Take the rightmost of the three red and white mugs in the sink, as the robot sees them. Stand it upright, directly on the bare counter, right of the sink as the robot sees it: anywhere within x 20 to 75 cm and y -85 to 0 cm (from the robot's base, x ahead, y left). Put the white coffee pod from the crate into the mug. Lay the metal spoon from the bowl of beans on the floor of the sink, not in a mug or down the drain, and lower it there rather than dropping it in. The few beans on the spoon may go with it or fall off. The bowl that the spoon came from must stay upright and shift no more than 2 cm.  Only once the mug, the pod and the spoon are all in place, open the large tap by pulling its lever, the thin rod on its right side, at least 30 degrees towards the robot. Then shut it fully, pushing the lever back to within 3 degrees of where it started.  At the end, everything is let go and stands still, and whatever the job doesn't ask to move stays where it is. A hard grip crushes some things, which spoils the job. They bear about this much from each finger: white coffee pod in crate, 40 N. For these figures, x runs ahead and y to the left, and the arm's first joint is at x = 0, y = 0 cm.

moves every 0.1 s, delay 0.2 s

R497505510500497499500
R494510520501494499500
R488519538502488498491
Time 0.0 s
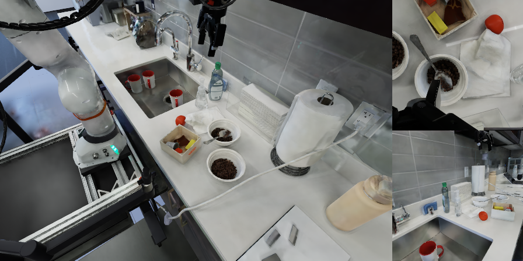C548 R506577410482598495465498594084e402511384

R484527552503483497491
R478535565504479496485
R474539572505476495492
R471541575506474495486
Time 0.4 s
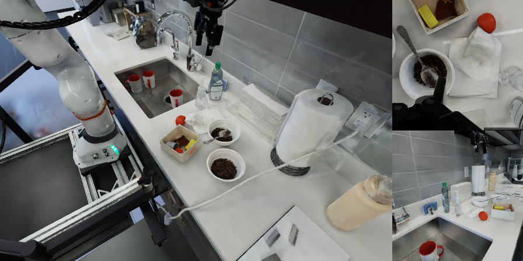C548 R503582420483598494455498589074e402511385

R470541575506474495492
R471542574506474495487
R473543573506475495493
R475547571505476496483
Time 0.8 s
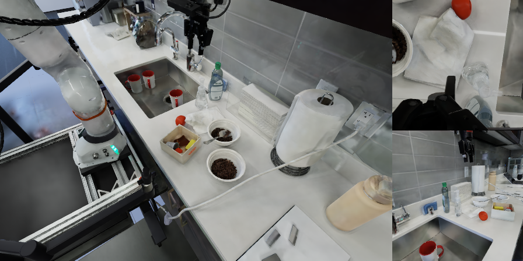C548 R496594444489599494434498575058e402511387

R477551570505477497488
R478556568505478497491
R480560566505479498500
R481564562504482498492
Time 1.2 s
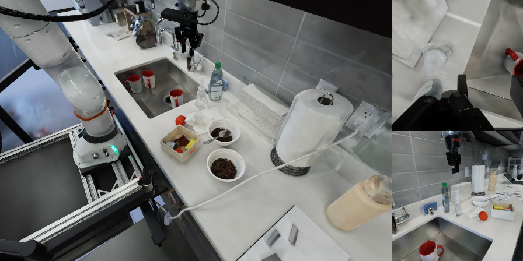C548 R488607466495600495418499557040e405511392

R483567559504484498492
R486568552503487499492
R488567546503488499500
R492564539502490498500
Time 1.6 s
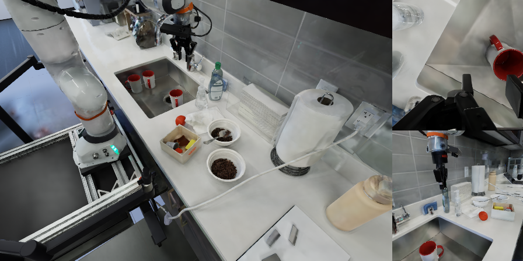C548 R481625485498600498409499541032e412513401

R494561534501492498500
R496555529501494498500
R498550527501496498500
R500544524
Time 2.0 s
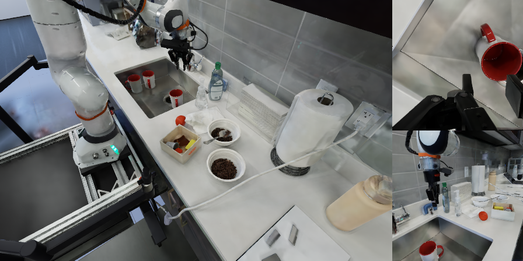C548 R477645496498600500405498532032e421518413

R501540521
R501534518
R501529516
R502522513
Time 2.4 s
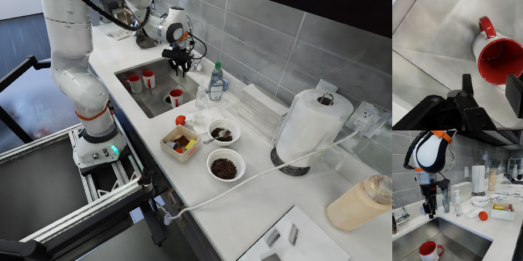C548 R475659502499600500404499529032e427523421

R502517510
R503510507
R504504505
R504501504
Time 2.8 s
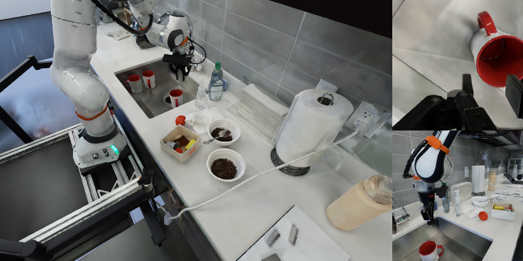C548 R475666505498600500404498529032e430527425

R504499503
R503499503
R503499502
R502500502
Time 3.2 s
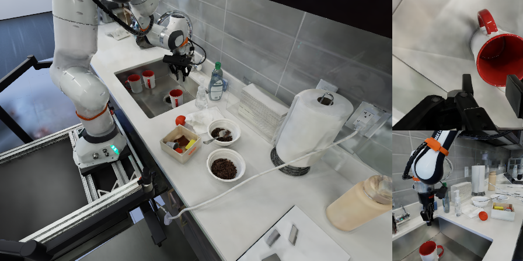C548 R475667505498600500404498529032e431528426

R502500501
hold
hold
hold
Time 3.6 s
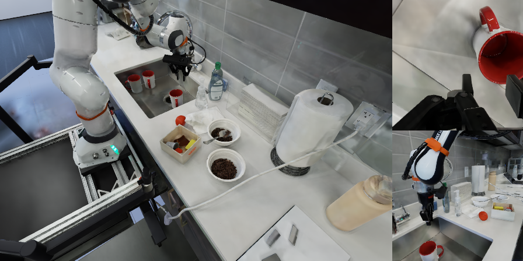C548 R475666506500600500405500530032e430528426

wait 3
R499511502
R499522503
R498540505
R497553508
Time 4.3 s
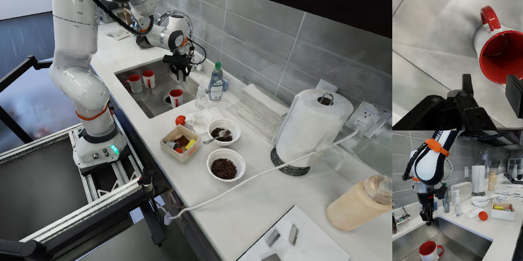C548 R475667506500600501405500530032e431529427

R497559509
R498559510
R500553509
R502546507
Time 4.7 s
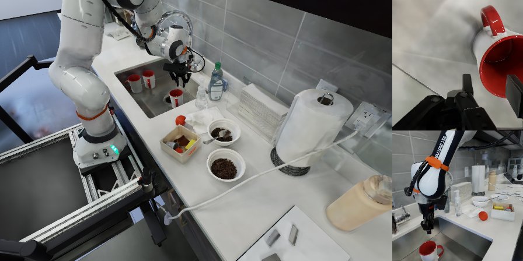C548 R474681507500600500404500530032e435535433

R503538506
R503531504
R503523503
R502517503
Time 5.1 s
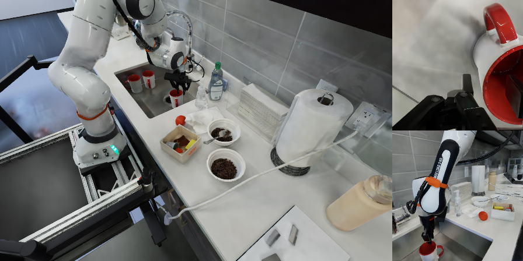C548 R473695508500600500404500529032e439544440

R502510502
R502504502
R502501501
hold
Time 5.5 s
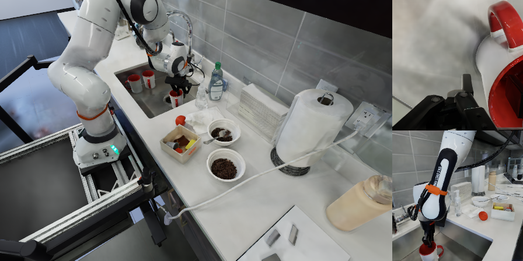C548 R474701509500600500404500529032e440549442

hold
hold
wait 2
R500499500500500500468
R499499500500500500468
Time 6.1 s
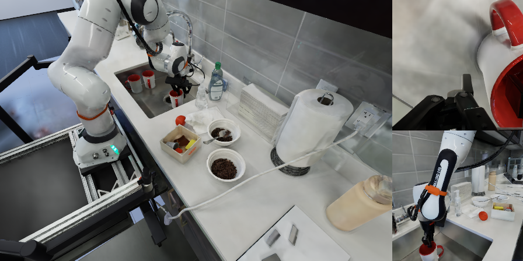C548 R474701509500600501405500530032e440549443

R499499500500500500470
R499499500500500500480
R499499500500500500489
R500499500500500500492
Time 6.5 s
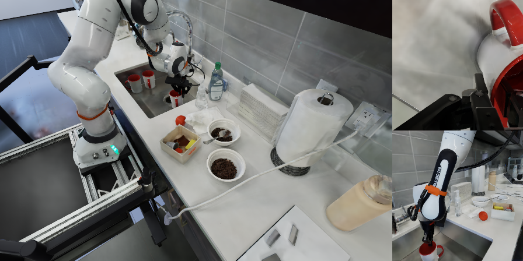C548 R474701509500600501405500530009e440549443

R500499500500500500492
R500499500500500500492
R500493500
R500486500
R500474500
R499462500
R499450498
R496443495
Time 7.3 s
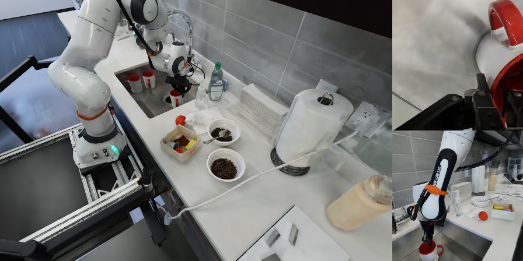C548 R475700510501600501405500530008e440548442

R493454492
R492467490
R491481489498501503492
R492489489498501503492
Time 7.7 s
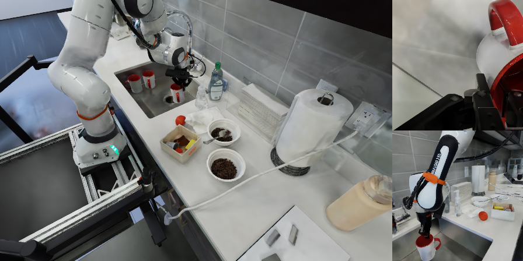C548 R476689512502600502404502529008e437542439

R492492491499501503492
R493491493499501503492
R495491495
R497491496
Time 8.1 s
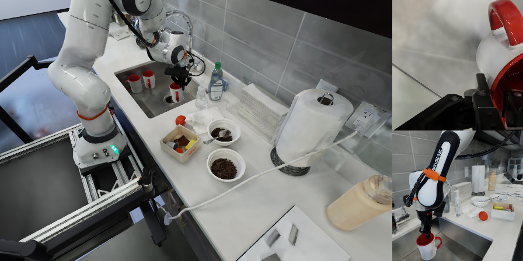C548 R475687510502600500404502529008e436540437

R499493498
R499497499
hold
R500502501
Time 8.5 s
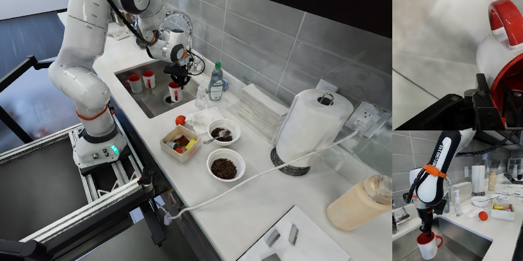C548 R474684509500600500405500531008e436538436

R501503501
R501502501
R501502501
R502491501
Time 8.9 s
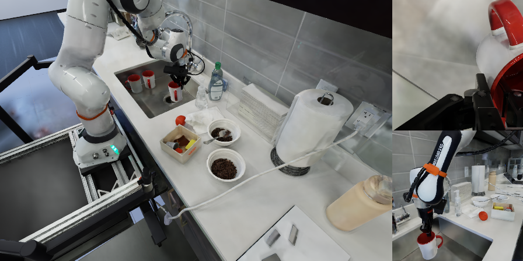C548 R474684509500600500405500530008e436538435

R502480500
R503459499
R503441498
R502423493
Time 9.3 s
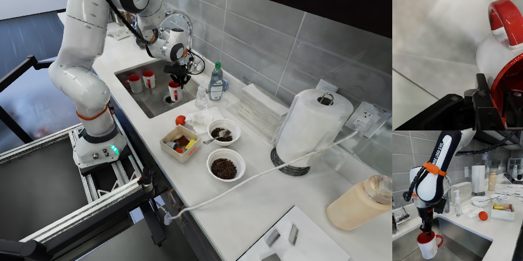C548 R474683509499600500405499530008e435536434

R501413488
R499413473500504499492
R498417459500507499492
R497433440500512499492
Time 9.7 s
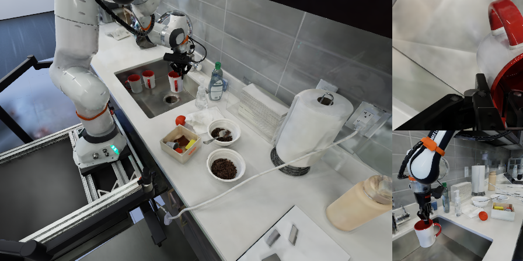C548 R476663509499600500405499530008e430528426

R497447426500515499492
R496465415500517499492
R496476410500519499492
R498484409501521499492
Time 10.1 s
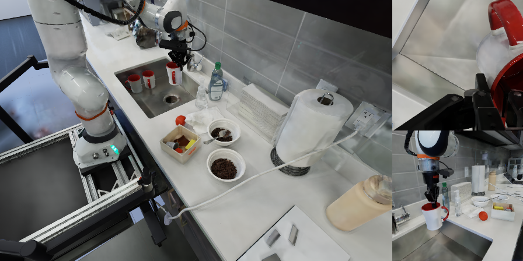C548 R476643494499600500408499540008e419517410

R500486410501523498492
R507486412502525498492
R513486415502526497492
R523486419502528497492
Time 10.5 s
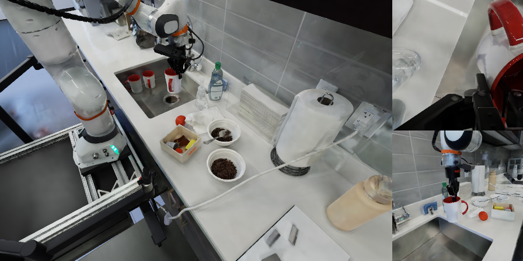C548 R476640467497600499417499556008e408512396

R530487422502529497492
R540489426501530497492
R547490429500530497492
R555492433499530497492
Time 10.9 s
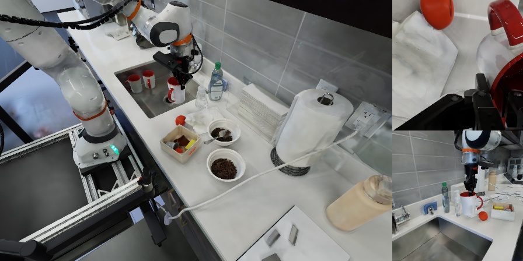C548 R482638442497600501435498576008e399511386

R561493436498530497492
R569494440498530498492
R576496442497531498492
R581499443497531499492
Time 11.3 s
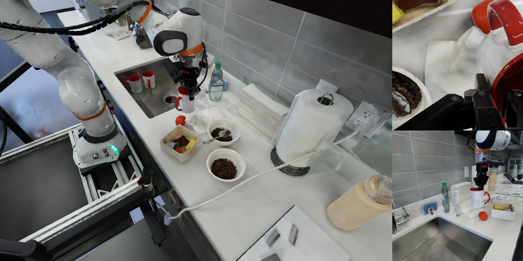C548 R494636421499600503459497591008e399511384

R583501442496531500492
R583503442496531500492
R583503442497531501492
R582503444497531501492
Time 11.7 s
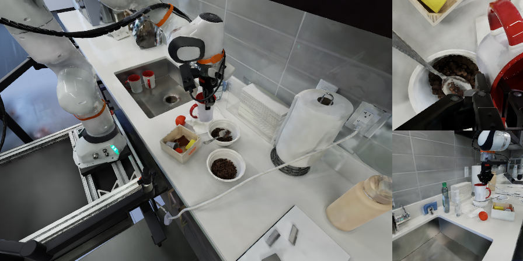C548 R512635403501600503487497599008e410512385

R581503444498530501492
R578503447497529501492
R574504449497527501492
R568511455497525501492
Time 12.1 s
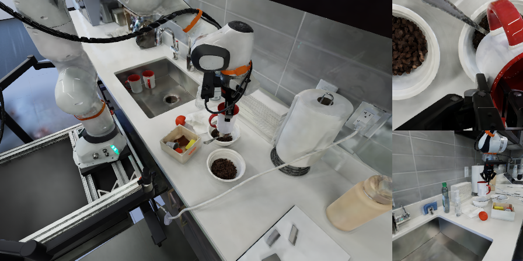C548 R532635386501600503515497599008e425515388

R562517459497522501492
R549529470497517501492
R537537480497512501492
R526540489497507501492
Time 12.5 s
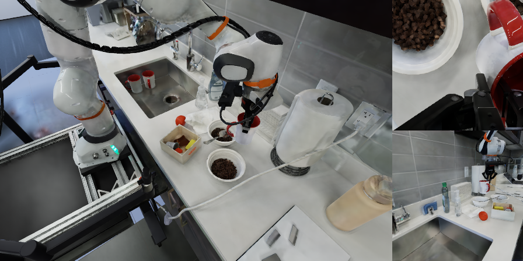C548 R547638373501600502537497593008e439521388

R521539494497505500492
R519532496497504498492
R518526497498503497492
R518520497498503497492
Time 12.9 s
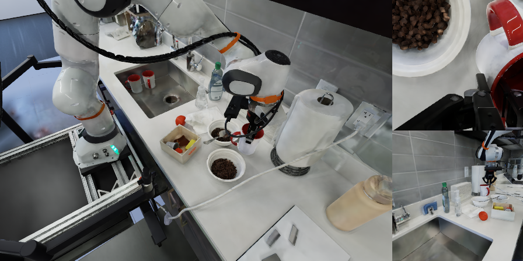C548 R550649370498600502542499591008e448527389

R517516497498502497492
R517513496498502497492
R516512496498501497492
R516509496498501497492
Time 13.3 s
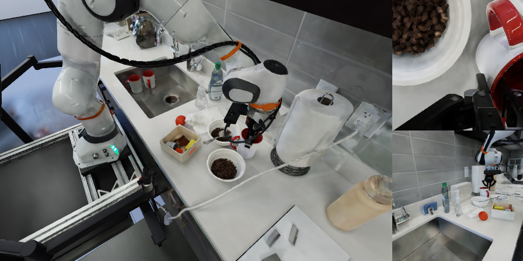C548 R550655370498600502543499590008e452529390

R516506496498501497492
R516505497498501497492
R516505497498501497492
R515505497498501497524
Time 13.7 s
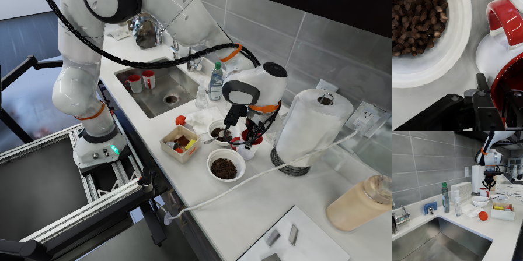C548 R551657370498600502544499590008e453530390

R515505496498501497524
R513504497498501498523
R508505498498501499515
R504505499499501500506
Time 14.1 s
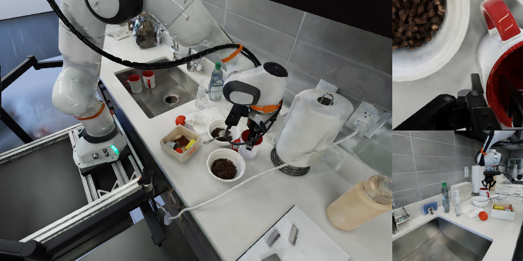C548 R553657370500600501544499590022e453531390

R500505499
R499502499
hold
R498498500
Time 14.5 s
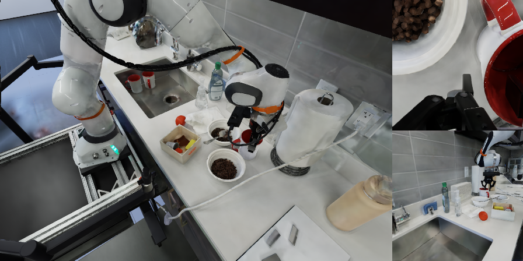C548 R555658370500600500544500590032e455532390

R498498500
R498498500
R498498500
R498498500
R498498500
R498498500
R498498500
R498498500
R498498500
R498499500
R497500500
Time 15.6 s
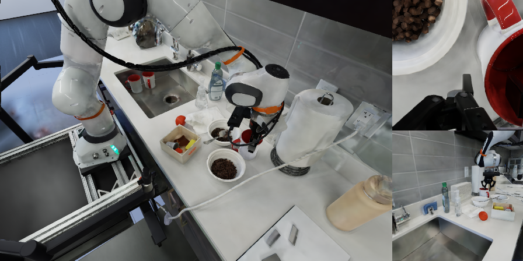C548 R555658369500600500545500590032e455532390

R497500500
R497500500
R497500500
R497500501
R498500501
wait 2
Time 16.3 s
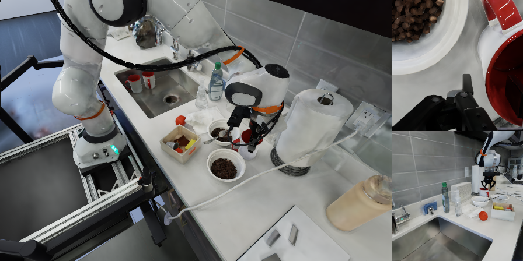C548 R555658369500600500544500590032e455532390

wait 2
R500489500
R500478500
R492462502500496500506
R485449503500492501506
R462459508501482501505
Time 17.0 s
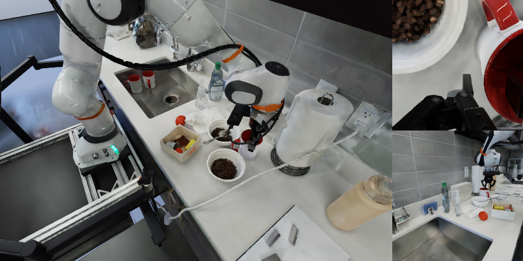C548 R555655370500600500544500590033e453530390

R442473512502472502500
R425490517503464502500
R417499519503461503500
R417501520503459501500
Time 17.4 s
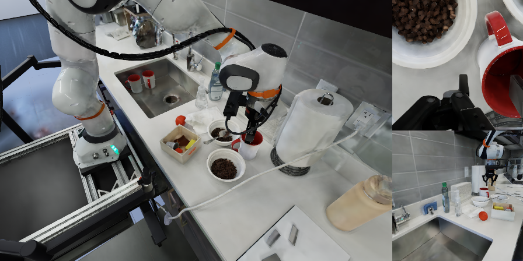C548 R546644371499600500528500596038e442523388

R420500520503459500500
R422499519504459499508
R424498519504459499508
R427498518505460498505
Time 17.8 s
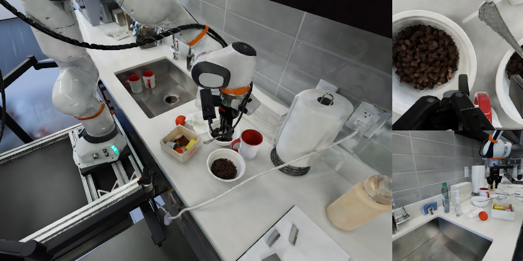C548 R521645376492600501490498599039e426516386

R429498518505460498500
R434501518505463497500
R439504517505465497500
R448508516505469497500
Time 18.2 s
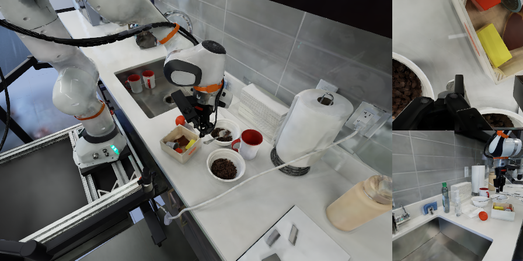C548 R498645380488599500453494588045e409512383

R455512515505471497500
R466517512504476496500
R475521511504481496500
R487522508504487497500
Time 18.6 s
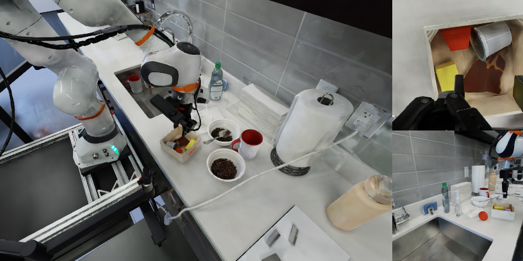C548 R480649384487599499429491570045e395511380

R495522506503491497500
R504519503503494497500
R508517501502496497500
R511512499502497498500
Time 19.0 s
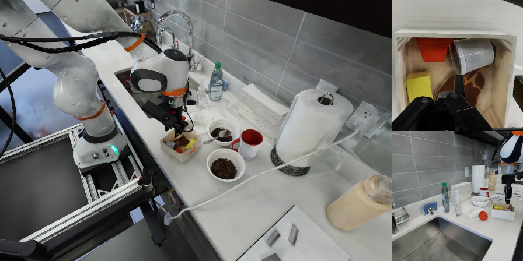C548 R472655386488599499420491560045e393512379

R512508499502498498500
R513504499
R513502499
R513502499
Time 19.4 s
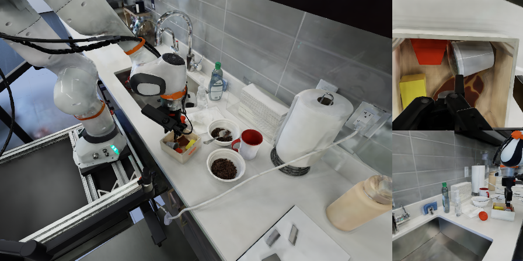C548 R471658387488599499419491558045e395511380

R513502499
R511502499
R508501499
R506500500
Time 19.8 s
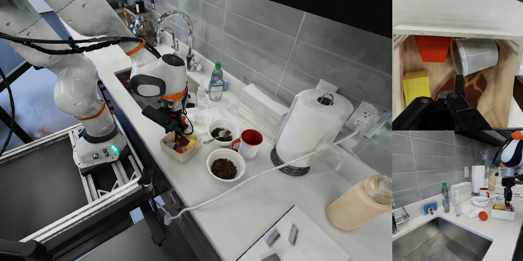C548 R472659386490599500419491557045e396511380

R503500501
R501500501
R500499501
hold
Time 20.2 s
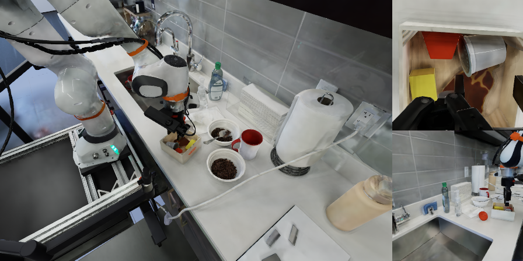C548 R474659386490599500418492557045e398511380

hold
hold
hold
hold
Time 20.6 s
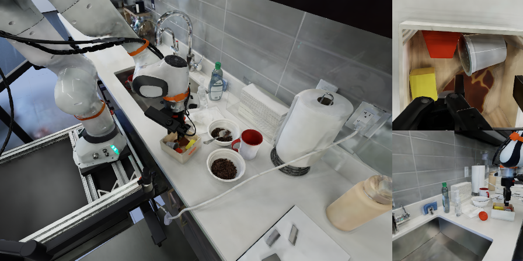C548 R475659386490600501418491557045e399511380

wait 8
R498500500
R498500500
R497501500
R498507499
R498513498
R499518498
R501523497
R501524497
R500524498
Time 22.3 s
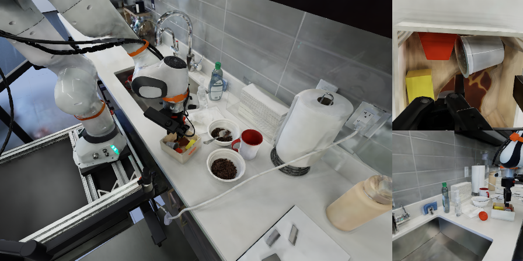C548 R474660386490599501418491557045e400511380

R499522500
R499521501
R499519501
R498519500
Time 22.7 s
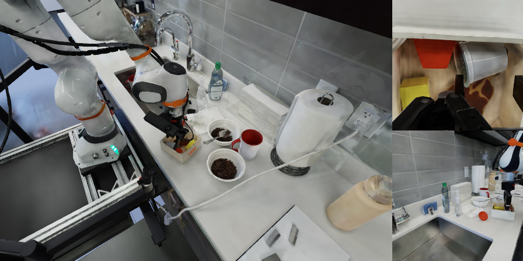C548 R472665386489599501419490557045e405511381

R499518497
R498518495
R498517494
R499516494
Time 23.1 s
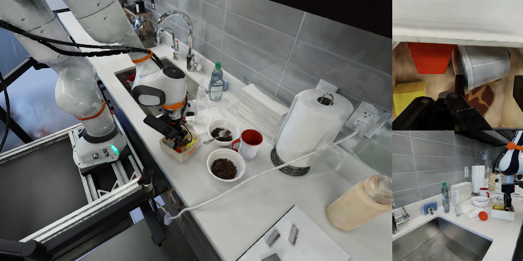C548 R471669387489599501419490557045e410512383

R500513495
R501510497
R502508498
R502507498
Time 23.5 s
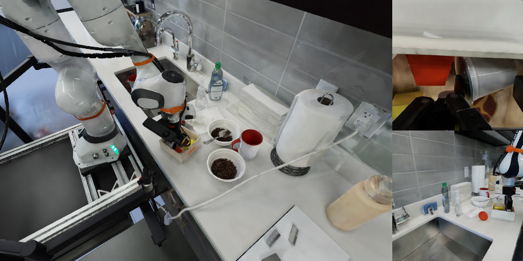C548 R470671386489599501419490557045e413512383

R502506498
R502506498
R502505498
R501504498
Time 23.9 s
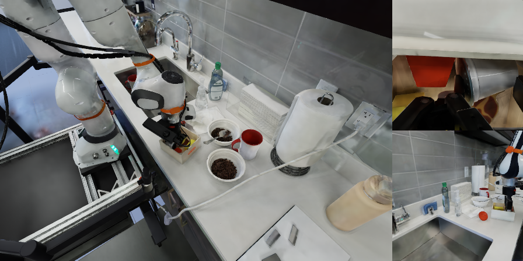C548 R470672385489599501419491557045e414512384

R501502499
hold
hold
hold
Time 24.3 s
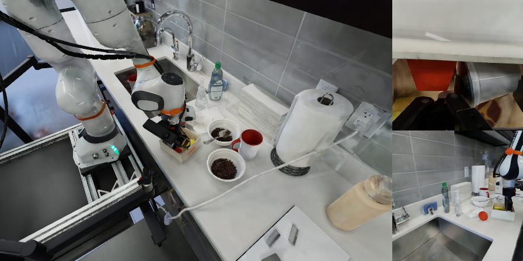C548 R470673385490599501418491557045e416513384

hold
hold
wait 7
R499499500500500500460
R499499500500500500460
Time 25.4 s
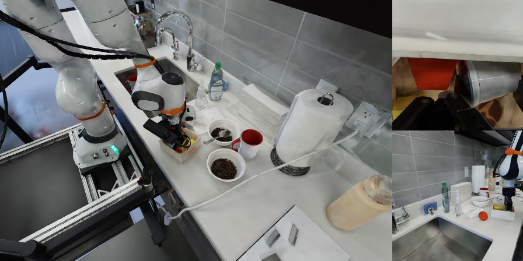C548 R471673385490600501418492557045e416513384

R499499500500500500460
R499499500500500500460
R499499500500500500460
R499500500500500500460
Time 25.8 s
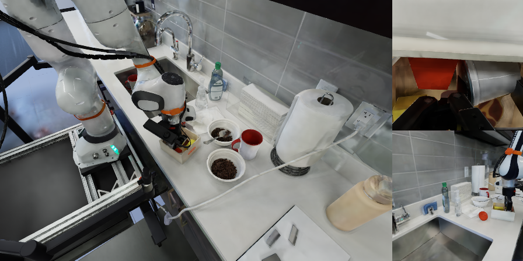C548 R471673385490600501418492557041e416513384

R500489500
R501479500
R504459500
R507443499
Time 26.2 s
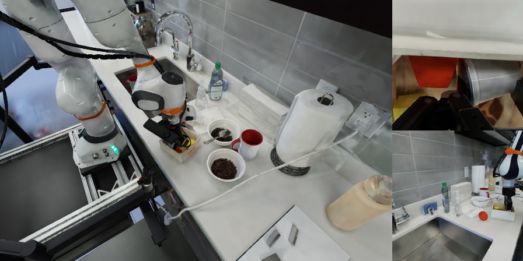C548 R471672385490600501418491557041e414512384

R520429498
R530421497500502497490
R550432495500503495490
R564447492500504495490
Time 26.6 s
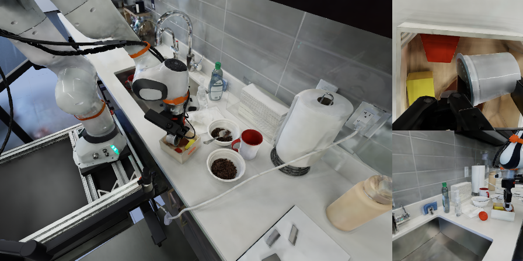C548 R475658386489599502418490556041e400511379

R576469491499505495490
R583486491500505497490
R587499492500503499490
R591507492500502499490
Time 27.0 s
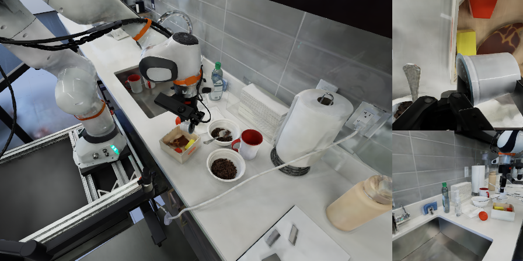C548 R492640385499600505419496558041e393512377

R591511492499502499490
R590513493
R584514494498501499490
R579515495
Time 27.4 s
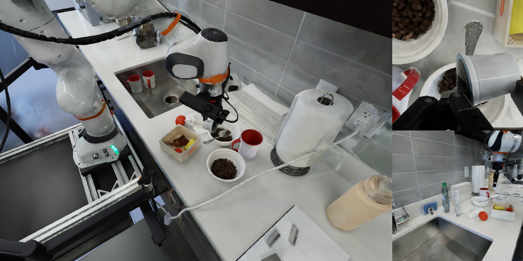C548 R515636383502600507421498561041e411512382

R570515496498500500490
R563515497
R555515498
R549515498
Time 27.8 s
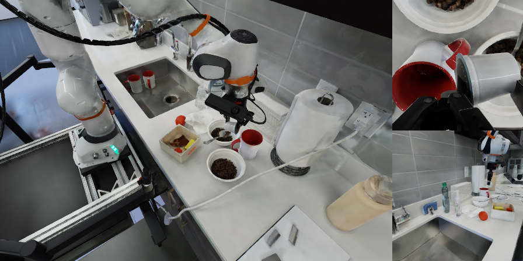C548 R536637381506600506422501563041e428516388

R542516498
R536516498
R529516499
R524515501
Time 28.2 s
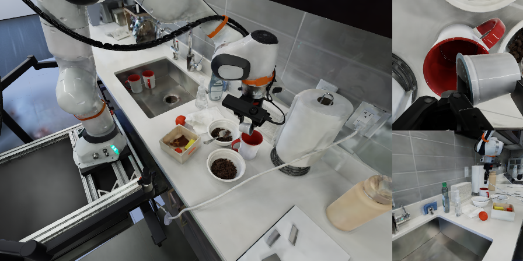C548 R549638380506600505422502563041e438521391

R516514503
R511514504
R506513505
R504513505
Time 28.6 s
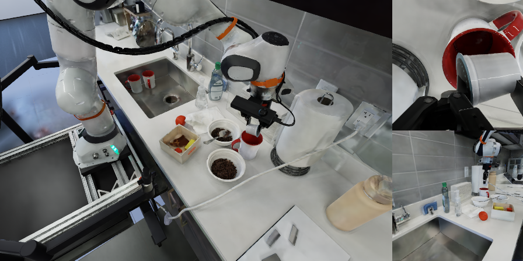C548 R554638379506600505422502563041e443524392

R503513505
R503512505
R503511504
R503508502
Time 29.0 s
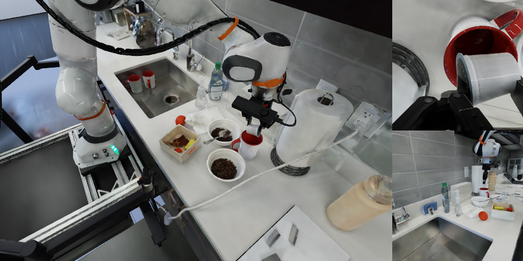C548 R555639379505600505422501562041e445524392

R502505501
hold
hold
R499497500
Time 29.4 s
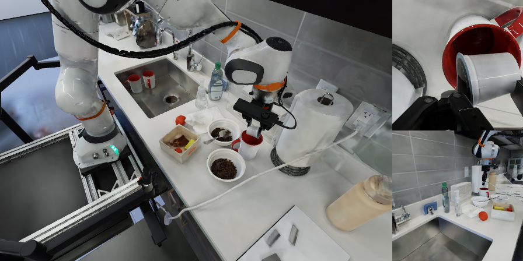C548 R556642380504600505422500562041e447526393

R498497500
R498498500
R498498500
R498498500
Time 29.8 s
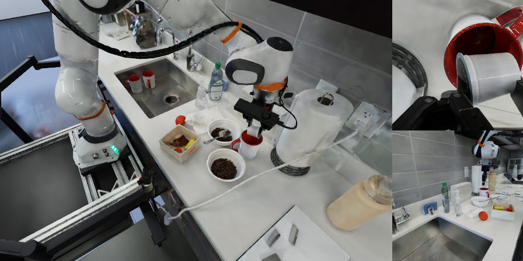C548 R556642380504600505422500562041e447526393

R498498501
R498498501
R498498500
R498499500
R498500500
R498500500
R498501500
R498501500
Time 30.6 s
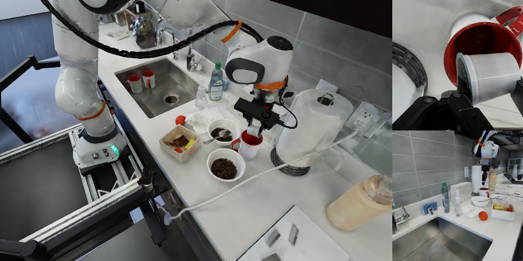C548 R556641380504600505422500562041e447526393

R498501500
R498501500
hold
hold
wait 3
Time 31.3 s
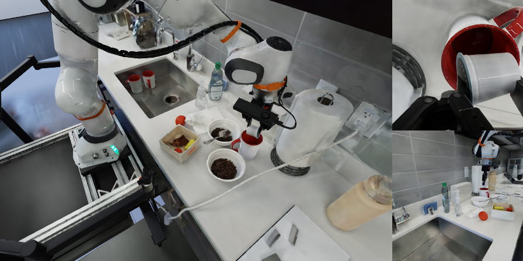C548 R555642380503600506422499562041e447526392

R502506499
R502512499
R503519499
R504524499
R507528499
R508530498
R508531498
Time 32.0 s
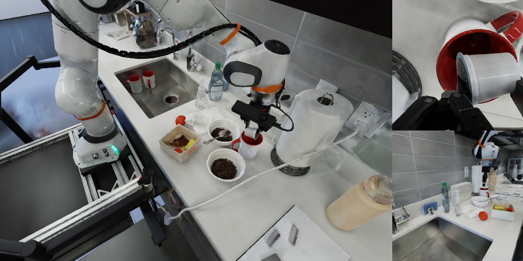C548 R554645380503600506421498562041e447526393

R509530497
R509528498
R509525498
R509522498
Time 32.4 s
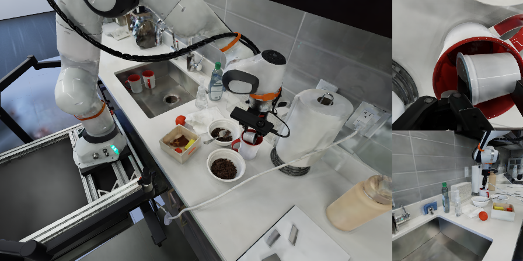C548 R554652380502600506421498562041e450529393

R508520498
R508518498
R507517498
R507513498
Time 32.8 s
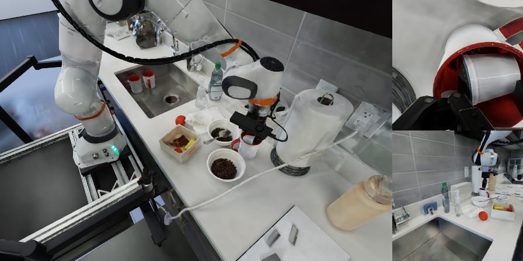C548 R554656380503600506421499562041e452530394

R507511498
R507508498
R507507498
R507507498501500498514
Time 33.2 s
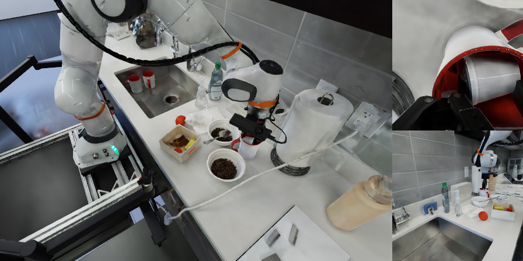C548 R554658380502600505421499562041e453531394

R507507498
R506507498
R505505498500500499496
R504504500499500500494
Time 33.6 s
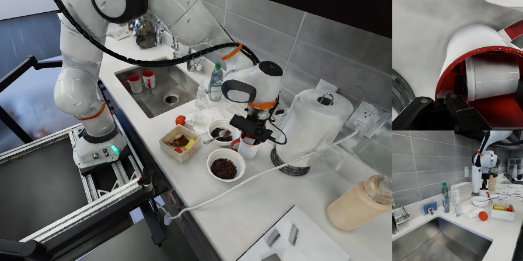C548 R555659380504600506421499562048e454532393

R504504500499500500494
R503503500
R503500500
R502497500
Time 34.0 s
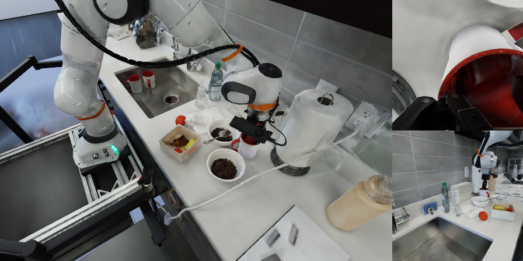C548 R555661379504600506421500562044e455532393

R501497500
R501497500
R500497500
R499497500
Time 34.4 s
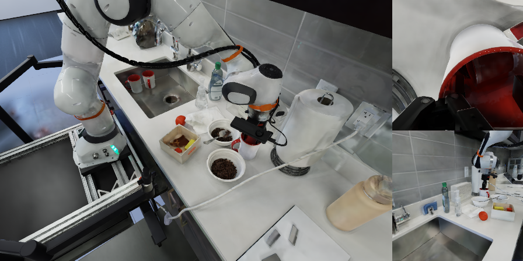C548 R556661380504600506421500562044e455533394

R499498500
R499498500
R499498500
R498498500
R498499500
R498499500
R498499500
R498499500
R498499500
hold
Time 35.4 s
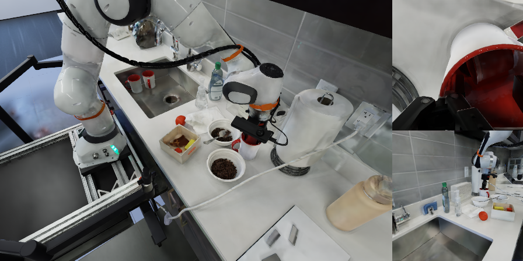C548 R557660380504600506421500562044e455533394

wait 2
R498489500
R498479499
R495460499499500500486
R491446499499500501486
R471454506493500505489
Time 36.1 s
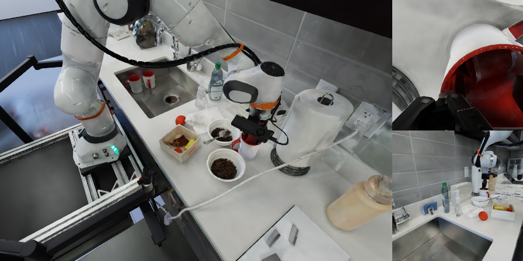C548 R556658379504600506422499562043e454532393

R453468513488500510500
R441487519484500512500
R436501522483499513500
R439506520484499512500
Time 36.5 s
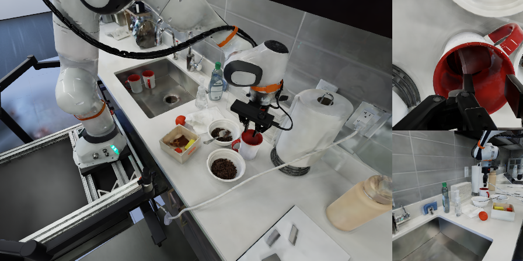C548 R550645379497600497422499562031e447526394

R443507516485500511500
R451504512487500509500
R456502510489500508500
R463501508491500507500
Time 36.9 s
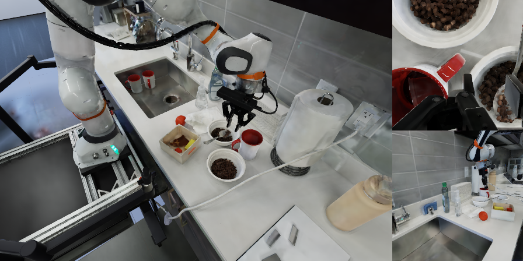C548 R533646386483596480422499562031e441523398

R468501507493500506500
R475501506495499504500
R479501505496499503500
R486500504
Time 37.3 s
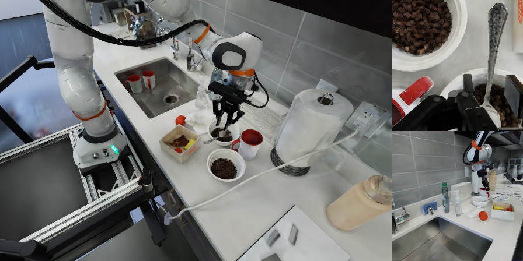C548 R523647388475592470422499563031e439522400

R490499503
R493499502
R494499502
R495499502
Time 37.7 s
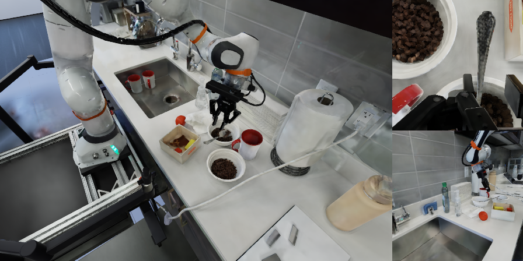C548 R520647389473590467422499562031e438522401

R495500502
R496500502
R497500502
hold
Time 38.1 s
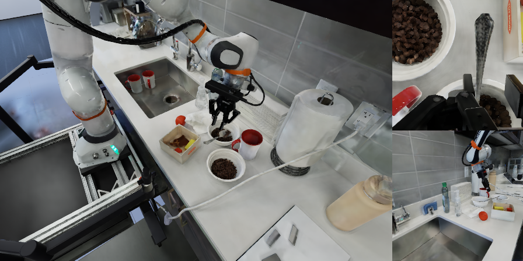C548 R519647389473590467422499562031e438521400

hold
R503502500
R503502500
R503502500
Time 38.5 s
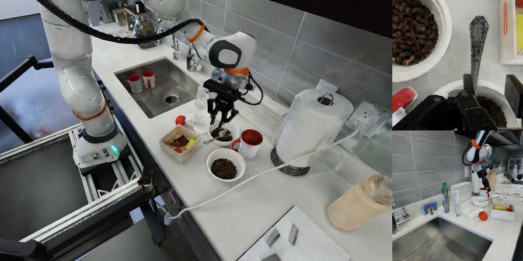C548 R518646389473590467422499562031e436521400

R503502500
R502502500
R502501499
hold
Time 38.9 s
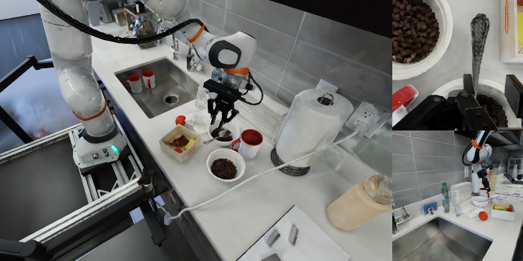C548 R519647389474591467421499562031e436521400

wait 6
R498510496
R496518492500502500500
R492526488
R490530486500503500500
R490529487
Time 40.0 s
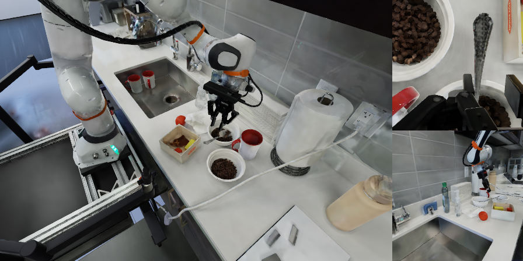C548 R518649388474591467422500562031e437521400

R491526490
R492522492
R493519494
R494515495
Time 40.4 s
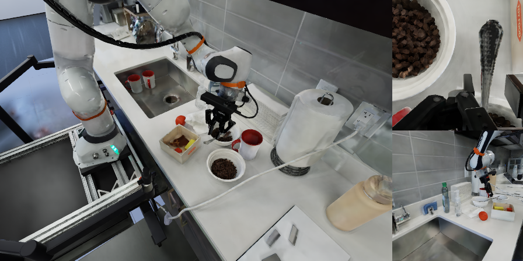C548 R516658384473591467423500563031e440523401

R495513496
R496508498
R497505499
R498502500
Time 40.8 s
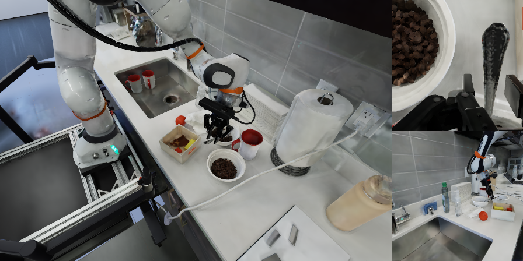C548 R515662382473590467423500563031e442524401

hold
hold
hold
R499500501501501500469
R499500502501501500469
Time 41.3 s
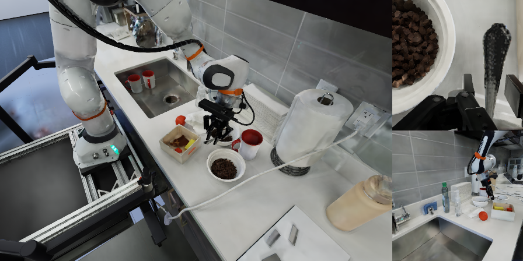C548 R514663382473590467423500564031e442524402

R499500502501501500472
R499500503501501500481
R499500503501501500485
R499500503501501500485
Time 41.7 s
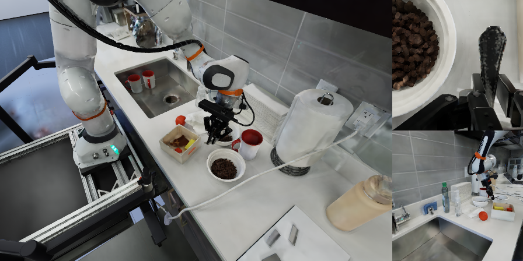C548 R514663381473591467423500564015e443524401

R499493502501500500485
R498486502
R498475501
R496465500
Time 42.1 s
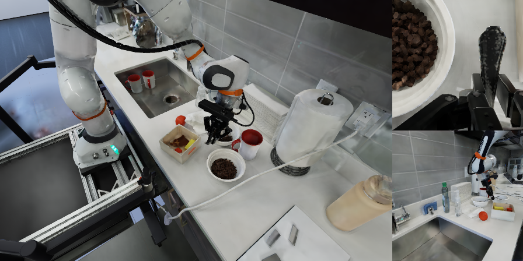C548 R514663382473591468424500565015e442524401

R494459498
R493457496
R493466495
R493477494498499502490
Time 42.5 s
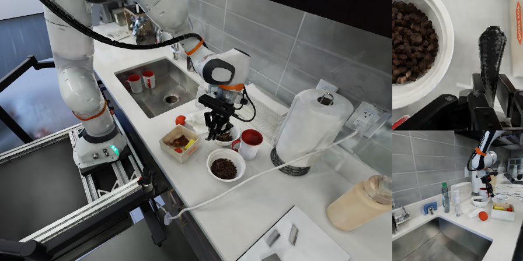C548 R515656383474592470424500565015e439522399

R493487493497498502490
R493493492497498503490
R494494492497498503490
R495494493497499502490
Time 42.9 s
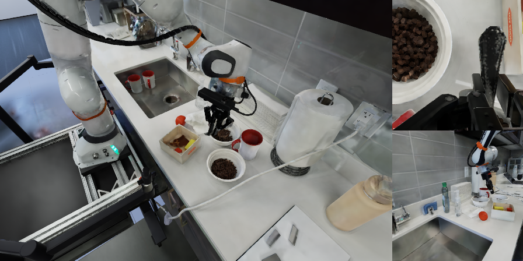C548 R514651383474592471424500565015e435519397

R497494494498499502490
R499495496
R500496498
R501497500
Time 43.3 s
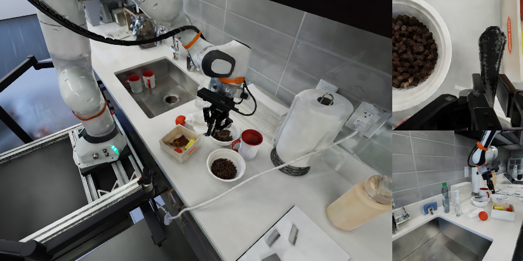C548 R513650382473591469424499565015e435519397

R502498501
R502499502
R502500501
hold
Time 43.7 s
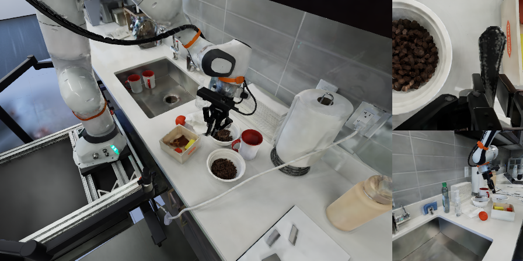C548 R513649381473591469424499565015e434519396

hold
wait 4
R499491502
R497481503
R483476515501500499490
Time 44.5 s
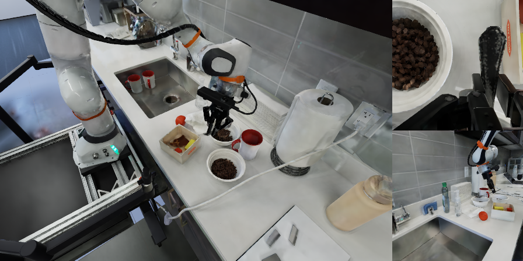C548 R513649382473591468424499565015e434519396

R469473526502501497490
R449478541503502496490
R433484550504503495490
R423489556504503494490
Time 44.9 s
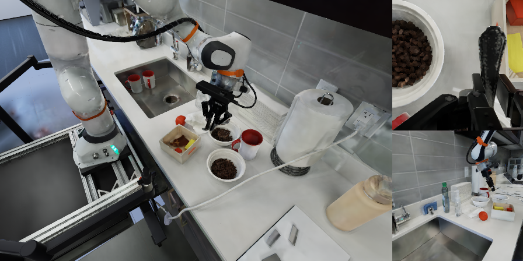C548 R510644386472591469424499565015e429517395

R420491556504503493490
R420492556505503493490
R422493555505504492490
R426498558507505492490
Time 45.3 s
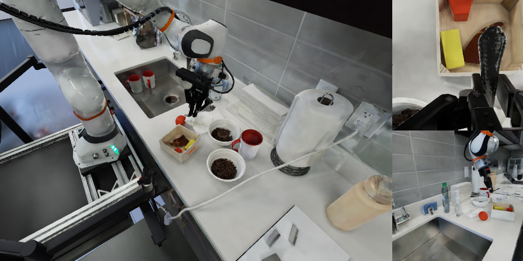C548 R492641402474592471425499566015e415513389

R429502562508506491490
R437509567509506490490
R444515570510507490490
R454522573510508489490
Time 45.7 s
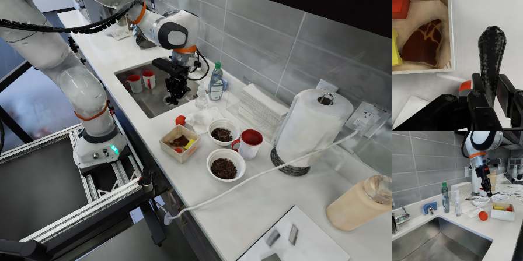C548 R471639420478594475426500567015e402511382

R462528575511509489490
R471534576511509489490
R478540576511509490490
R484550573509509491490
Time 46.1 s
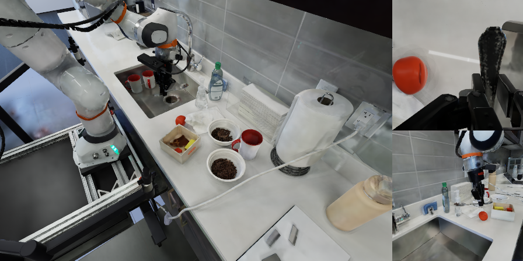C548 R457644443487598485429501570015e399511382

R488559570509509492490
R491571561507508494490
R494579555506507495490
R499585542504506497490
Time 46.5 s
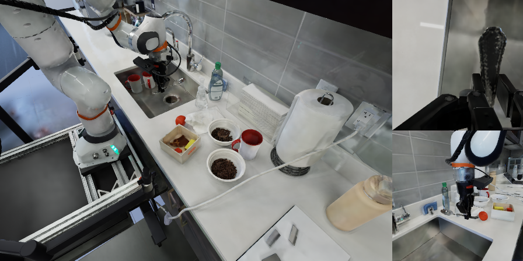C548 R452656463497600495433501574015e406512395

R502588532503505498490
R504586521502504499490
R506582514502503500490
R506575510501503500490
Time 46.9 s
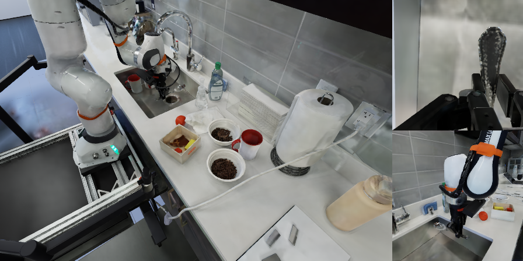C548 R450678474500600499435501576015e419520418

R506569508501503499490
R505561508502503499490
R504555508502502499490
R503548507502502499490
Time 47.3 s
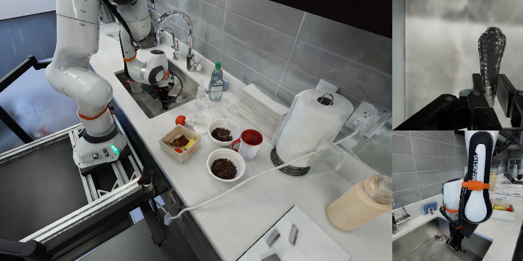C548 R451699475499600498436501577015e429534435

R503542506502502499490
R503534506502502499490
R502529505502502499490
R501523504503502499490
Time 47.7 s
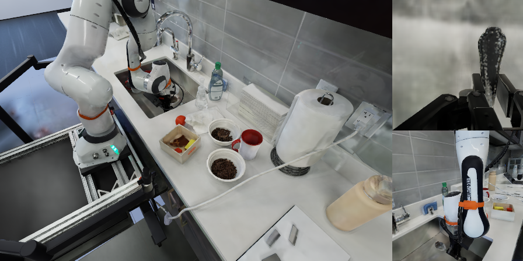C548 R452712476499600498436501577015e434545444

R500519503503502499490
R500516503502502499490
R500514502502502499490
R500509503502502499490
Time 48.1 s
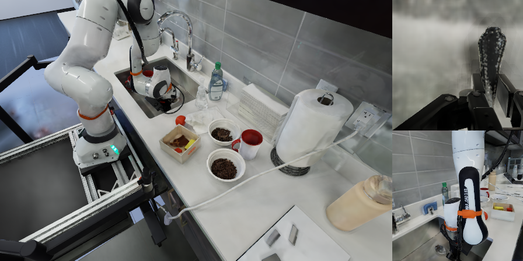C548 R452719477499600498436501577015e436551448

R499506502502502499490
R499503502502503499490
R499502501502503499490
R498501500502503499516
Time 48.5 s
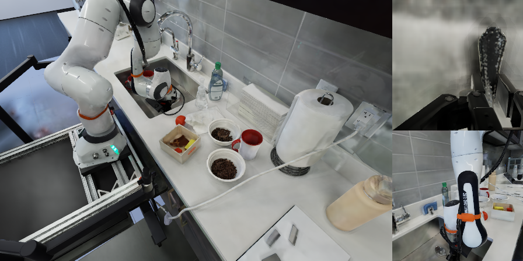C548 R452721477499600498436501577015e436554449

R498501500502503499516
R498501500502502500516
R498501498501501500508
R498500498
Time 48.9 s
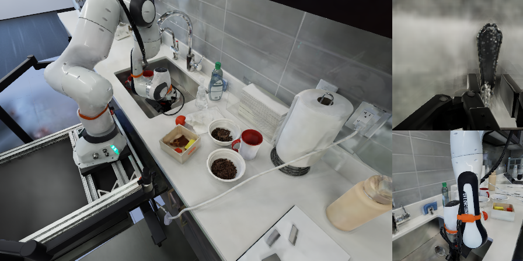C548 R452721478500600499437501578026e436554449

R498499498
R499498498
R499498499
R500498499
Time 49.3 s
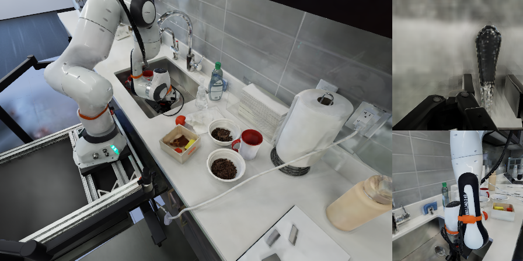C548 R452722478500600500438500578031e436555450

R500498500
R501498500
R501498500
R501498500
R501498500
R501498500
R501498500
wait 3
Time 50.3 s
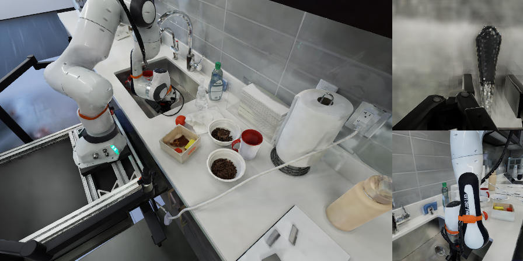C548 R452722478500600500438500578031e436555449

R498500499
R498500499
hold
hold
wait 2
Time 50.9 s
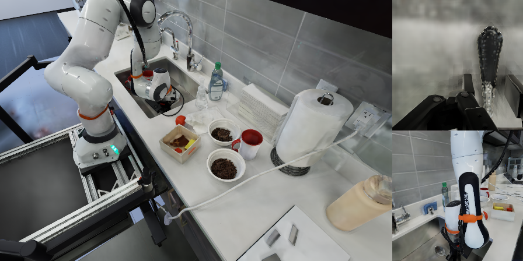C548 R452721477500600500438500578031e436554449

R499490501
R499479500
R499460500500500500495
R499444500500500501495
R501427503501499501500
R503416506502498502500
R507410512505495503500
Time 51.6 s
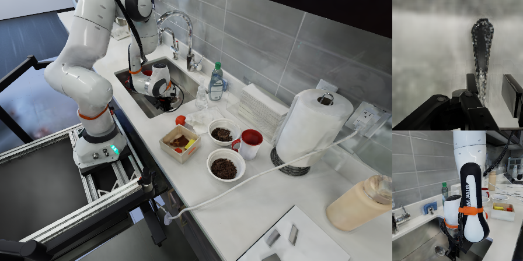C548 R452712479501600501438499578026e434546444

R510409517507493504500
R515412522509492504500
R517416525511492504500
R520422531512492504500
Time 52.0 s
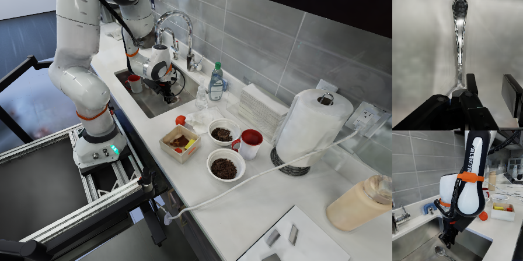C548 R454688485498600507435493576026e431529427

R522427537514492503500
R531435545516492501500
R538440553517492500500
R545451557518493498500
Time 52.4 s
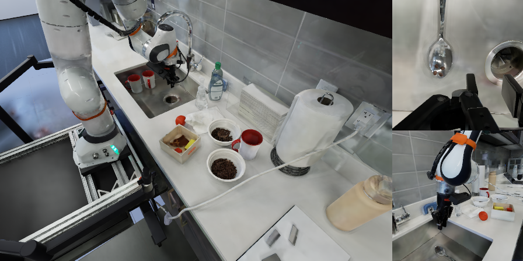C548 R462664493495598520430482569026e426520412

R550459560520495497500
R552470560520496496500
R553479561520497496500
R553487559520498495500
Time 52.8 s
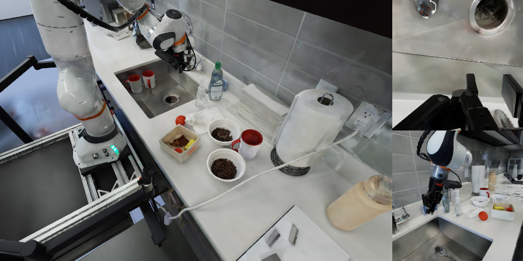C548 R475648506498594535424476561026e425518409

R552493558519499495500
R549496554518500496500
R546496550517500496500
R541496546516500497500
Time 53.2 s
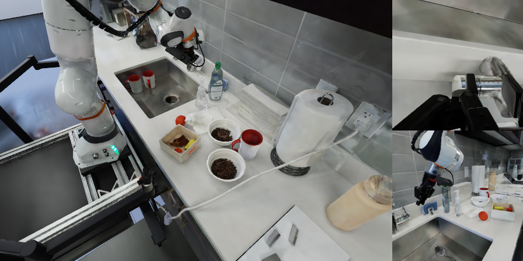C548 R489642518503587549421473554026e434522410

R538496542515500497500
R533497537513501498500
R530498533512501498500
R525499528510502499500
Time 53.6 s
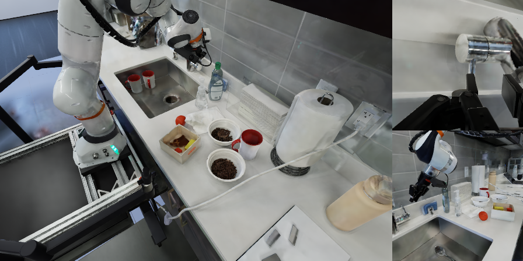C548 R499640527507580559418471549026e444528410

R521500524508502499500
R516501519506502500500
R511502515505501500500
R508502512504501501500
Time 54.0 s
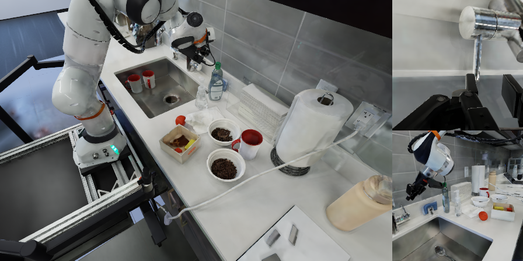C548 R505639532508576564418469547026e450533410

R507502511504502501500
R507503509504502501500
R507503509503502501500
R506504507503501501500
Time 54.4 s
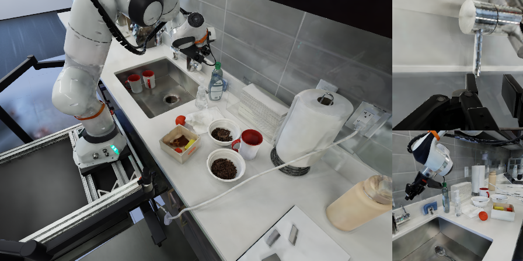C548 R505639533508575565417469547026e451534411

R505503506
R503501504
R501500502
hold
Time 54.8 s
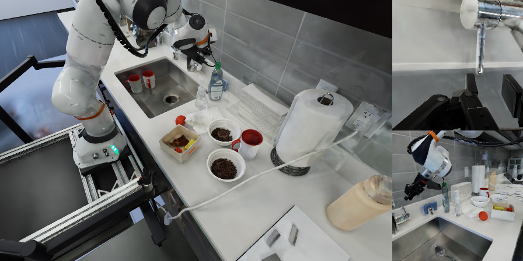C548 R507640535509574567418467547026e454536411

R498498499
R498498498
R499499498
R499499497
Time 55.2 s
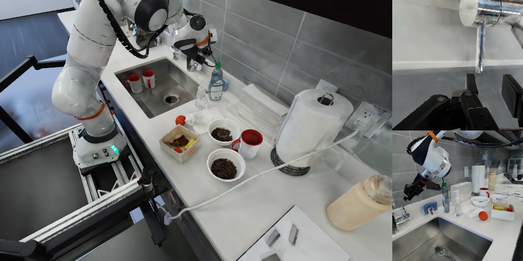C548 R507640536508573568418466547026e454537411

R499500497
R499500497
R499500497
R499500497
R499500497
R498500498
R498500498
R498500498
R499500498
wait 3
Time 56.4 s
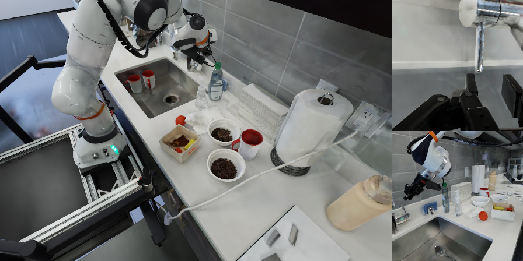C548 R507640535509573567418467547026e454536411

hold
R501505505
R502510510
R503515514
R503519520
R504518523
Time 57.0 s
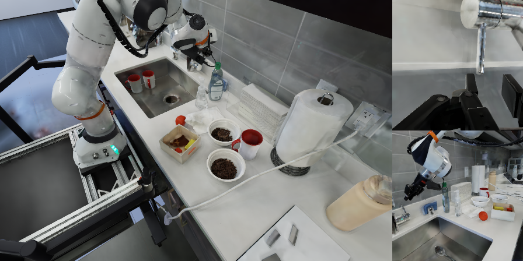C548 R507641535509574567418467547026e454536411

R506517525
R507516523
R508514522
R508514521
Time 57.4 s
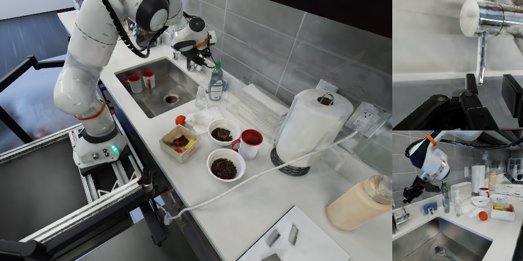C548 R506644537508575566418468547026e454538414

R508513520
R507514520
R506514520
R506514519
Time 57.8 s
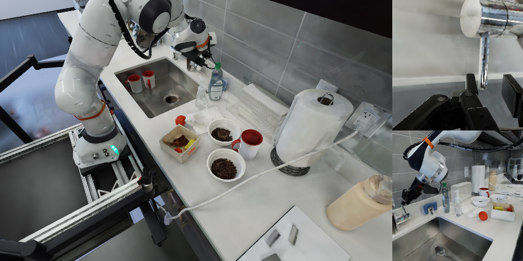C548 R507647540508575566418467547026e456541417

R506514519
R506512516
R506510514
R505508513
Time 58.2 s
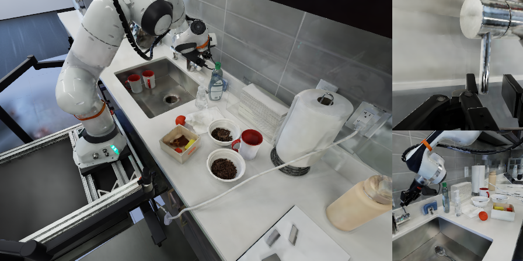C548 R507649542508574566418467546026e456543418

R505507512
R505507512
R504507510
R503506507
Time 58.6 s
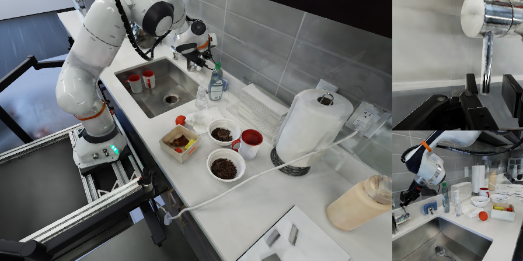C548 R508649543508574567418467546026e457544419

R502503504
hold
hold
R500498498
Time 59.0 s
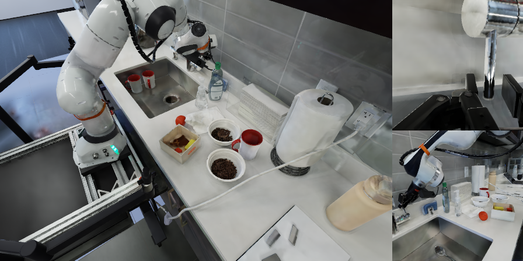C548 R509651546508574567418467547026e458547421

R498498498
R498499498
R498499498
R498499498
R498499498
R498499498
R498499498
R498499498
R498499498
R498499498
R498500497
R498500498
R499500498
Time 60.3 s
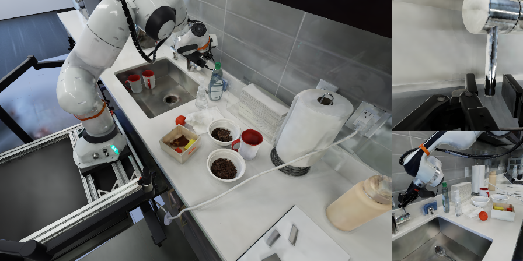C548 R509651546509573567418467547026e458547421

hold
hold
hold
hold
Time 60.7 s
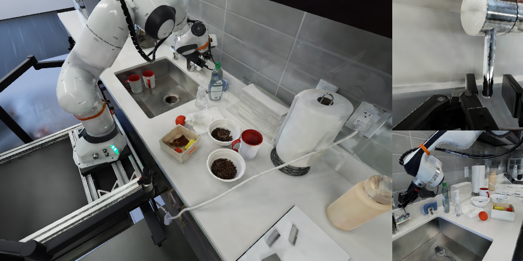C548 R508651546509574567418467547026e458546421

R501500499500500500474
R501500499500500500474
R500500499500500500477
R500500499500500500487
R500500500500500500490
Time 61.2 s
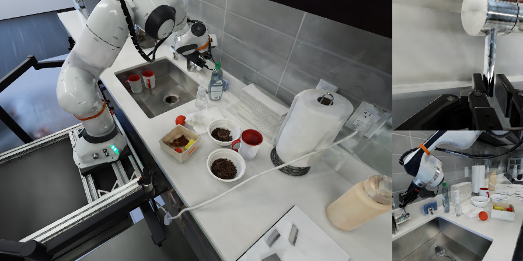C548 R509651545509574567418467547012e458546421

R500500500500500500490
R495497497499496497490
R491495494499492493490
R485493489498487489490
R479491485498483485490
R476492483498481483490
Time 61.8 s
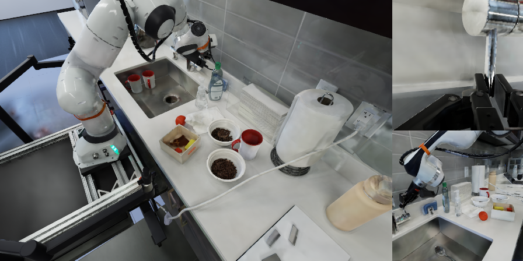C548 R508651545509574567417469546010e458546420

R473494482497479481490
R474497483497480482490
R475499485497480483490
R478500488498483485490
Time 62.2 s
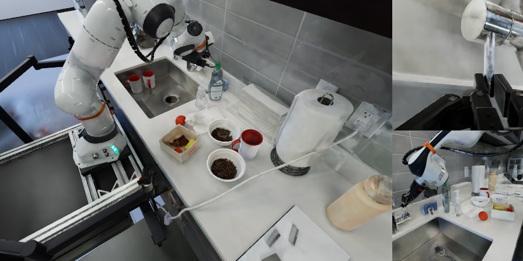C548 R504649541509574567407482533010e458543416

R480501490498484487490
R482501493499487490490
R484501494499489492490
R486501497499492494490
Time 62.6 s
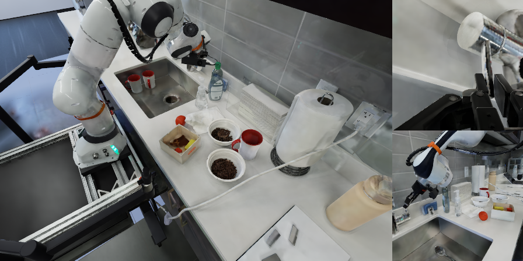C548 R500649538510574567402495520010e458541413

R488500498499494496490
R489500499500495497490
R489500500500496498490
R489500500500496498490
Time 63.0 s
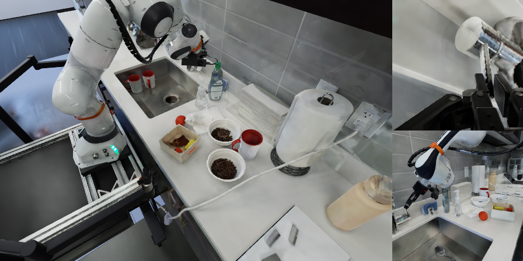C548 R499649537510574567401499515010e458541412

R490500500500496499490
R490500500500497499490
R490500500500497499490
R494499503500501503490
R498498506501505506490
R503497510502511512490
R509496514502516516490
R515497518503518518490
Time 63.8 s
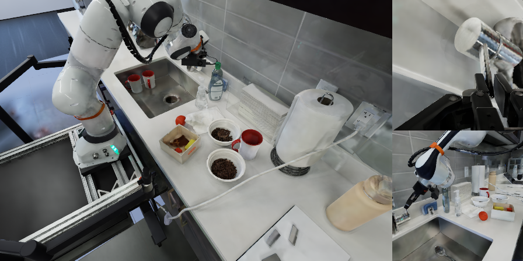C548 R499649536510574567401498516010e458541413

R519498521503518518490
R521500522503517516490
R523502523503516514490
R524505523503514512490
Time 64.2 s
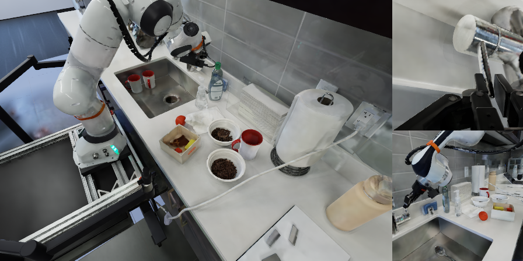C548 R501649538509575566407483531010e457541414

R524507522503512510490
R522508521503510509490
R522510520503509508490
R522511520504509507490
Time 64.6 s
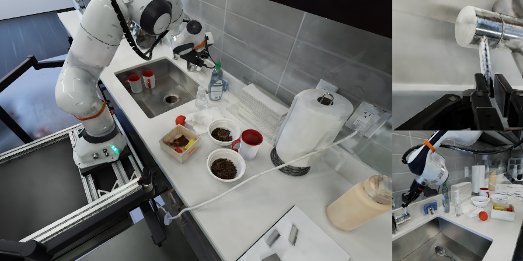C548 R504649541508575565413474542010e456542417

R521512519504508506490
R521513519503507505490
R521515518503506505490
R520515518503506504490
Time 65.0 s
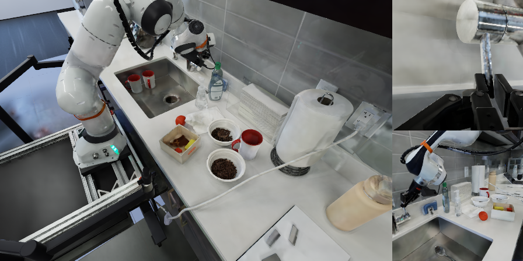C548 R506649543508575565417469546010e456543419

R519516517503505504490
R517515515503504503490
R515514514502503502490
R514513512502503501490
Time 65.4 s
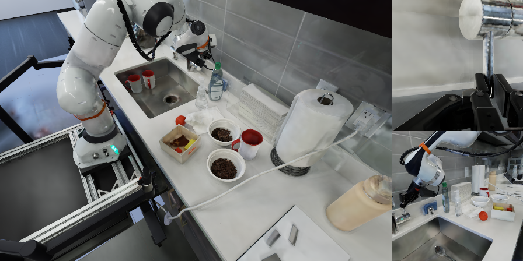C548 R508651544508575566420466549010e457545421

R513512512502502501490
R513512511
R513512511
R513512511
R513512511
R509508508
R505505505501501500490
R503503503500500500490
R501501501
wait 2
R501501501500500500516
R501501500500500500516
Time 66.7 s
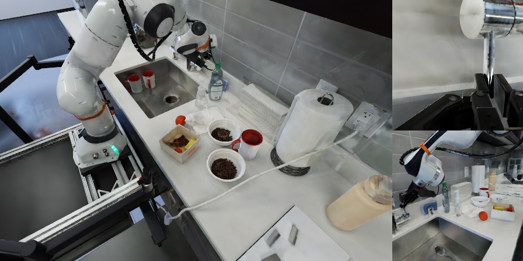C548 R508651545508575566420465549010e457545421

R501501500500500500516
R500501501500499500508
R500500502
R499500503
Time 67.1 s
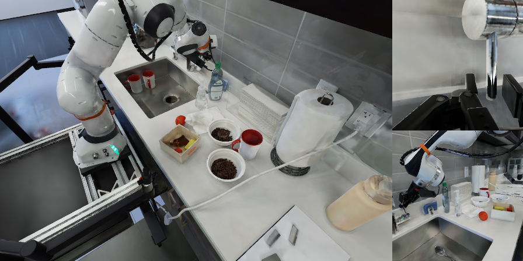C548 R509651544508575566421465550026e457545421

R498492496
R497484489
R496473479500500500509
R493464468500500500509
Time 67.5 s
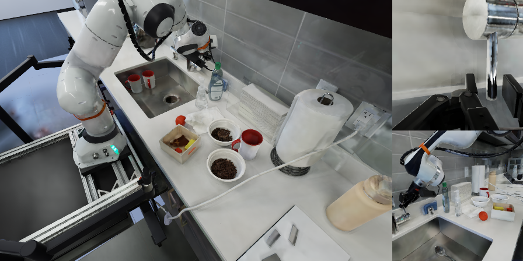C548 R509651544508575566420465550026e457545420

R491461462500499501526
R490461459499499501519
R490466461499499501532
R490470465498499500522
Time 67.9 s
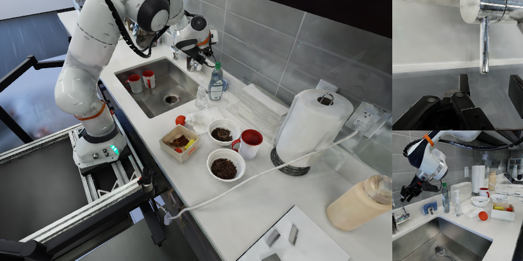C548 R509641538509574567421465550042e454538415

R490475471499499500529
R491479475499499500520
R492483480499499500512
R494486484
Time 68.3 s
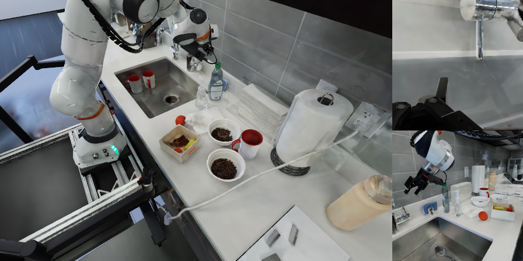C548 R508633530509574566421465550076e449530407

R496490490
R497492494
R497494496
R498495498
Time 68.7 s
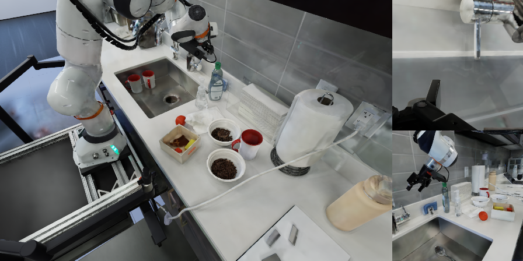C548 R506629526508575565420466550084e445527404

R499495498
R500495498
R500496498
R500497499
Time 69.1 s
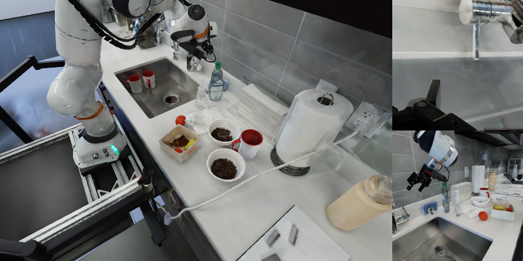C548 R506629525508575565420466550084e445526404

hold
hold
hold
hold
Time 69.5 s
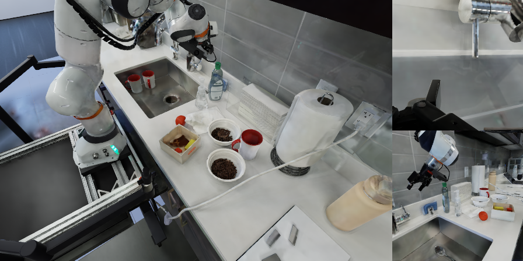C548 R506628525508575566420465549084e445526403

hold
hold
hold
hold
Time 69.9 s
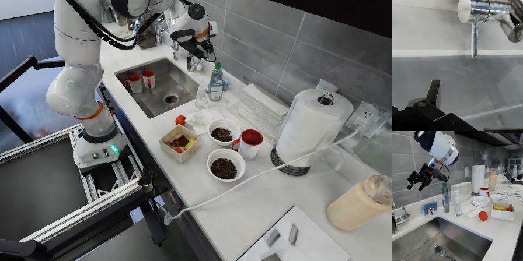C548 R506628525508575566420465549084e445526403

hold
hold
hold
hold
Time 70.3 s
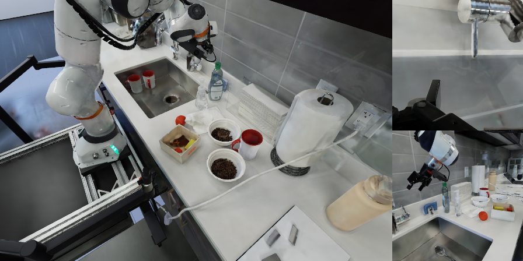C548 R506628525508575566420465549084e445526403

hold
hold
hold
hold
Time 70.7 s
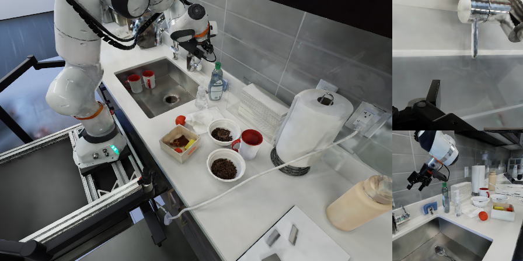C548 R506628525508575566420465549084e445526403

done
